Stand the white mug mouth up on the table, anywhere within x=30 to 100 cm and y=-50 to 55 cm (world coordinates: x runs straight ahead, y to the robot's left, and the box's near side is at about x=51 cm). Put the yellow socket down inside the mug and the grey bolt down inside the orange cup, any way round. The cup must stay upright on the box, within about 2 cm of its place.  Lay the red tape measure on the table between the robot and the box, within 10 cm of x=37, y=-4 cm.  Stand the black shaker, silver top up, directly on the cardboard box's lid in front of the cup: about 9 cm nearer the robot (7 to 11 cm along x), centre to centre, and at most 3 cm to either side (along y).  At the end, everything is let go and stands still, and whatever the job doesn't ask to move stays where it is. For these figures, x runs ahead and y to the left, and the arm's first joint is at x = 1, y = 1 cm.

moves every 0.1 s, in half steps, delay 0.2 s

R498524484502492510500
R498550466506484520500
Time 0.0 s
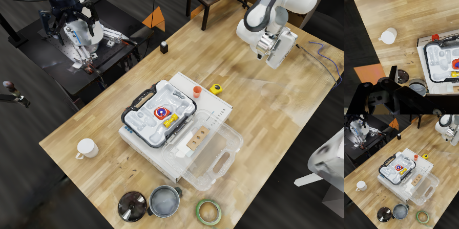C563 R430629376498598478581515556090e374556496

R497558460506480522500
R499570446508478526500
R499574436508474528500
R499570432508474528500
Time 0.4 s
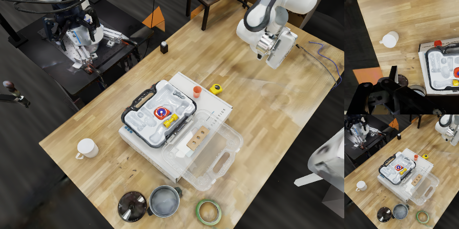C563 R429637374491598481576519562090e378555491

R499572428508472530500
R499574426510472530500
R501576426510474528500
R501578424510474528500
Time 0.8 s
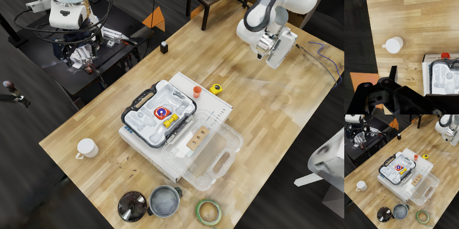C563 R428649368480597485565525572090e386553480

R499580424512474528500
R499582424512472528500
R499558436508480520500
R499558436508480520500
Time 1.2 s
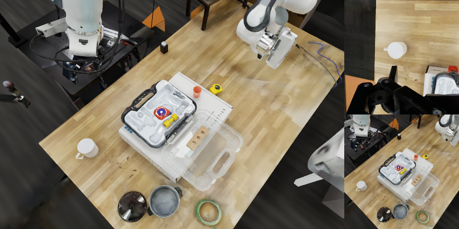C563 R428660362470595488554527579090e394553469

R499560436510478522500
R497570432512476524500
R499558440510482520500
R499564438510482520500
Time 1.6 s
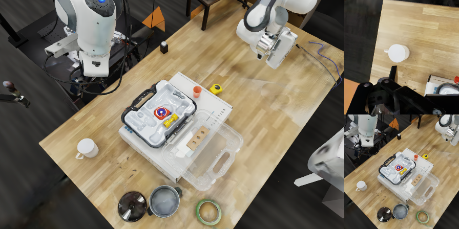C563 R427671355461592491542527587090e404556457

R497568436512480520500
R495574432514478522500
R497562440510482520500
R495566438512482520500
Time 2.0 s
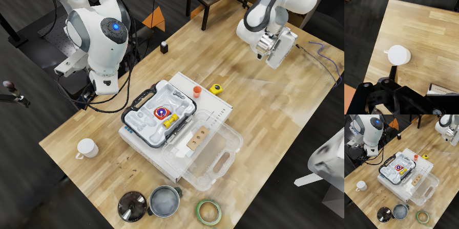C563 R427681350454588494533524591090e411561447

R495568438514480522500
R493574434516480524500
R491560444512484522500
R489564444514484522500
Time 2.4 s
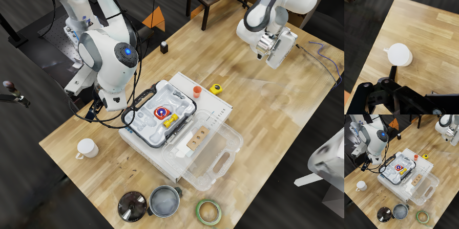C563 R427692344447585495523520595090e418568437

R487566442516484524500
R487572438518484524500
R489558444514486520500
R487564444514486520500
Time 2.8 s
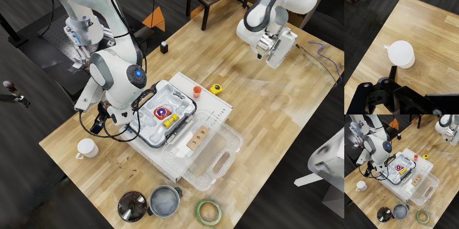C563 R426703339440580497514514598090e425577429

R485566444516486522500
R485566446516488522500
R487562448514488520500
R485554452512490516500
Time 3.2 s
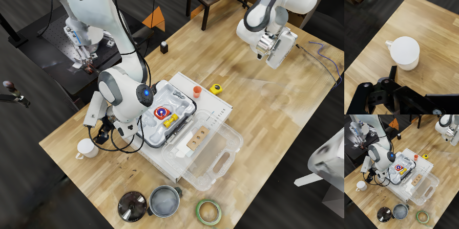C563 R425714335434575499507507599090e429588421

R483542458508492512500
R481530464506494510500
R482520468506496508500
R484512472504496508500
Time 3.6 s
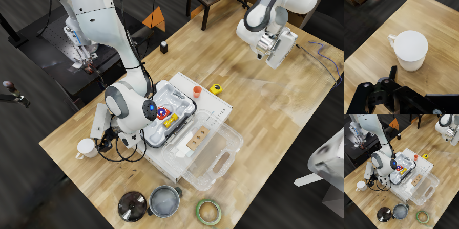C563 R423723331431572500503503600090e432597417

R486510474504496508500
R488508476504496508500
R488510478504496508500
R488510478504496508500
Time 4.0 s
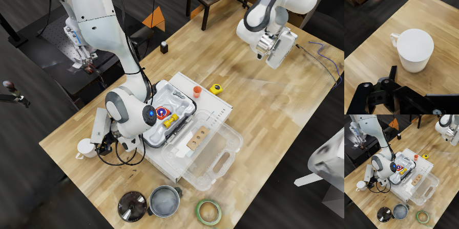C563 R422726330430571501502501600090e433601415

R488504480502498506500
R490500482502498506500
R490494482
R492492484
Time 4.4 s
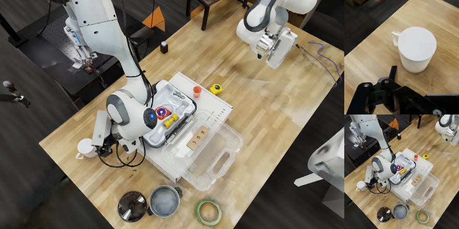C563 R422728329429570501502500600090e433603414

R492490484
R492492484
R494494486
R496498490
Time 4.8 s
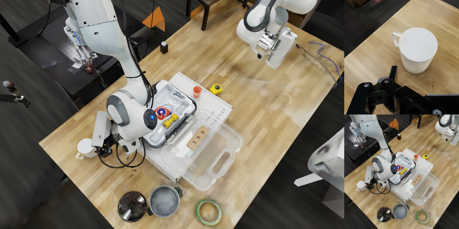C563 R421727328428569501501500600090e433604413

R498500496
hold
hold
hold
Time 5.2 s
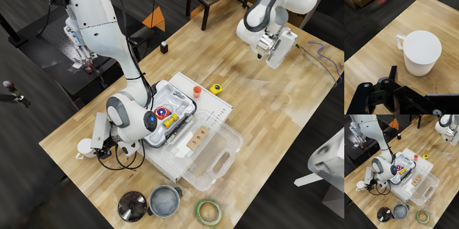C563 R420727327427569501501500600090e433605413

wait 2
R480520500
R458540499500502500500
R448552499
R444560497
R450560495
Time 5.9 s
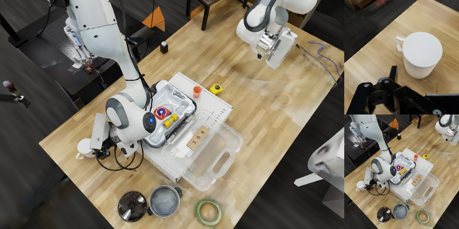C563 R416730328426567502502499600090e432607412

R460552497496500494500
R468544496496500494500
R476536498496500494500
R484526498494500494500
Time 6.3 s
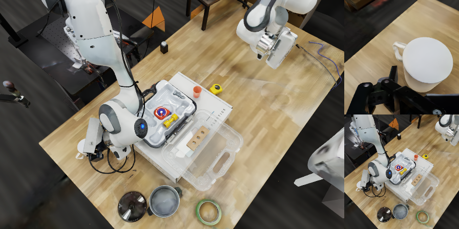C563 R409737327426567504503498600090e430611409

R488522498494500494500
R490520500494500496500
R488522502494500496500
R486524502494500496500
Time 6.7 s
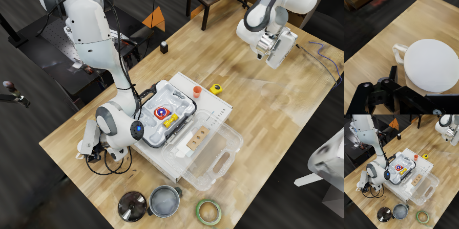C563 R406739327426567504503498600090e430612408

R486526500494500494500
R488524500494500494500
R492518500494500494500
R496514502494500494500
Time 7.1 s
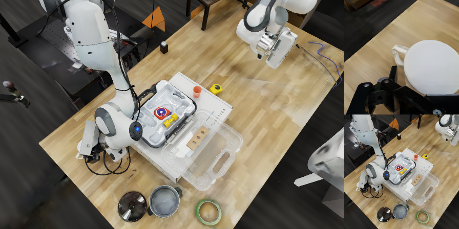C563 R404742327426567504502497600090e429613408

R498510502494500494500
R500508502494502496500
R500508502494502496460
R500508502494502496460
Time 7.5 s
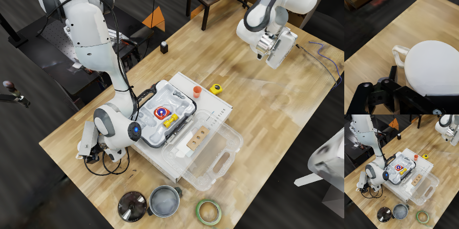C563 R404742327426567503502497600090e429614408

R500508504494502496460
R498504504496502496460
R500502504498500498460
R500502504498500498460
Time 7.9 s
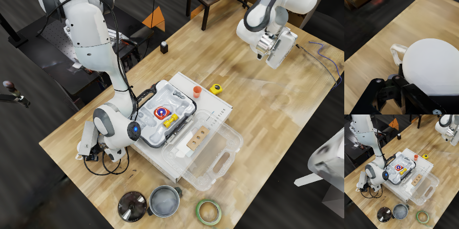C563 R404743327427568503502499600069e429613408

R500502504498500498460
R500502504
R500502504
R500502504
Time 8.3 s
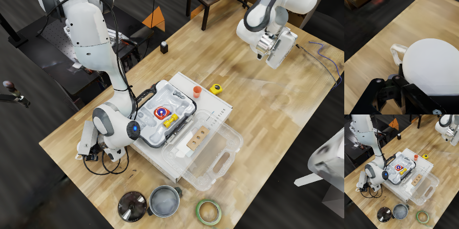C563 R404743327427568502502500600069e429613408

R500502504
R500502504
R500502504
R500502504
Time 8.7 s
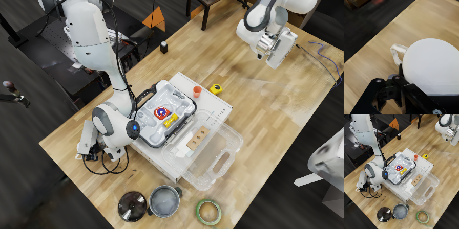C563 R404743327427569501502500600069e428611408

R500504504
R500502504
R500502504
R500502504
R500502504
R502472522508498492490
R503442540514496484490
R507430566522490474490
R511422584529486464490
R513432576526488468490
R519440586527486464490
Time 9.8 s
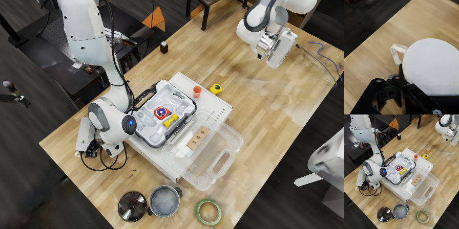C563 R404739332433574503499495600069e425603410

R525450594531484460490
R533458604533480454490
R535460604533480450490
R537462601531478450490
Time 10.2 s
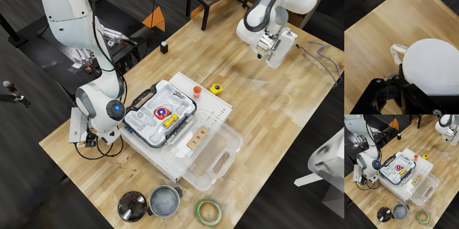C563 R406734343447584508490484598069e417589414

R537462597529476448490
R541468595527474448490
R545470591525472448490
R549476587523472448490
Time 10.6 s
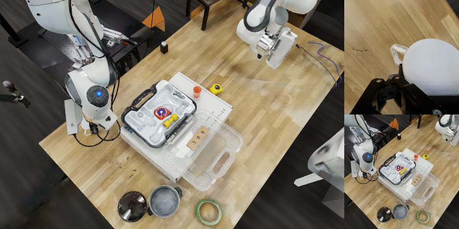C563 R411732357468593516476475594069e408580419

R551480583521472448490
R555484581517472446490
R557488577515472446490
R559492573513470446490
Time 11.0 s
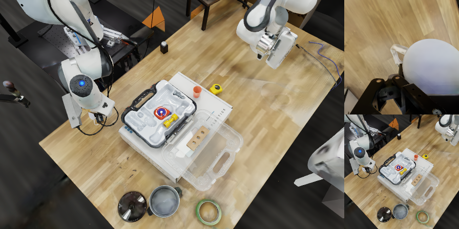C563 R419731371489597524459474587069e399574422

R563494571511470444490
R567500567509472444490
R571504563507472442490
R577514559507474442490
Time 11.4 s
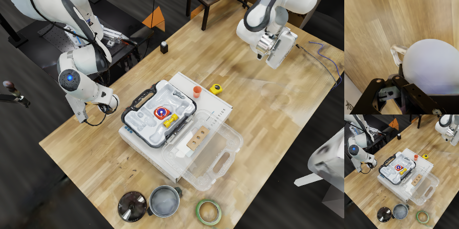C563 R427732383511595530443481580069e391573423

R583524555505474442490
R568522533503480454490
R572528527501482454490
R576530525501482452490
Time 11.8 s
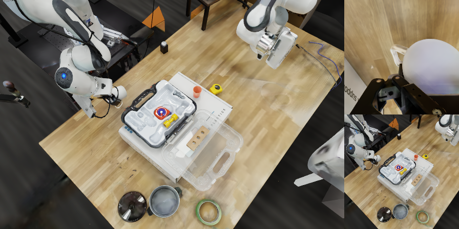C563 R435734394528589535431493572069e383576421

R574526521501484454490
R570532515501488458490
R564532507499490462490
R560530499500492466490
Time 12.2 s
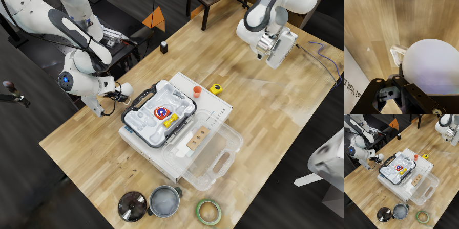C563 R442739400539583539426504567069e376584415

R556526493500494470490
R550522487500494474490e450574473
R542514483500496478490e454562479
R532514482498496480490
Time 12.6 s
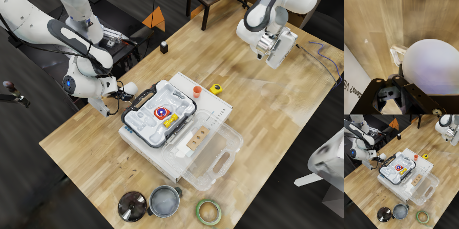C563 R448744403546579540425510566069e370592411

R526514480500498484490
R522516480498496486490
R522518480498496488490
R520520480498494488490
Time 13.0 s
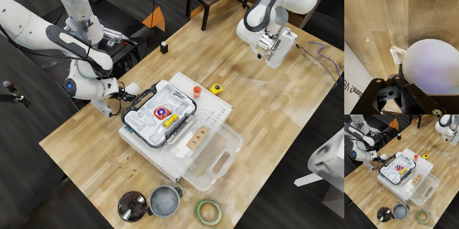C563 R450746403550577540426514566069e367597409

R516516482498494490490e480540488
R512512480498494490490e482534490
R510510482498496492490
R508506480500498494490
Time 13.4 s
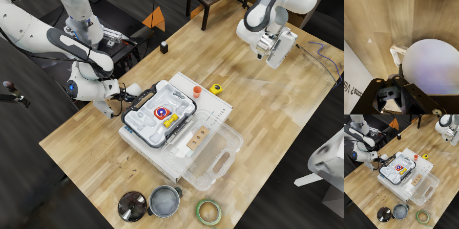C563 R451747403551576540425515565069e366599409

R508506482500498494490
R508504482500498494490
R508504486500498494490
R506502492502496494490
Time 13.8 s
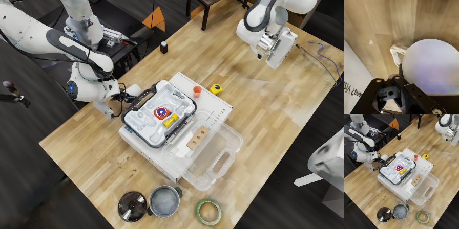C563 R451748402551576540426517565069e365601408

R504500496502496496520
R504500498502496496520
R502500500500498498520
R502500502500498498513
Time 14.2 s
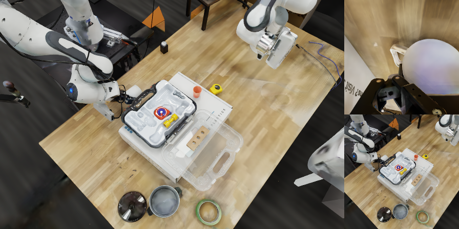C563 R452748400552575540426517565076e364602408

R500498504
R498498504
R498496504
R498496502
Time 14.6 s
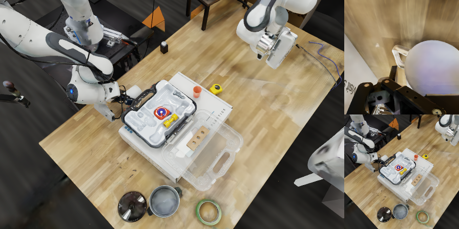C563 R452748400553575540425518564089e364603408

R498496502
R498496502
R498498500
R498498500
R498498500
R498498500
R498498500
R498498500
R498498502
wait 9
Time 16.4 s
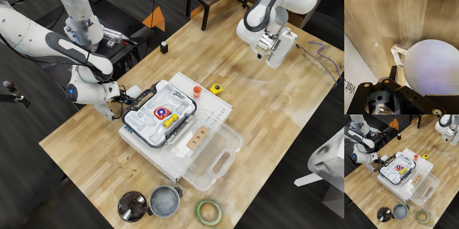C563 R452748401553575540425518564089e364602408

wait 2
R484480492494500506500
R468460488486502512500
R466456494474504524500
R468458502464508533500
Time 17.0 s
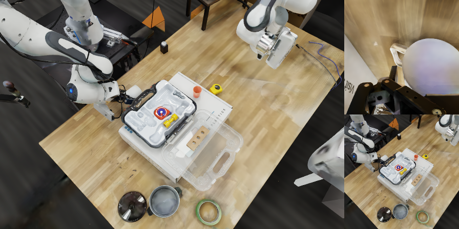C563 R451747400552576540425518563089e366599409

R478470514461510541500
R488478522459512543500
R494484518457512545500
R496488512457512543500
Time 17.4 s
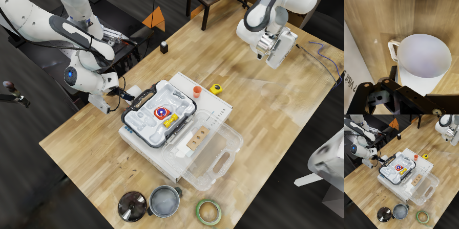C563 R447743401543586527424518563089e373589413

R500488506455514543500
R504486502453514539500
R508488500453514537500
R514488500452514535500
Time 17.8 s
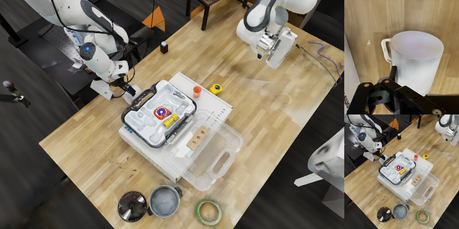C563 R447743405521598504423514562089e402580419

R518492496452514533500
R522496492452512533500e702530635
R526502486450512531500e696550655
R530510478448512531500e691574681
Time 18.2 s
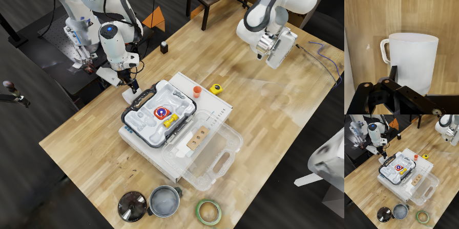C563 R447741407502599483423512563089e431579434

R530526468448512529500e683608695
R529540462450510529500e669636710
R525546458456506527500e643650716
R523548452466502518500e604636657
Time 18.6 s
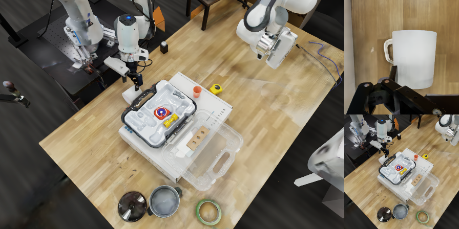C563 R449740408489594467425514565089e450583455

R521544444476498510500
R509540440482498508500
R495534440488504504500e532566506
R499528446490504502500
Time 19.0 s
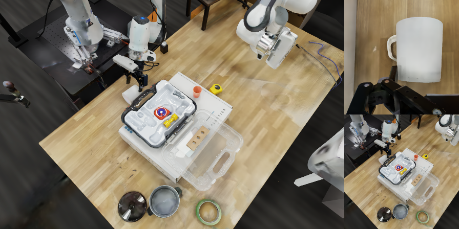C563 R452745407480587455424515563089e465596477

R505526460490502502500
R508522472492500500500
R510518476492500500500e514534504
R510514478492500500500e512530504
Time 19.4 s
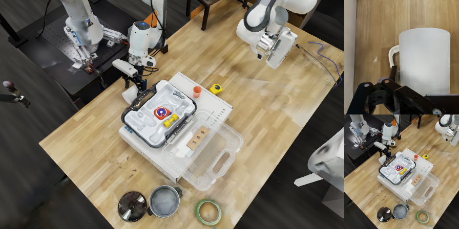C563 R451747403478586454425515564089e467600477

R510512478492500500500
R508512480492500500500
R506512480492500500500
R504510480492500500500
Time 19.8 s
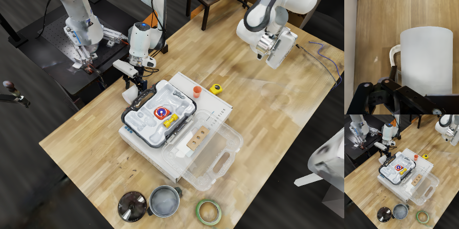C563 R451748403478586454425515564089e467602478

R502506482492500500500
R502502486496500500460e504512502
R502500492498500500460e502504502
R502498496500498500460
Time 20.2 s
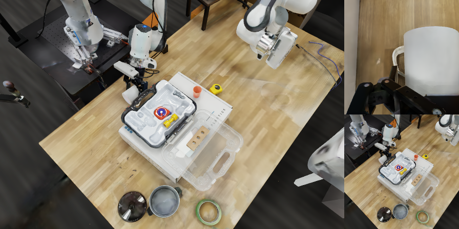C563 R451750401478585451425517564086e468604477

R502496500500498500460
R500500506502500500460e498494502
R498500506502500500460
R500500508502500500460
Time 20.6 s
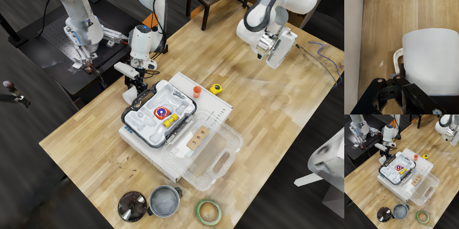C563 R452749399478584450424518563067e469605477

R500500508
R500500508
R500500508
R500500508
R500500506
R500500506
R500500506
R500500506
R500500506
R500500506
R500498504
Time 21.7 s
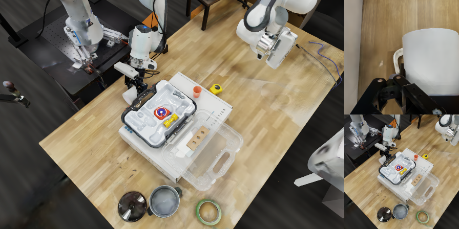C563 R452749400478584450425518563067e469605477

hold
hold
hold
hold
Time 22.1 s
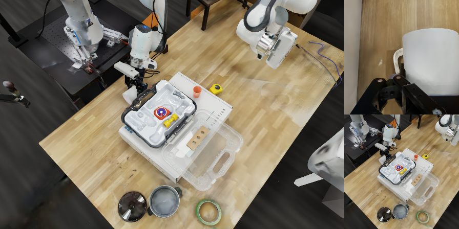C563 R452749400478584451424517563067e468605477

R506474510510500494490
R512452518518498488490
R522444528530496480490
R526440530540498473490e390350364
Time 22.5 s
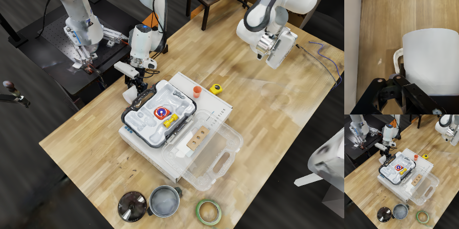C563 R452749402479586453424516563067e466601473

R528440528542500467490e368356348
R528444530544502465490
R525454538544502465490
R523464544544500465490
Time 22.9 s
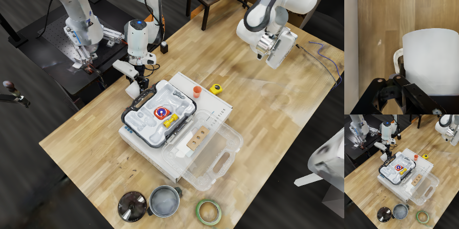C563 R457744407491595472423512563067e453586457

R521470546544500467490
R521476546544500467490
R519480546544502469490
R521484546544502469490
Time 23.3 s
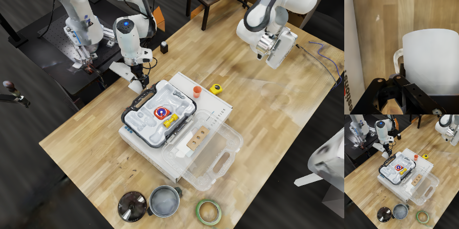C563 R461740414506599492423510564067e434576440

R523488548544500469490
R525492548544498467490
R529498548544496467490
R533504548544496465490
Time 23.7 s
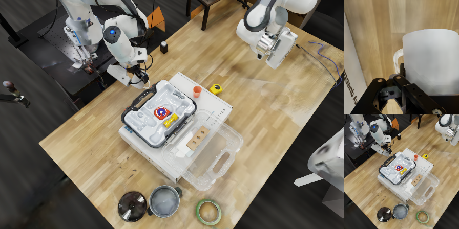C563 R463736421522596517424506565067e411574426

R537506547543496463490
R543506545545498461490
R547506543545500459490
R547506541545500459490
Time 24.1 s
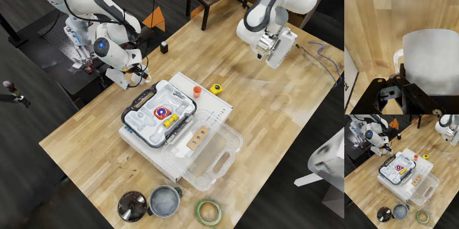C563 R464735430533586538423502563067e394579417

R547508539545500459490
R545510539545500459490e389638436
R539520535541500463490e401644441
R530530530536502467490
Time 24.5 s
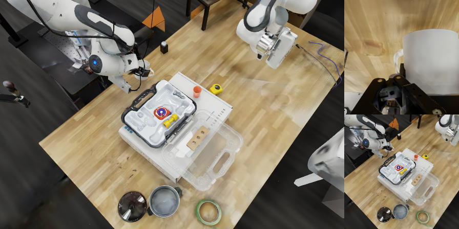C563 R467735438546569556422501562067e381590410

R526534524532502474490
R524532518524502480490
R520532510516502486490
R516532506510500490490e470578482
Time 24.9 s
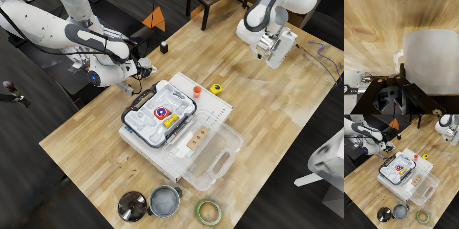C563 R469736442553555565422502562067e372602405

R510532504508500494490e474568486
R506532502508500496490
R504530502508502498490
R504526500508502498490
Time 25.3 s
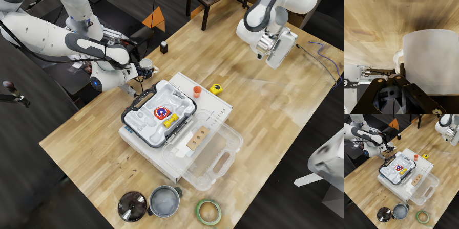C563 R471739443555549567422504562067e370610403

R502520500506502500490
R502518500
R500516502
R500514502
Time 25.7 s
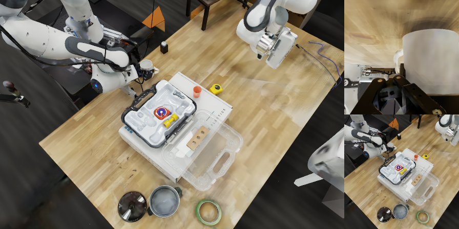C563 R472741443556548567422503563067e369612402

R500514502
R502512502
R502510500
R502504500502502500523
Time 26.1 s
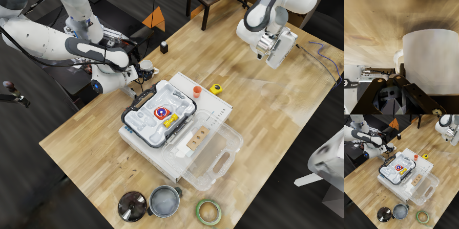C563 R471742443556548568422503562067e369614402

R502502500502500500523
R500498500500500500523
R500498498500498500515
R498498498498498500505
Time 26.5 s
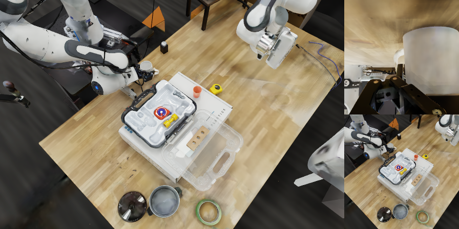C563 R472743443557546568423502563084e367617402

hold
hold
hold
hold
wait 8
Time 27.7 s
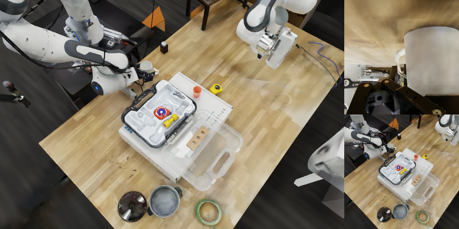C563 R472743443557547568422503563090e367616402

R498500504
R500500504
hold
hold
hold
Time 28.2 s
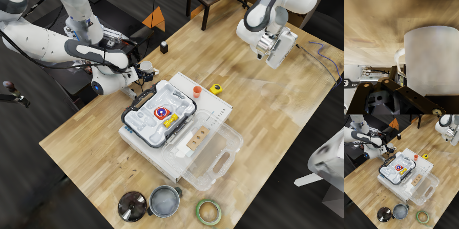C563 R472742443556547568422503563090e367616402

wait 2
R488492486
R478482472
R461468455
R449456439
R441438419498504502500
R439424407496504504500
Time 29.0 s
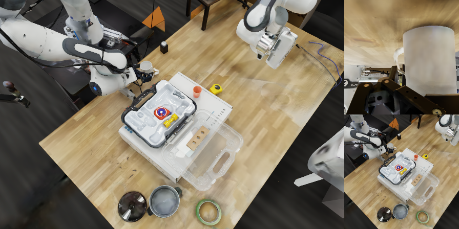C563 R468740439555548568421502562090e366611404

R455404401486502516460e485376566
R471388400476502526460e517348580
R493386410467500536460
R501390424463498545463
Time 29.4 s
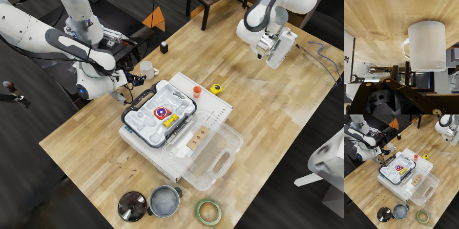C563 R462730426556551565423504563081e363599410

R507400434461500549473
R511410436459504549483
R517420432457506547493
R521428428455508547500
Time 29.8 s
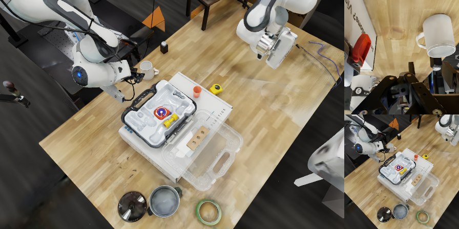C563 R465714413544571555421501562041e372578422

R529434424453508545500
R537434417453510543500
R547436411451510541500
R549436409451508539500
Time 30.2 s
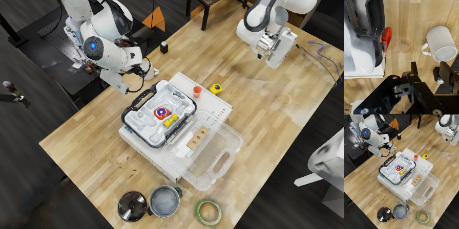C563 R469703405524590536422496562038e390563439

R553442407451508537500
R555446407452508535500
R557452409456510535500
R561458411458510533500
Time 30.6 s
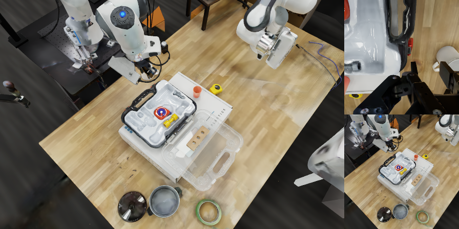C563 R477694394503599511422496563038e402558449

R567468411460512533500
R573480413462512531500
R581498413464512531500
R583512413464512529500
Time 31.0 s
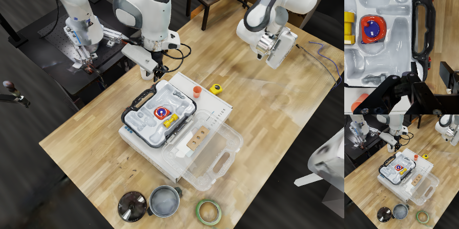C563 R484686383483597485423497564038e409560447

R587528413466512528500
R587542413466512528500
R571546429478510520500
R569560431478510518500
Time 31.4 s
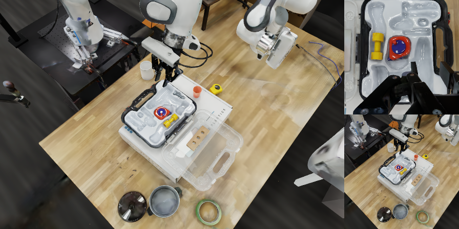C563 R494683373467588465425499566038e418567439

R563566431480510518500
R559566433478510518500
R549562449484510514500
R539566459490508510500
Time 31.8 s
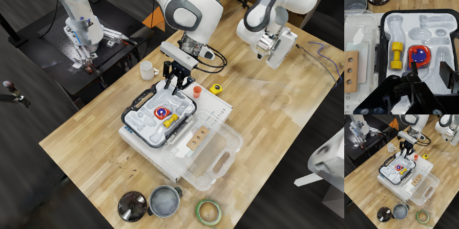C563 R501685366459580455425499567038e428576433

R530566466494508506500
R522562468494508504500
R518560472494508504500
R516556476496506502500
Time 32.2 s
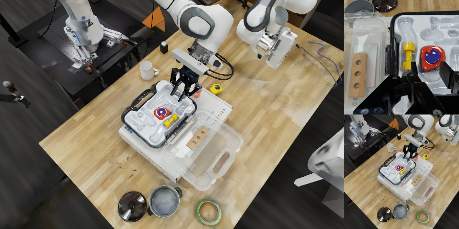C563 R507691362454574451426499567038e437585430

R514554480496506502500
R512552480496506502500
R510550480496506504500
R510550482496506504500
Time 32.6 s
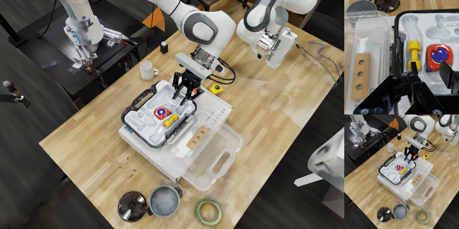C563 R508694360453572449426500568038e440589429

R508546484498506502500
R506542486498506500500
R502538488
R500536488
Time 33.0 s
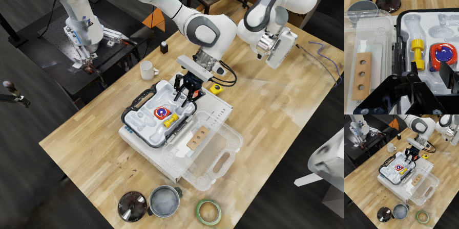C563 R509696359452571448426500568038e441591429

R500534488
R500534488
R500532490
R500524494
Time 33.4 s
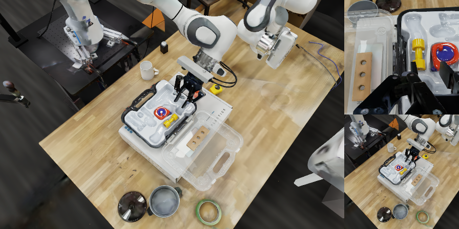C563 R510697358452571448427500569038e442593428

R502512498
hold
R502494500
R500492502
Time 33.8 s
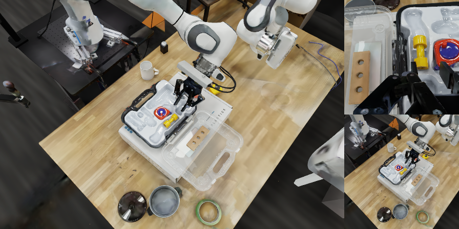C563 R509701358451571449428500570038e443595427

R498494502
R496496502
R496496502
R496496502
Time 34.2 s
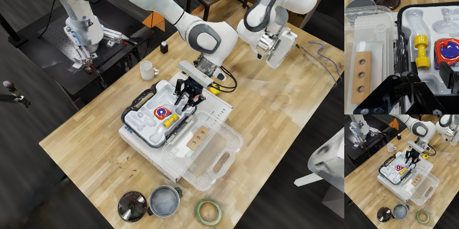C563 R510701357451571449428501570038e444596427

R496496502
R496496502
R496496502
R496496502
R496498502
R496498502
R496500502
R496500502
R496500502
hold
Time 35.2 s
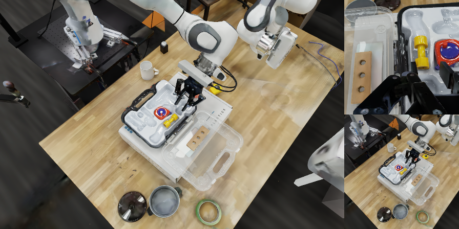C563 R510700358451571449428501570038e443595427

hold
hold
hold
hold
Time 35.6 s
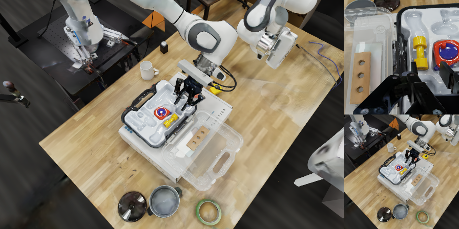C563 R509700358451570449428500570038e443595427

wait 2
R492520490
R484536482
R482542478
R486548474502500498500
R494548476
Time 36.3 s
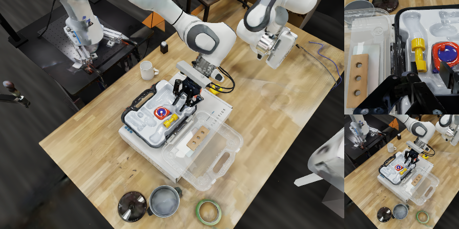C563 R506702356450570450429499570038e443595426

R500546478
R504542480
R508538482
R510534482
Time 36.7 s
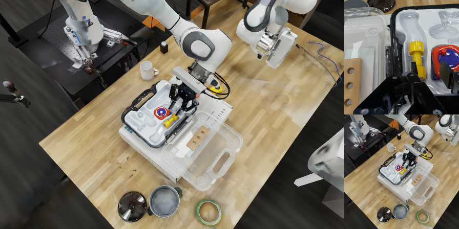C563 R503706354449571451429498571038e442596425

R510534482
R510534482
R508534482
R510530484
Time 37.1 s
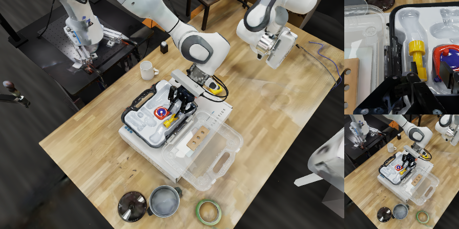C563 R502708354449571451429498571038e442597424

R512526486
R514522488
R514522488
R512520490
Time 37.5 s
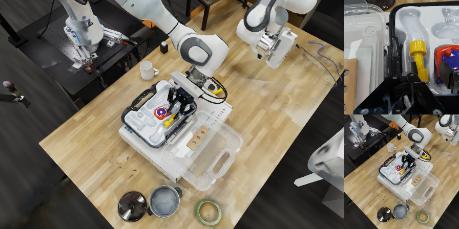C563 R502710353449571451429498570038e442598424

R510514492
R508508494500502498462
R506504496500502500462
R504504498500502500465
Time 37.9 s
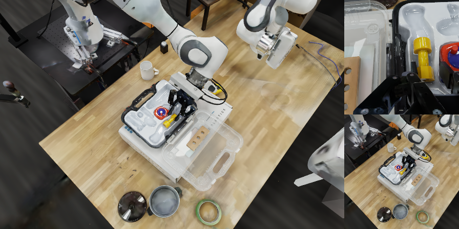C563 R503712352450571450428500570035e442599423

R502504502500500500473
R502504504500500500473
R502504504500500500473
R502504504
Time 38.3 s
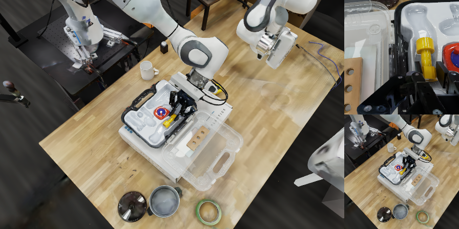C563 R503712351451571449429500570027e442599423

R502504504
R502504504
R502504502
R502504502
R502504502
R502504502
R502504502
R502504502
R502504504
R502504504
R502504504
R502496502
R502486502
R502470504
R502452504
R492422524504500500490
R479394546508500498490
R463390573514500498490
R445394591520498498490
R433406601522496498490
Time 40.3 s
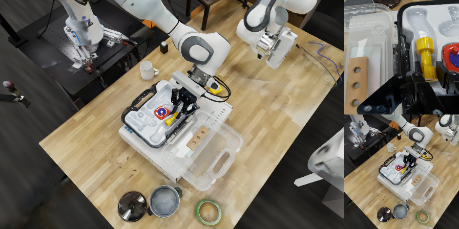C563 R506705354453574451429502570027e440595424

R435428585518494500490
R435442585520492496490
R433454591524492494490
R431456601530492490490
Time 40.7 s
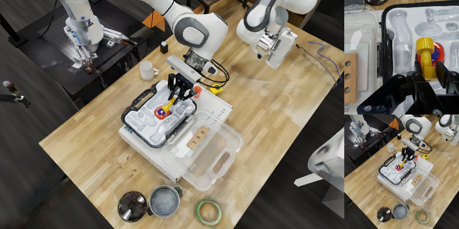C563 R501696365456579457429499570027e432583428

R437458583524492492490
R435460585524490492490
R433466593528490490490
R433470601530490488490e435418591
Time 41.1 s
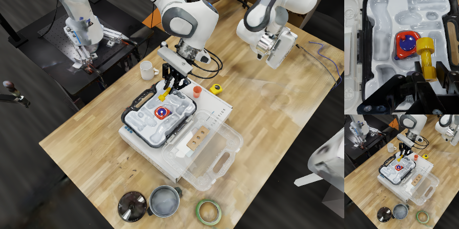C563 R497693375462587467428495569027e424574432

R429474603532488486490e437418601
R427476603532488484490
R429480591528488486490
R427486591528488486490
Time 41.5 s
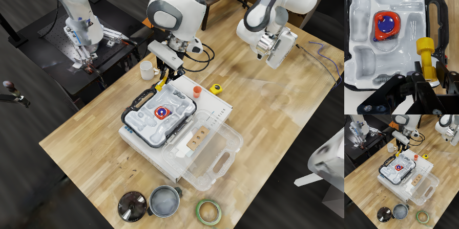C563 R493692389472595483425490565027e417566439

R427494593530488484490
R435496579526490486490
R433502579526490484490
R433510583528488480490
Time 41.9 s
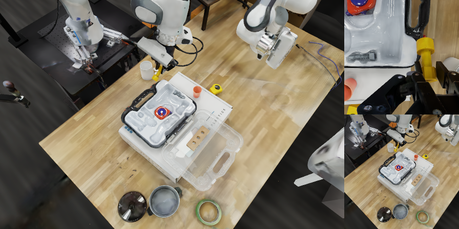C563 R488692402483599499421487561027e412560448

R439508569522490484490
R435516569522488482490
R437520575526488480490
R445518559520490484490
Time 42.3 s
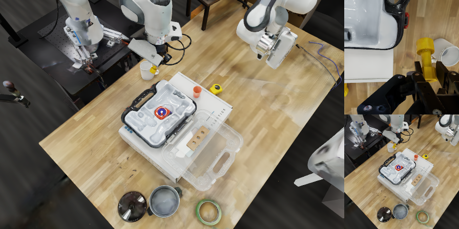C563 R485694411493599513419487557027e409557455

R443524561522490480490
R445530569526490476490
R453524555520490482490
R449532557522490478490
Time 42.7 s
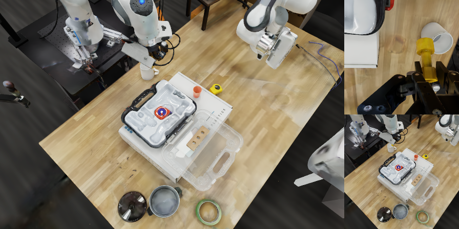C563 R480697422505595530415488551027e409556460

R451536561526490474490
R451546567532492470490
R455548565532492472490
R463546559530492474490
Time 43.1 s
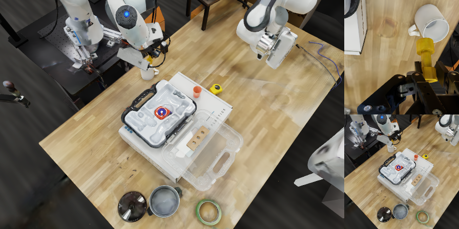C563 R476701430513591540412491547027e408556459

R477534542522494480490
R482530532518496482490
R486528526514498484490
R486528524510498486490
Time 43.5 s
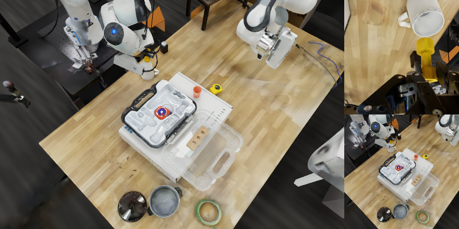C563 R472708437521582553410495544027e406558451

R486528522508498488490
R486526520508498488490
R486522518508498490490
R484520518508498490490
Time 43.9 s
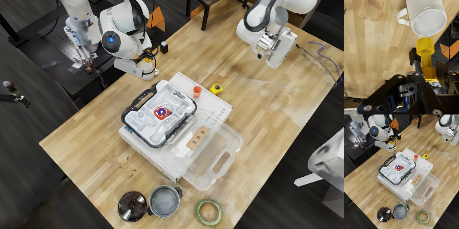C563 R472711439524579556410497543027e405560445

R486520516506498490490
R486516514504498490490
R488510510504498492490
R488506508502498494490
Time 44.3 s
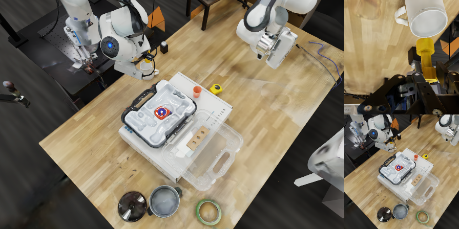C563 R471714440526577559410498543027e404563440

R490502506
R490500506
R490500504
R490500504
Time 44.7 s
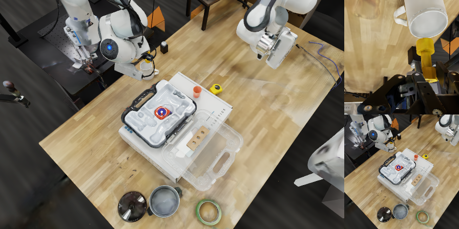C563 R471715441526576560409498542027e404564438

R490500506
R490500506
R494498504
R496498502
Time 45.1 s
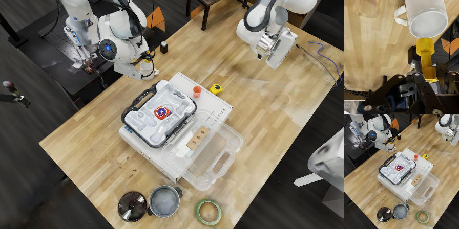C563 R470715441528575560409500542027e404564438

hold
hold
hold
hold
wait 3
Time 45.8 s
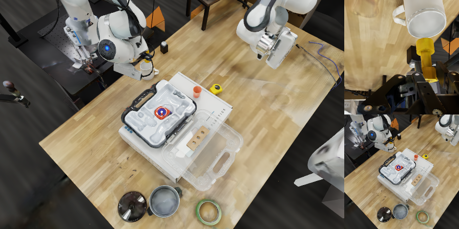C563 R470715442528575560409500542027e404563438

hold
hold
hold
hold
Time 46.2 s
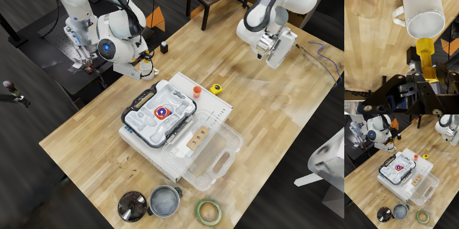C563 R469715441528576559409500542027e404563438

R496514496
R490530490
R492552490
R494568492
R498576498
R504572500e483570400
R508564496e479568408
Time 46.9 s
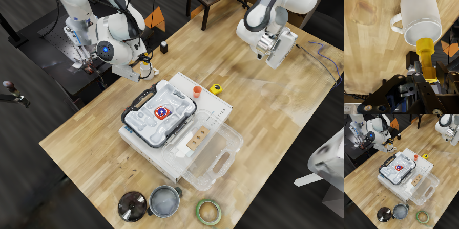C563 R467719440527576559410499543027e403565435

R512548494
R514540490
R514538488
R512538488
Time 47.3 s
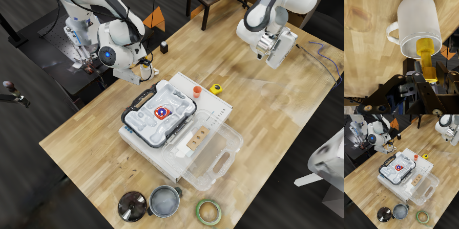C563 R467725442527576560409500541027e402571427

R510538490e479548446
R508540492e479550446
R510538494
R512532494
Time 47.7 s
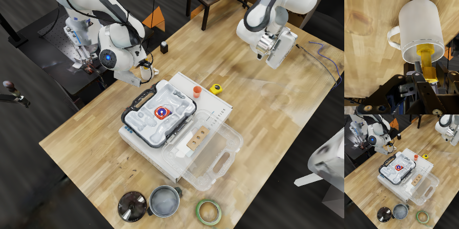C563 R467728441526576559409500540027e401574423

R512526492
R510520490
R510518490
R508518490
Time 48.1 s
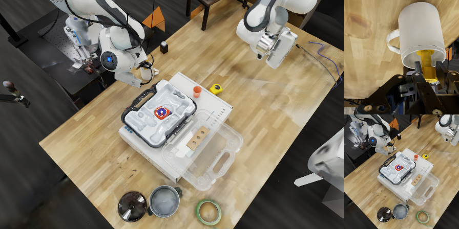C563 R467730441527575560409500541027e400577420

R508516494
R506512498502502500514
R504508500502502500506
R502502500500500500506
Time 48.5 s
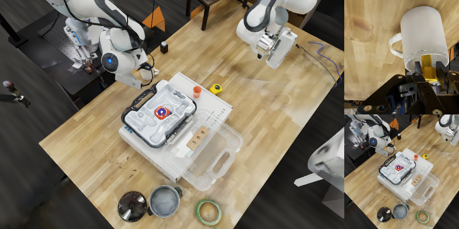C563 R468732440527576560409500542027e400578418

hold
hold
hold
hold
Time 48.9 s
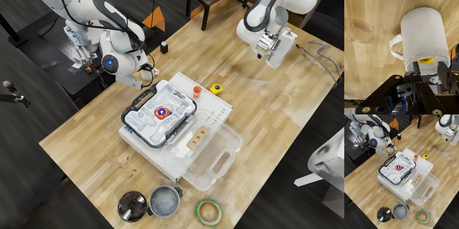C563 R468732440528575560409500542032e399579417

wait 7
R498480498
R496460494
R504436498498508508500
R510416502500516514500
R516420518502526524500
R518434528502532532500
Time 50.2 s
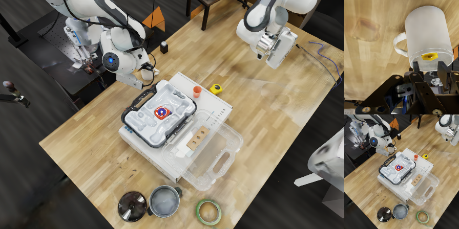C563 R471728438528577558411499545032e400576421

R519454538501536536500
R519470544501540538500
R521480544499542536534
R521486540497544536534
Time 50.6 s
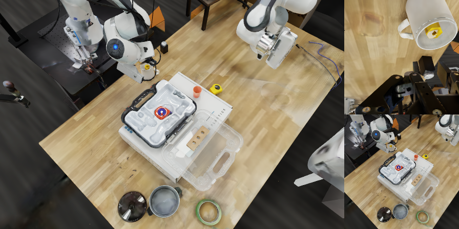C563 R476721442525581553420486559032e404569430

R519490536494546534530
R519492536494548534521
R517494536494548532511
R515494536494548532500
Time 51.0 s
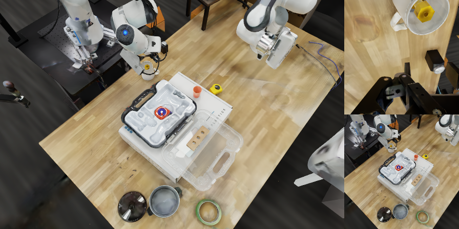C563 R481720447522585548435476572060e410565437

R513496536492550530500
R510498532492550530500
R508500532492550528500
R506500530492552528500
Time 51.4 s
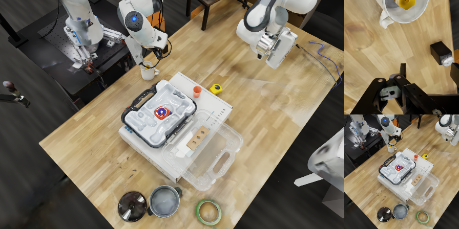C563 R486720454518590539461470587066e417564444

R504502530490552526500
R502502532490552526500
R500502532490552526500
R498502532488552524500
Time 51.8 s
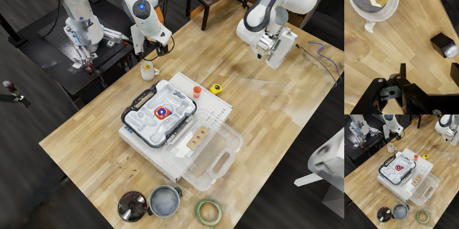C563 R489721459515593533484470594066e421563450

R496502530488552524500
R494502530486552522500
R494504530486552520500
R492504530486552520500
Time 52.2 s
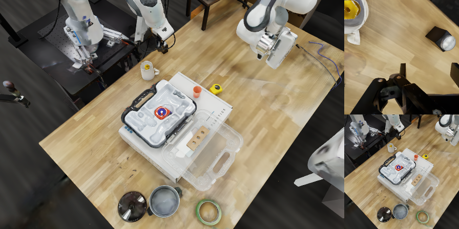C563 R491721465512596525511474596066e426562458

R490504532486554518500
R488504530486554518500
R488506532486554516500
R486508532486554514500
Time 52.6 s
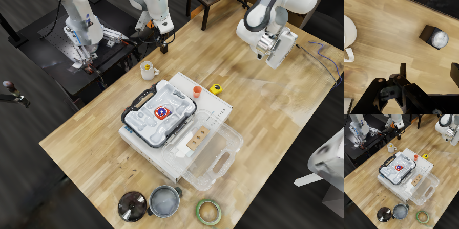C563 R493723471508598516537482591066e430563466

R486510532486554512500
R486512528486550512500
R486510518490540510500
R486516510492530508500
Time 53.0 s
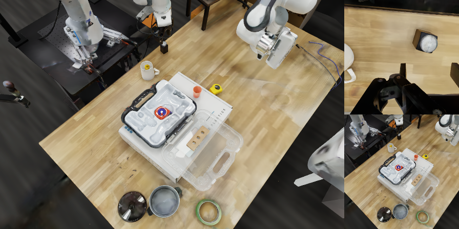C563 R493724479504600506562493578066e432563476

R486520500494524508500
R486526494496520508500
R486530494496518508500
R488532496496516508500
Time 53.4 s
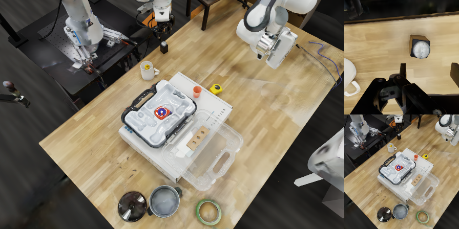C563 R492725482503600503572496570066e433563481

R492532498496516506500
R494528496496512506500
R494524492496510506500
R494518490498506504500
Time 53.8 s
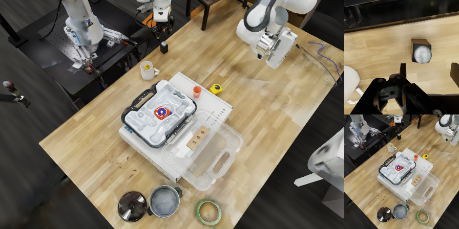C563 R491727483502600501576498565066e434564483

R496516488498506504500
R494514486498504504500
R494514486498504504500
R494512490
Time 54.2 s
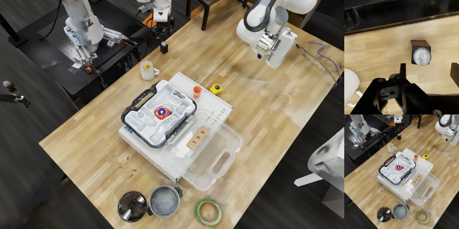C563 R491728483502600501577498564066e436565484

R496508494
R498504498
hold
hold
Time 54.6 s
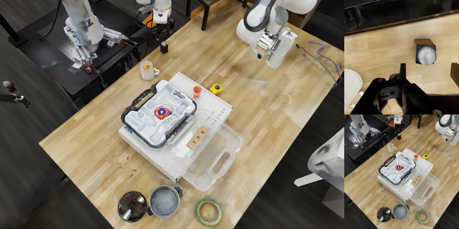C563 R490730482500600500578500563066e437566484

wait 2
R496522506
R496540510500498502500
R496554514500496500500
R500558516
R502546514
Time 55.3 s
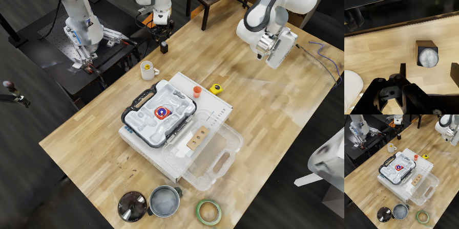C563 R490732482499600499577501563066e439567484

R504540508
R506532506
R508528504
R506526504
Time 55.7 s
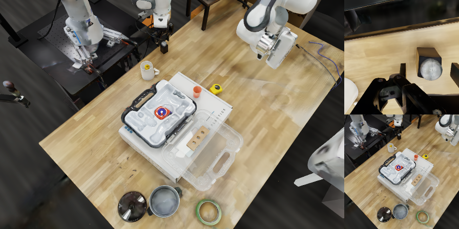C563 R489739484499600498576502565066e445572486

R506524504
R506524504
R506524504
R506518502
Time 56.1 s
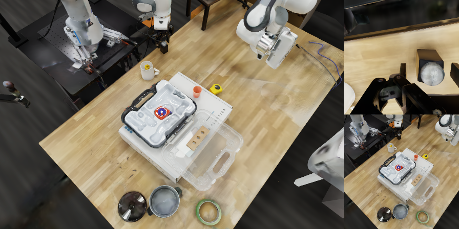C563 R489742484499600498576502565066e448575486

R504512502
R504506502
R504502504
R504502504
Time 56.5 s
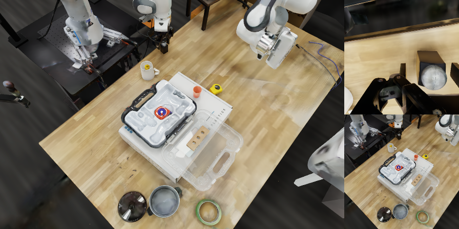C563 R489744484499600498576502565066e450577486

R504500504504500498460
R502502502504500498460
R502502498502498500460
R502500498500498500460
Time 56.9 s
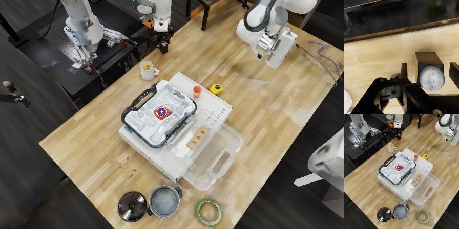C563 R490744484500600500577501564052e450577485

R500500498500498500460
R500500500500498500465
R500500502500498500465
R500500502500498500465
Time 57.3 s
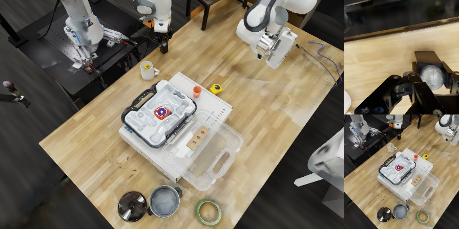C563 R490744484500600500576500565035e450577484

hold
hold
hold
hold
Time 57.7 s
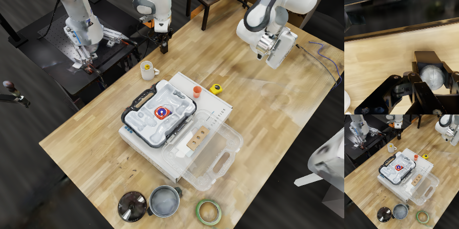C563 R490744484500600500576500565035e449576484

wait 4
R504464486500508500490
R508428472500514500490
R515400442500530500490
R517378418500542502490
R515376404502552504490
R509382404502558504490
R505402414504558504490
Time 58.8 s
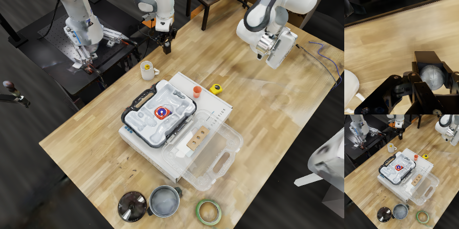C563 R496733472501600498585500553035e443570482

R503418426504554504490
R501438442504544504490
R505446442502544504490
R507448438502544506490
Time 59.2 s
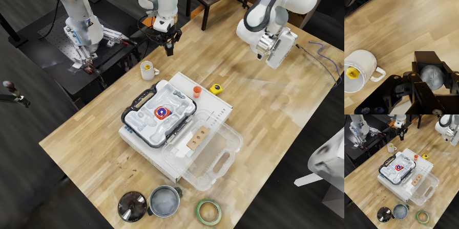C563 R499722459502600499595498532035e435564479

R507452444502540506490
R509452438502542506490
R511452432502544506490
R507458440502540506490
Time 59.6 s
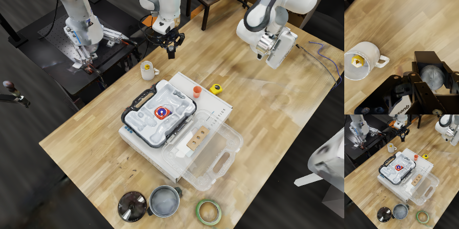C563 R501717449502600499599498513035e432563476

R507458432502542506490
R509460426502544506490
R505464434502540506490
R507468428502542506490
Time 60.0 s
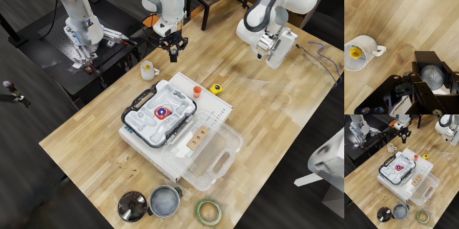C563 R505712439502600499600498494035e431562474

R509472422502546506490
R509478434502540508490
R511484426502544508490
R515490422504548508490
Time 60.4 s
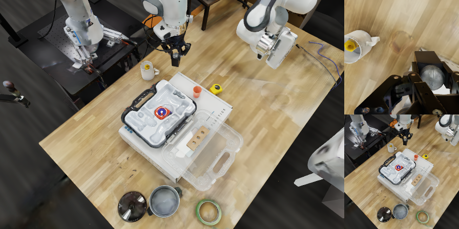C563 R508707426503600499596497473035e432563472

R513494434504542506490
R515502428504544506490
R517508428504546506490
R515510436504542506490
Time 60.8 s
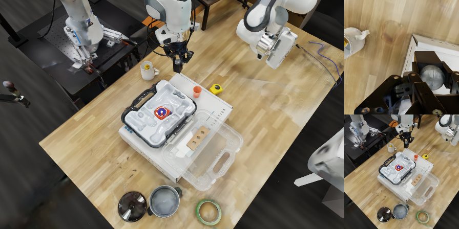C563 R510705416503600499590497456035e435565469

R513522446504536506490
R509530460504528506490
R506534470504524506490
R506530478504522506490
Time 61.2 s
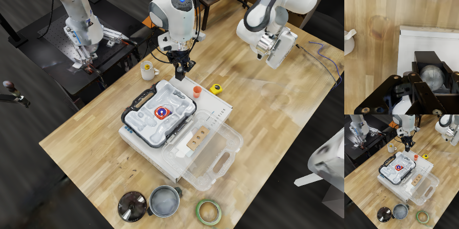C563 R513708407502600498582497442035e441569467

R506524482504518506490
R506514490504516504490
R504512496504512504490
R502512500504510502490
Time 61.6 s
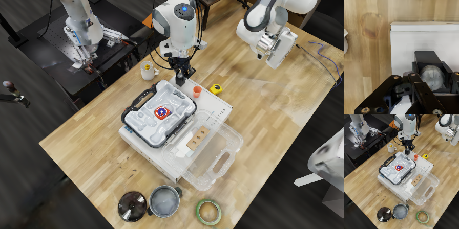C563 R513712403501600498578498438035e445573466

R502512502504510502490
R502514502504510502490
R502514500504510502490
R502508500504508502490
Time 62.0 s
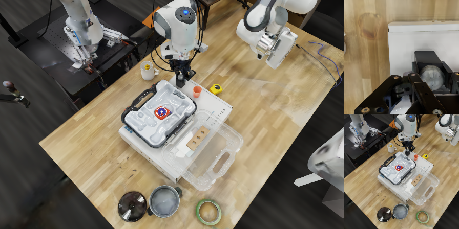C563 R513715403500600498577499437035e447574466

R502504498504508500490
R502500498502508500490
R502500500502508500490
R502500500502506502490
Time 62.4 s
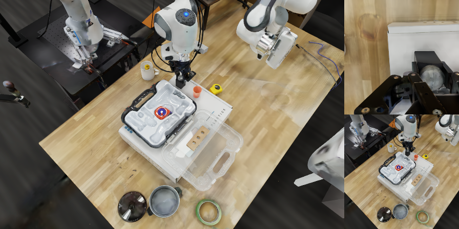C563 R513716403500600499577499436035e448575466

R502500500502506502490
R502500500502506502490
hold
R498500502502504502517
R498500502502502502517
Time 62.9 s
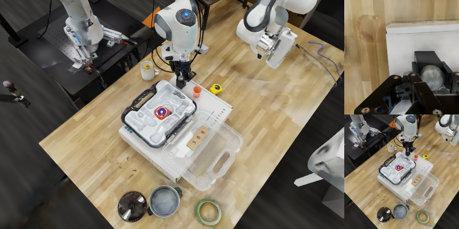C563 R514716403500600499576499434035e448575465

R498500502502500502517
R498498502502500500510
hold
R498496500
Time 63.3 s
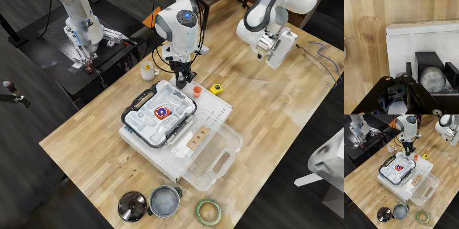C563 R514717403499600500575500434052e448576465

R498496502
R498496502
R498496502
R498496502
R498496502
R500496504
R500496504
R500496504
R498496502
R498496502
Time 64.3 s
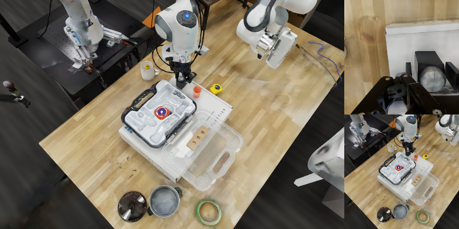C563 R514717403499600500575500433052e448576465

R496498502
R496500502
R496500502
R496502502
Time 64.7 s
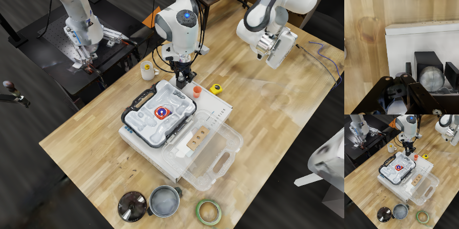C563 R514716403500600500575500433052e448576465

hold
hold
hold
hold
hold
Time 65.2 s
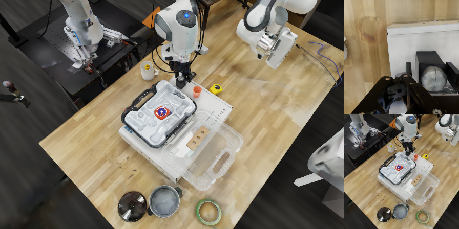C563 R513716403500600501575501434052e447575465

hold
R500482498
R500464498
R500444498
R496428498
R488416488
R480410478496500506500
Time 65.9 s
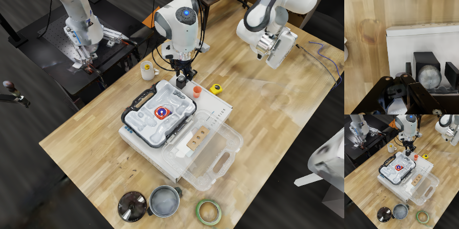C563 R515712403502600501575500434052e445573465

R467424456496502506500
R459440437496504506500
R459462435496504506500
R459480429496502508478
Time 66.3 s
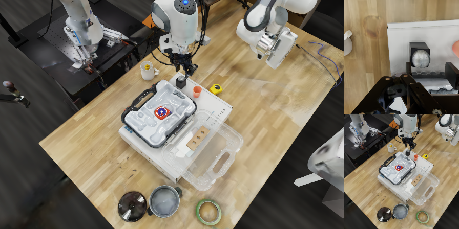C563 R513700400503600502576499435052e439568465

R465490430496500508478
R471496432494498508481
R477496436494498508492
R485500450494498508500
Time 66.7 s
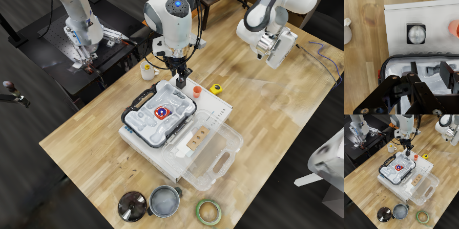C563 R507696391503600502574499433030e436567462

R489510458496498508500
R493518464496498508500
R496524466496498508500
R498526468496498508500
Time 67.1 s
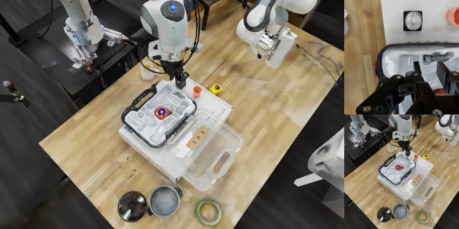C563 R505696386503600502574499433030e436567461

R502528468496498506500
R504528470496498506500
R506528470496500504500
R510524474496500504500
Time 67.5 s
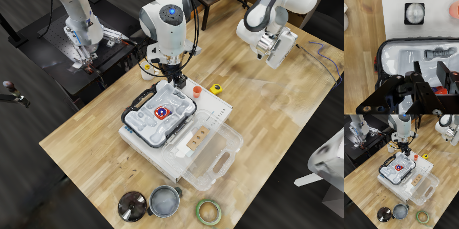C563 R503698385501600502575500434030e437568460

R512520476
R514516478
R514514478
R514514478
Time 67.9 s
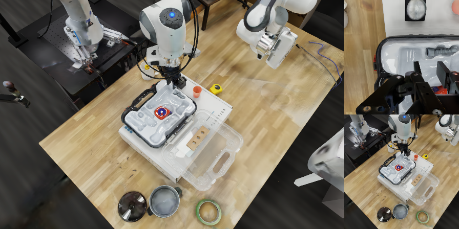C563 R502699384501600502575501434030e438569459

R512512482
R508510486
R506506492
R502502496
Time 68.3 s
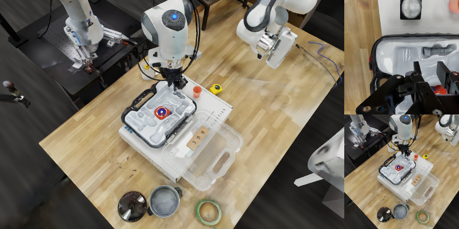C563 R504701382500600501575501434030e440570459

hold
R498496502
R498496502
R498496504
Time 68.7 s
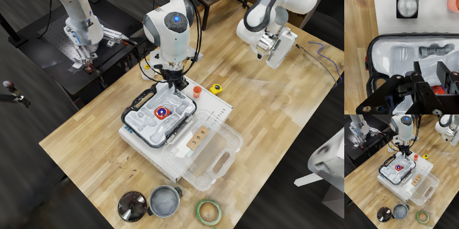C563 R504701381499600500575501434030e441571458

R498496504
R498496504
R498496504
R498496504
R498496504
R498496504
R498496504
R498498504
R496500504
R496500504
hold
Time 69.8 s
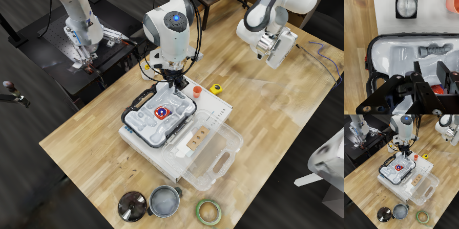C563 R504701381500600500575500434030e441571458

hold
hold
hold
hold
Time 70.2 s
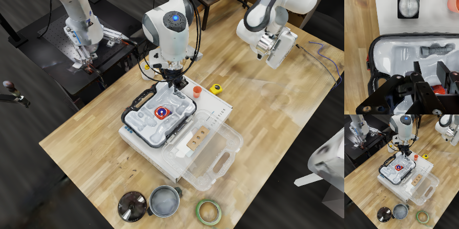C563 R504701381500600501575501434030e440571458

R506520500498492500500
R508534500498484500500
R510542500498480500500
R506548494498482502500
R502548488500486502500
R502544486500490502500
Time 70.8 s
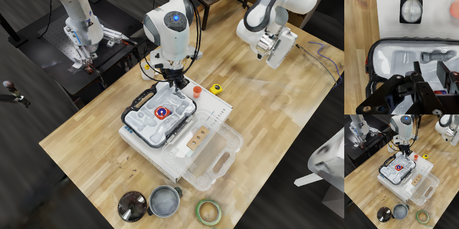C563 R505704383500600500579500438030e441572458

R502540484500492500500
R504532484500494500500
R506530484
R506530486
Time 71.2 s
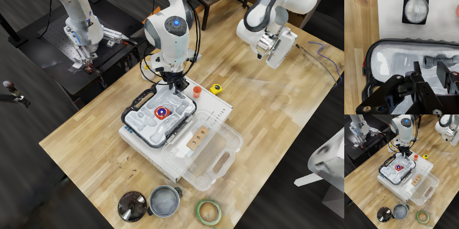C563 R505708383500600500580500440030e443573457

R506532486
R506528486
R506524484
R506518484
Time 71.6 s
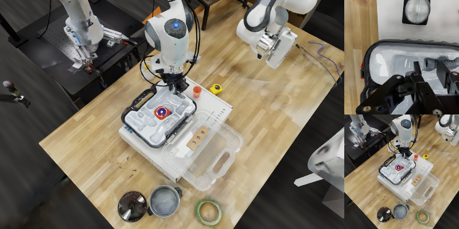C563 R505710384500600500580500440030e444574457

R508516484
R508514484
R508514486
R506514486500496500470
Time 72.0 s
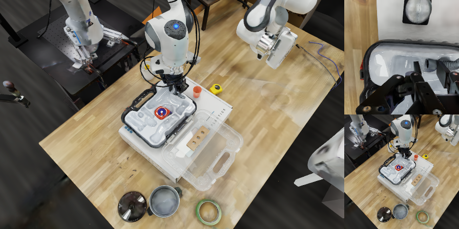C563 R504711383500600500580500441030e444575457

R506512488500496502470
R504512494500498502473
R496512500500500502484
R494510500500500502491
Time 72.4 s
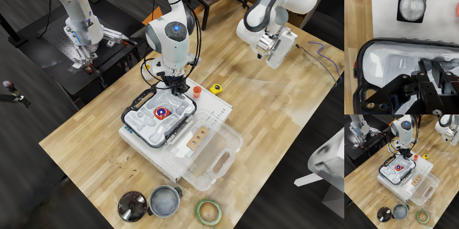C563 R506711382501600500582499442010e445576456

R496510500500500502491
R496510500500500502491
R494510500
R496510500
R496510500
R496510500
R496510500
R496510500
R496510500
R496510500
R496510500
R496510500
R496510500
R496510500
R496500500
R496488500
R496474500
R496460500
R496426506496494506491
R496394512492486508491
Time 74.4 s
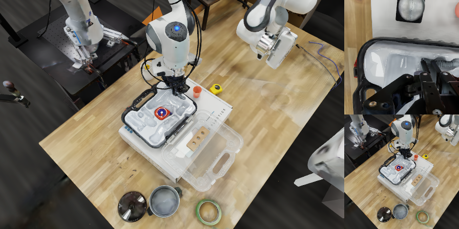C563 R506711381501600499582499442010e445575456

R498380524484476512491
R499380536478470514491
R497400544476468518491
R491420548474466520491
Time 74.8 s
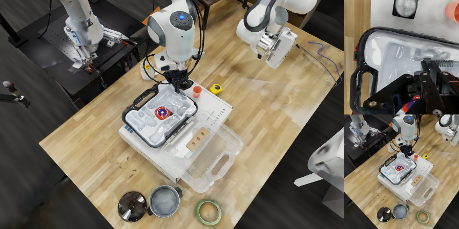C563 R510699380499600491588497453010e442572460

R485438544474466524491
R485446538474466524491
R484452532474466526491
R484454530474468526491
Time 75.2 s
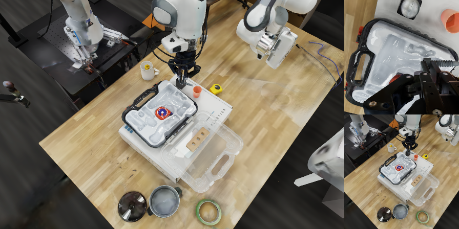C563 R513690384493597476596501474010e439568466

R486456526474468528491
R488458524474468528491
R490462520474470530491
R492462516474470532491
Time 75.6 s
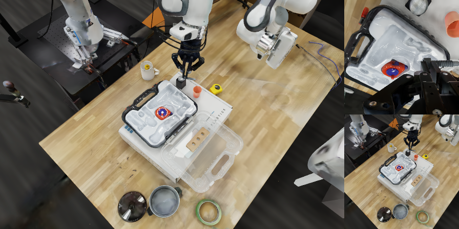C563 R516687387487592463599510491010e439567470

R494466512474470534491
R500468506472470534491
R504472500473470538491
R508474496471470540491
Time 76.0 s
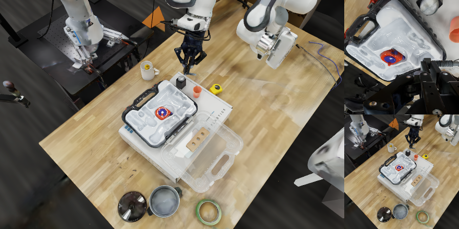C563 R517684391482586452597524507009e440568474

R512476492471470542491
R514478490471470542491
R516478490471470544491
R518480490471470546491
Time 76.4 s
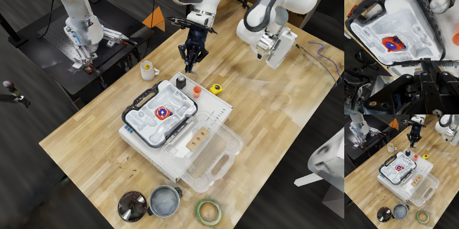C563 R519684392477576440589542519009e444571478

R520480490473472546491
R522482490473474546491
R524484488473476548491
R526484488473476548491
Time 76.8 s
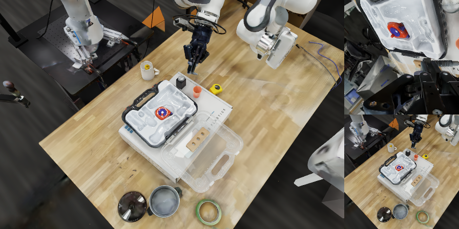C563 R522685393471563427572564527009e451578483

R528486488473478550491
R530488488471478550491
R534490486471480550491
R536492485471482550491
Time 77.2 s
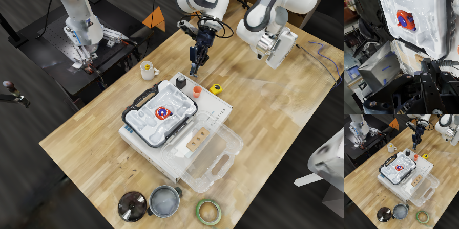C563 R525689392467549419550582529009e458587487

R538496483473484550491
R538496483473486548491
R534488486477488536491
R532484486480492526491
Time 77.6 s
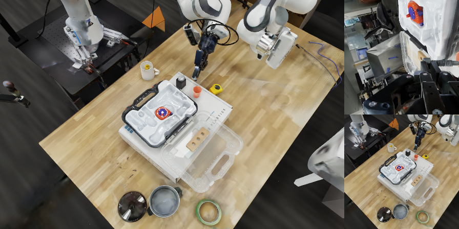C563 R528693391464535413529592525009e464597489

R528480486482494518491
R526474486484496514491
R522472488486496512491
R522472488486496512491
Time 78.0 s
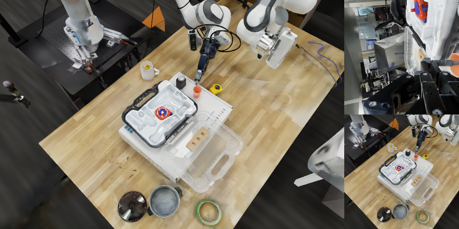C563 R530698391464525410514597521009e468607490

R520474490486496510491
R520474492486496510491
R518472494488498506491
R518464494488498504491
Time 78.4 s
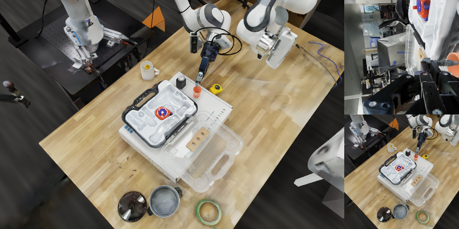C563 R531701390464521409507598519009e470612490

R516458494490498502491
R516454494490498500491
R514454494490498500491
R514454496490498498491
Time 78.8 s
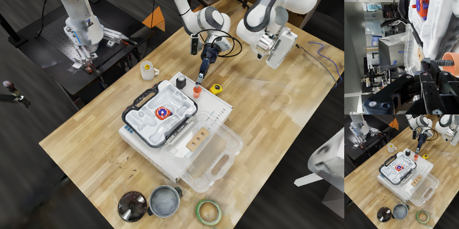C563 R532702389464519409505598519009e470614490

R510462498492500498491
R504474500
R500484500
R498492500
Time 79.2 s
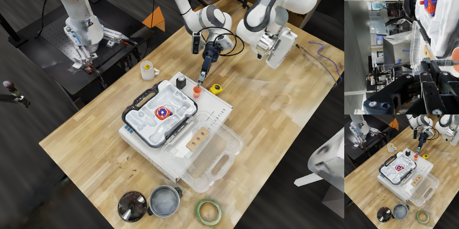C563 R534697389464515408504599514009e470614490

R496496500
R496500502
R494502502
R494504502
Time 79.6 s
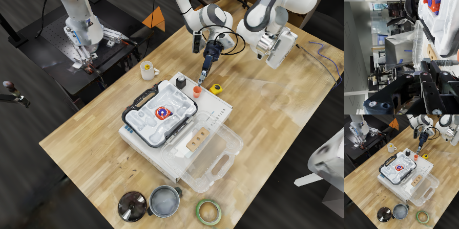C563 R534696389464515408505599514009e470614490

R494504502
R494502502
R496502502
hold
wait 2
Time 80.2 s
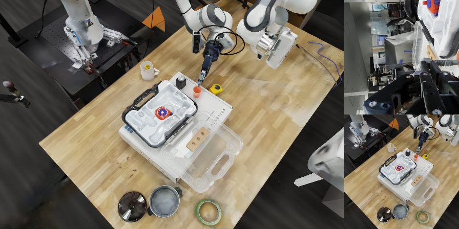C563 R533696389464515408505599514009e470613490

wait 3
R500510500
R498518500
R498528500
R500532498
R502534494
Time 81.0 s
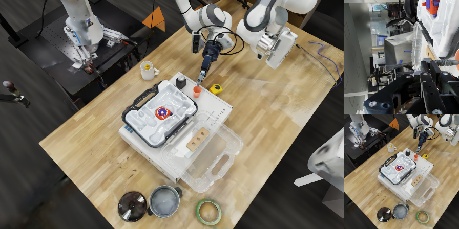C563 R533697389463515408505599515009e470613490

R506534492
R508530490
R510530490
R512532490
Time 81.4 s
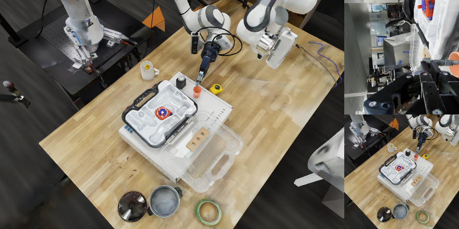C563 R531700390463516408505599515009e470614490

R514534490
R516532490
R518528490
R518524490
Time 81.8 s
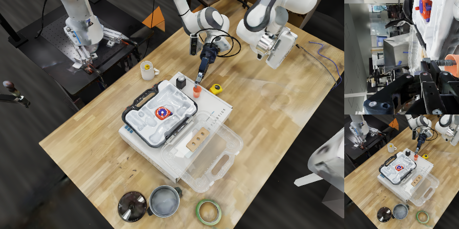C563 R531702390463515408505599514009e471615490

R518520490
R518518490
R516516490
R510512494
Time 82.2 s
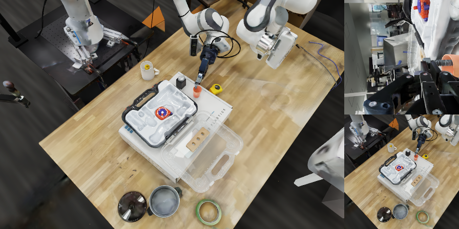C563 R532703390464515408505599514009e471617489

R506508498500500500514
R502502500502500500508
R500498502502500500508
R498496502
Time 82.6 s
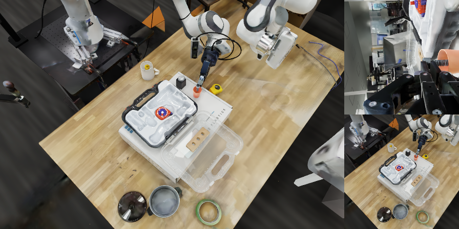C563 R533705389464515408505599514014e472619488

R496494500
R496494502
R496496502
R496496504
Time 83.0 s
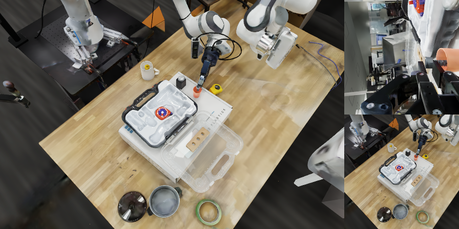C563 R533705388464516408506599514017e472619488

R496496504
R496496504
R494498502
R494498502
R494498500
R496498500
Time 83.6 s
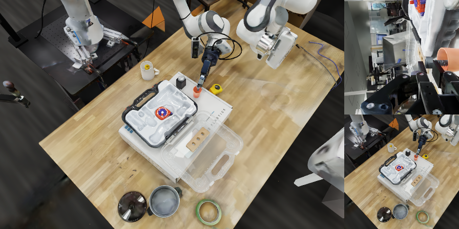C563 R533705389464515408505599514017e472619489

hold
hold
hold
hold
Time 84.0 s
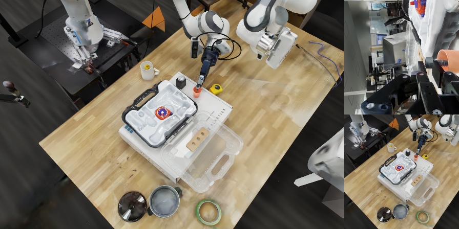C563 R533705389464515408505599515017e472619489

hold
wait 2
R500502500517494540500
R502502500531486582500
R502502500544482611500
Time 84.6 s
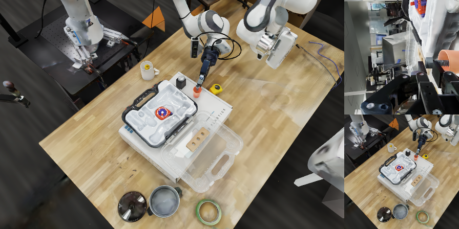C563 R533705389464516408501599517017e471618489

R502498498548478625500
R500494496548478631500
R500488494548478633500
R488460486543484591500
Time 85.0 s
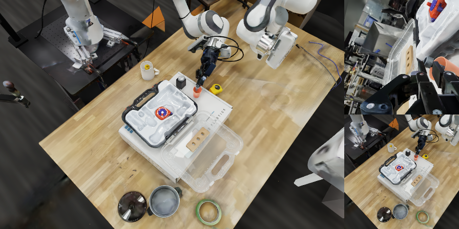C563 R533706389465517408443574535017e471617487

R478430480537492549500
R462418469540498515500
R449422463548500497500
R441438459554500489513
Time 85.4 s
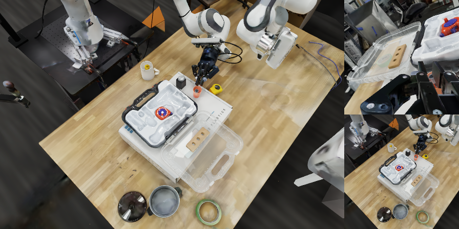C563 R531701387463522410419540543017e469608482

R433454461556502485513
R431468465558502483510
R432478469558502483500
R436484471558502483500
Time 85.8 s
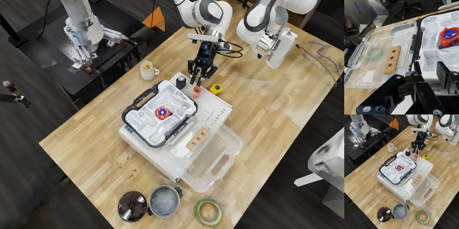C563 R524692379465547419421532553030e460590474

R440486469556504483500
R444490467556504483500
R445494465554502485500
R449498463554502485500
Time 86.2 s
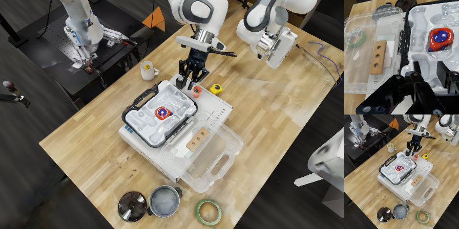C563 R515690373468570437424521562030e449577464

R451502461554502485500
R453506459554502483500
R455510457552502483500
R457514455552502483500
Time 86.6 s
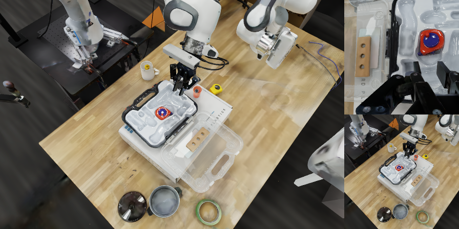C563 R506690367473587460426508567030e441572455

R461518451552502483500
R469522450550502485500
R473524452546502489500
R483528458540502493500
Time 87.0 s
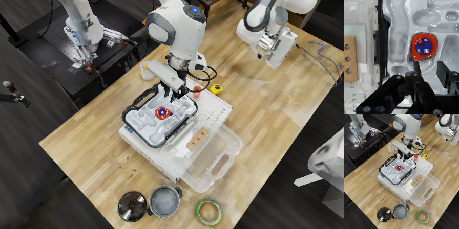C563 R498691361482597484427497568030e435572446

R494536468532500496500
R502540474526500498500
R506538480520500500500
R506534482518502500500
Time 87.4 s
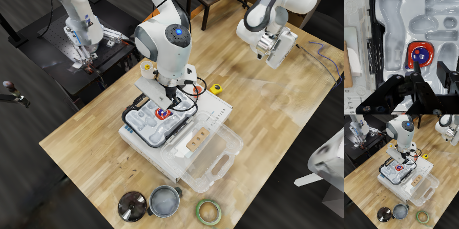C563 R493693357486599499427490568030e433574440

R504530482516502500500
R502526482516502500500
R500526482516502500500
R502524484514502502500
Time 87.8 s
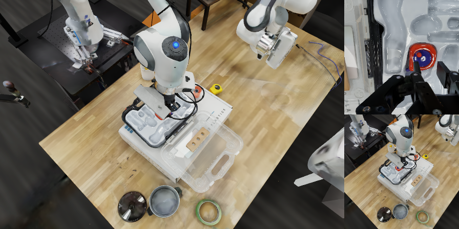C563 R493697355487599505427487567030e434577436

R504520486512502502500
R506516488510502502500
R508512492508502502500
R506510492508502502500
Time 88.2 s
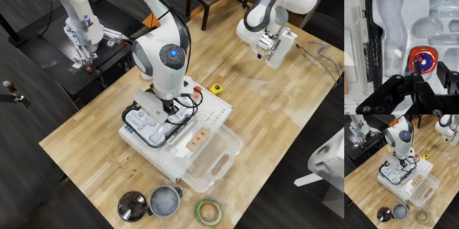C563 R492698354488599508427485566030e434579434

R506510494508502502500
R504510494506502502500
R506510490
R506506490
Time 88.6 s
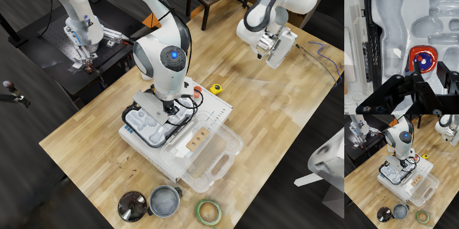C563 R492699354487599510427484566030e434580433

R508500492
R506496496
R504494498
R500496500
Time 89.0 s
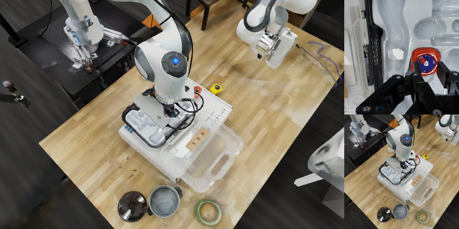C563 R493701353487598512427482567030e435582431

hold
R496498502
R496500502
R496500502
R496500502
R496500502
R496500504
R496500504
R496500504
R498498502
hold
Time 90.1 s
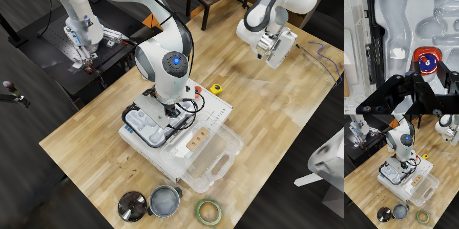C563 R493700353487598512427483566030e435583431

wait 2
R498514504500500498500
R496528506
R496538506502500496500
R500542504
R504536500
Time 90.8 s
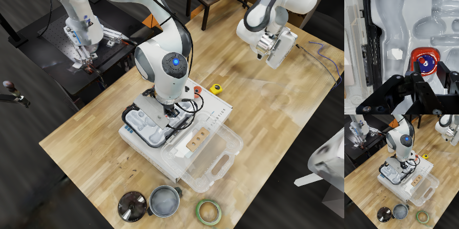C563 R492702354486598513428481566030e435583431

R508534496
R510534494
R510534494
R510536492
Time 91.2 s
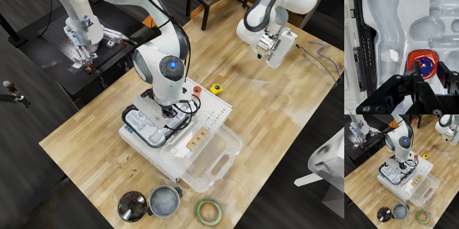C563 R491705355487598513428481566030e435583430

R510536492
R512530492
R512524492
R514520492
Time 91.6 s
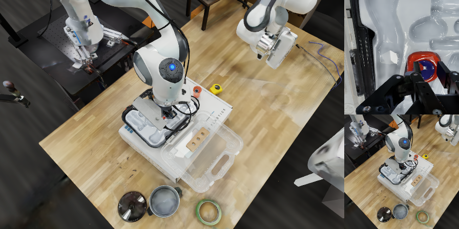C563 R490708356487598513428481566030e435584430

R514516490
R514516490
R512516490
R510514492
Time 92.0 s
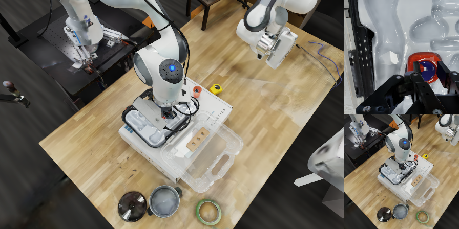C563 R490709356487598513428481566030e436584430

R508510494500500498470
R506504494500500498470
R506500494500500500473
R502500498500500500484
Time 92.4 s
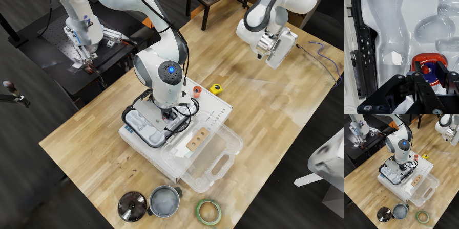C563 R492711355489599513427483566016e436585429

R502500498500500500492
R502500498500500500492
R500500498500500500492
hold
hold
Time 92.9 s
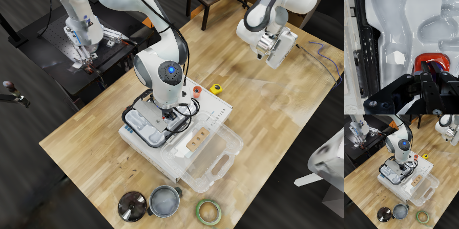C563 R492711355489599513427483566009e436585429

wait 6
R500494502
R500486502
R500474502
R500464502
R498448504
R494436508
R480412524
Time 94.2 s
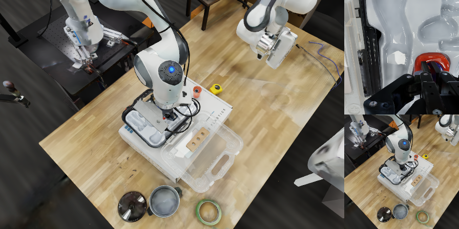C563 R493709353490599512427484567008e435584429

R467394542
R447398563500498500492
R431410583498498500492
R419426597496498498492
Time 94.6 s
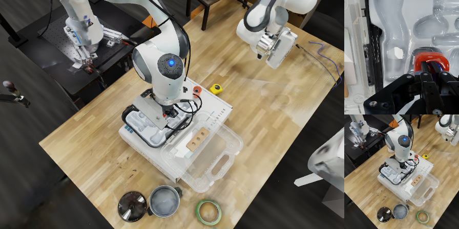C563 R492699354491599512427485567008e432580432

R431448581
R431462581494498498492
R427474585492498498492
R421480591490498498492
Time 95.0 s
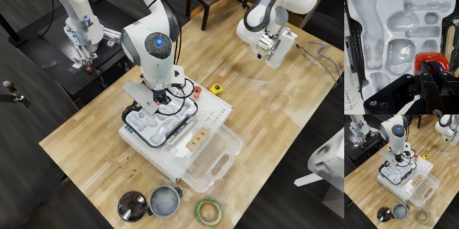C563 R485691363492599512427486567008e425570440

R433482575490498498492
R431488577490498498492
R429494581488498498492
R421502587488498496492
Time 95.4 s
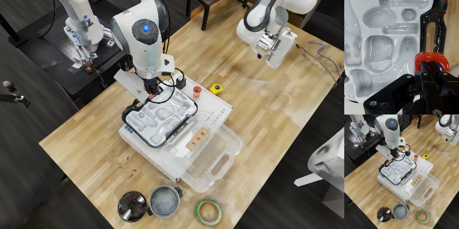C563 R478691372494599511427488567008e419563447

R433500573490500498492
R433506573490500498492
R433516573490500498492
R429526579488500496492
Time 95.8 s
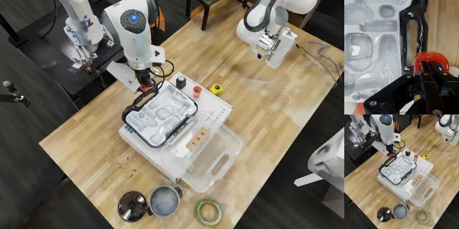C563 R471693381496600509426491567008e414559453

R441520565490500498492
R441526563490498498492
R443534561490498498492
R441546565490498498492
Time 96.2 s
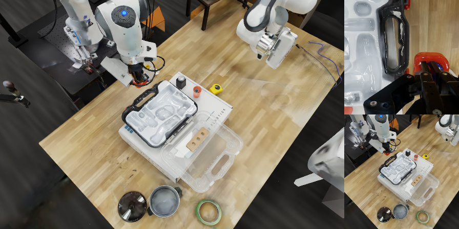C563 R464698389497600507426493567008e410557457

R451536555490498498492
R453542551492498498492
R457550549492500498492
R455562551492500498492
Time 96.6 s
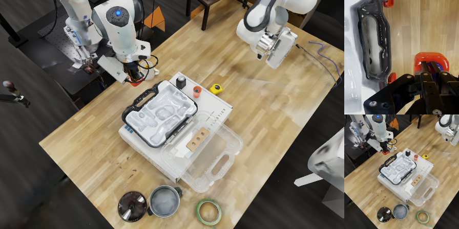C563 R459705395498600505426496568008e409557458

R465552541494500498492
R469562536
R474572530496500498492
R474586532
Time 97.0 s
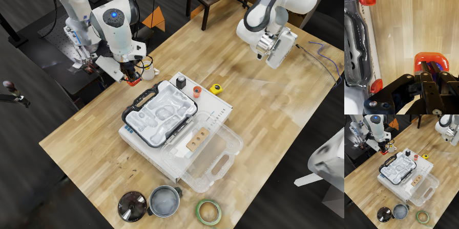C563 R455713401499600502426498568008e411558456

R478570528
R482576524
R486576518496498498492
R488578514
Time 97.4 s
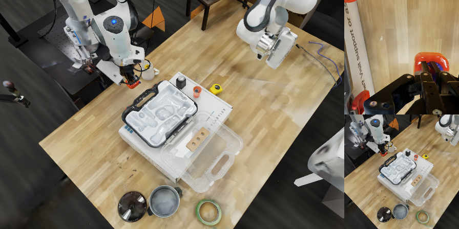C563 R452723404500600501427499568008e417561449

R490570514
R492562510
R496552504
R498542502
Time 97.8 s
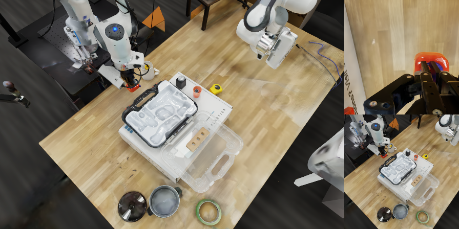C563 R451735406500600500426500568008e423568441

R498536502
R498528502
R500518502
R500516502
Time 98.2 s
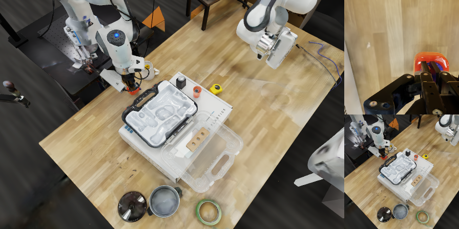C563 R450740406500600500426500568008e427573436

R500514504
R498516504
R496516504
R496512504
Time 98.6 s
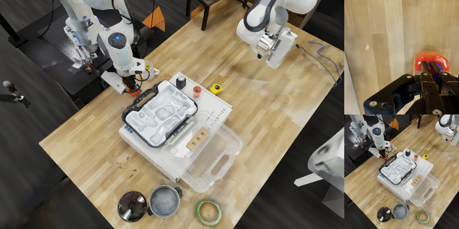C563 R451744406500600500426500568008e429576433

R498506504
R498500504
R498496504
R498496504
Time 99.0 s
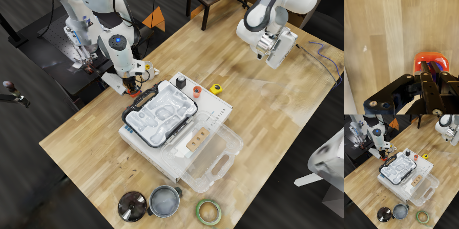C563 R451746406500600500426499568008e430577432

R498496504
R496496506
R494496508
R494496506500500500522
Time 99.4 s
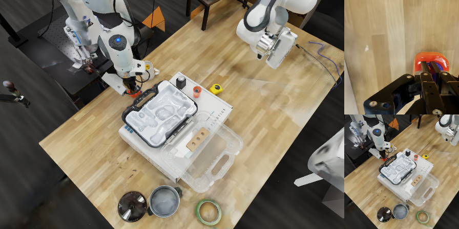C563 R451745405500600500426501567008e430577432

R496496506500500500522
R498496502500500500521
R500496500500500500511
R500496500
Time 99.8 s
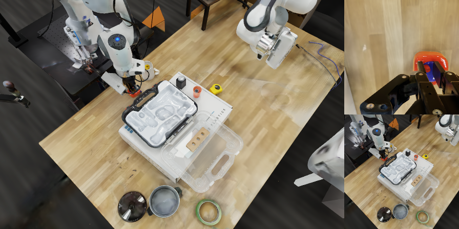C563 R450746406500600500426501567024e430577432

R500496500
R500496500
R500496500
R500496500
R500496500
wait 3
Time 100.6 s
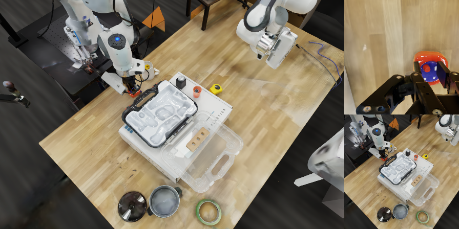C563 R450745406501600499426501567030e429577432

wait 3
R500476500
R500450500
R500420502
R498396504
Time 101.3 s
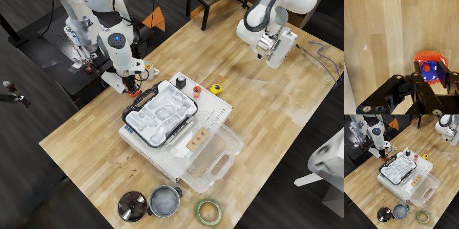C563 R450744406501600499426501567030e428576433

R496382506
R494376506
R494408508
R494442510
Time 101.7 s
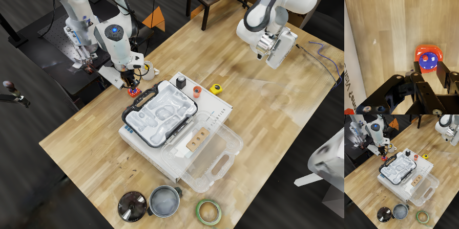C563 R451730405501600499426501567030e421566443

R494474510
R492496508
R494504504
R498504502
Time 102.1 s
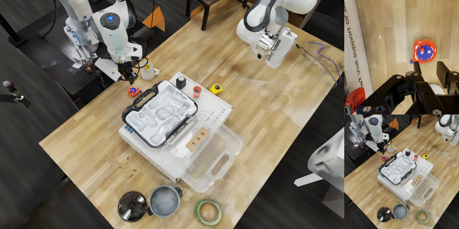C563 R451722406502600499426502567030e415560451

hold
R502502498
R504502496
R504502496
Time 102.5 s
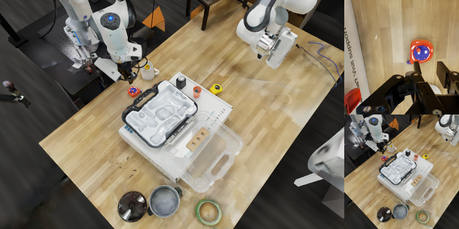C563 R450722407501600500426501567030e415560452

R504502496
R504502496
R502502496
hold
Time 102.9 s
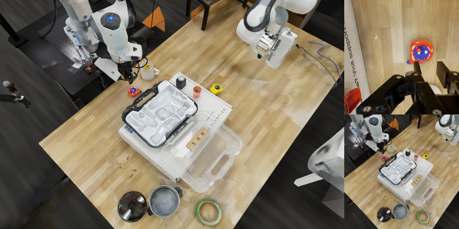C563 R450722406501600500426501567030e415560452

hold
hold
hold
hold
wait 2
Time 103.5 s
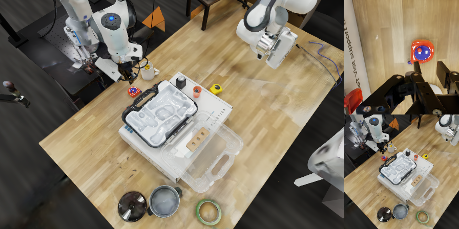C563 R450722406500600500426501567030e415560452

hold
hold
hold
hold
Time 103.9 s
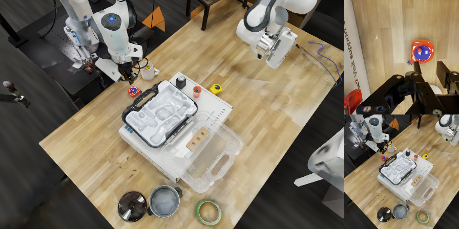C563 R450723406500600500426500567030e416560451

hold
hold
hold
hold
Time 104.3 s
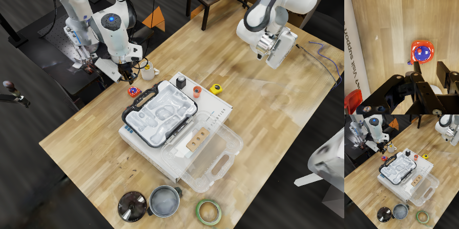C563 R450723406500600500426500567030e416560451

done
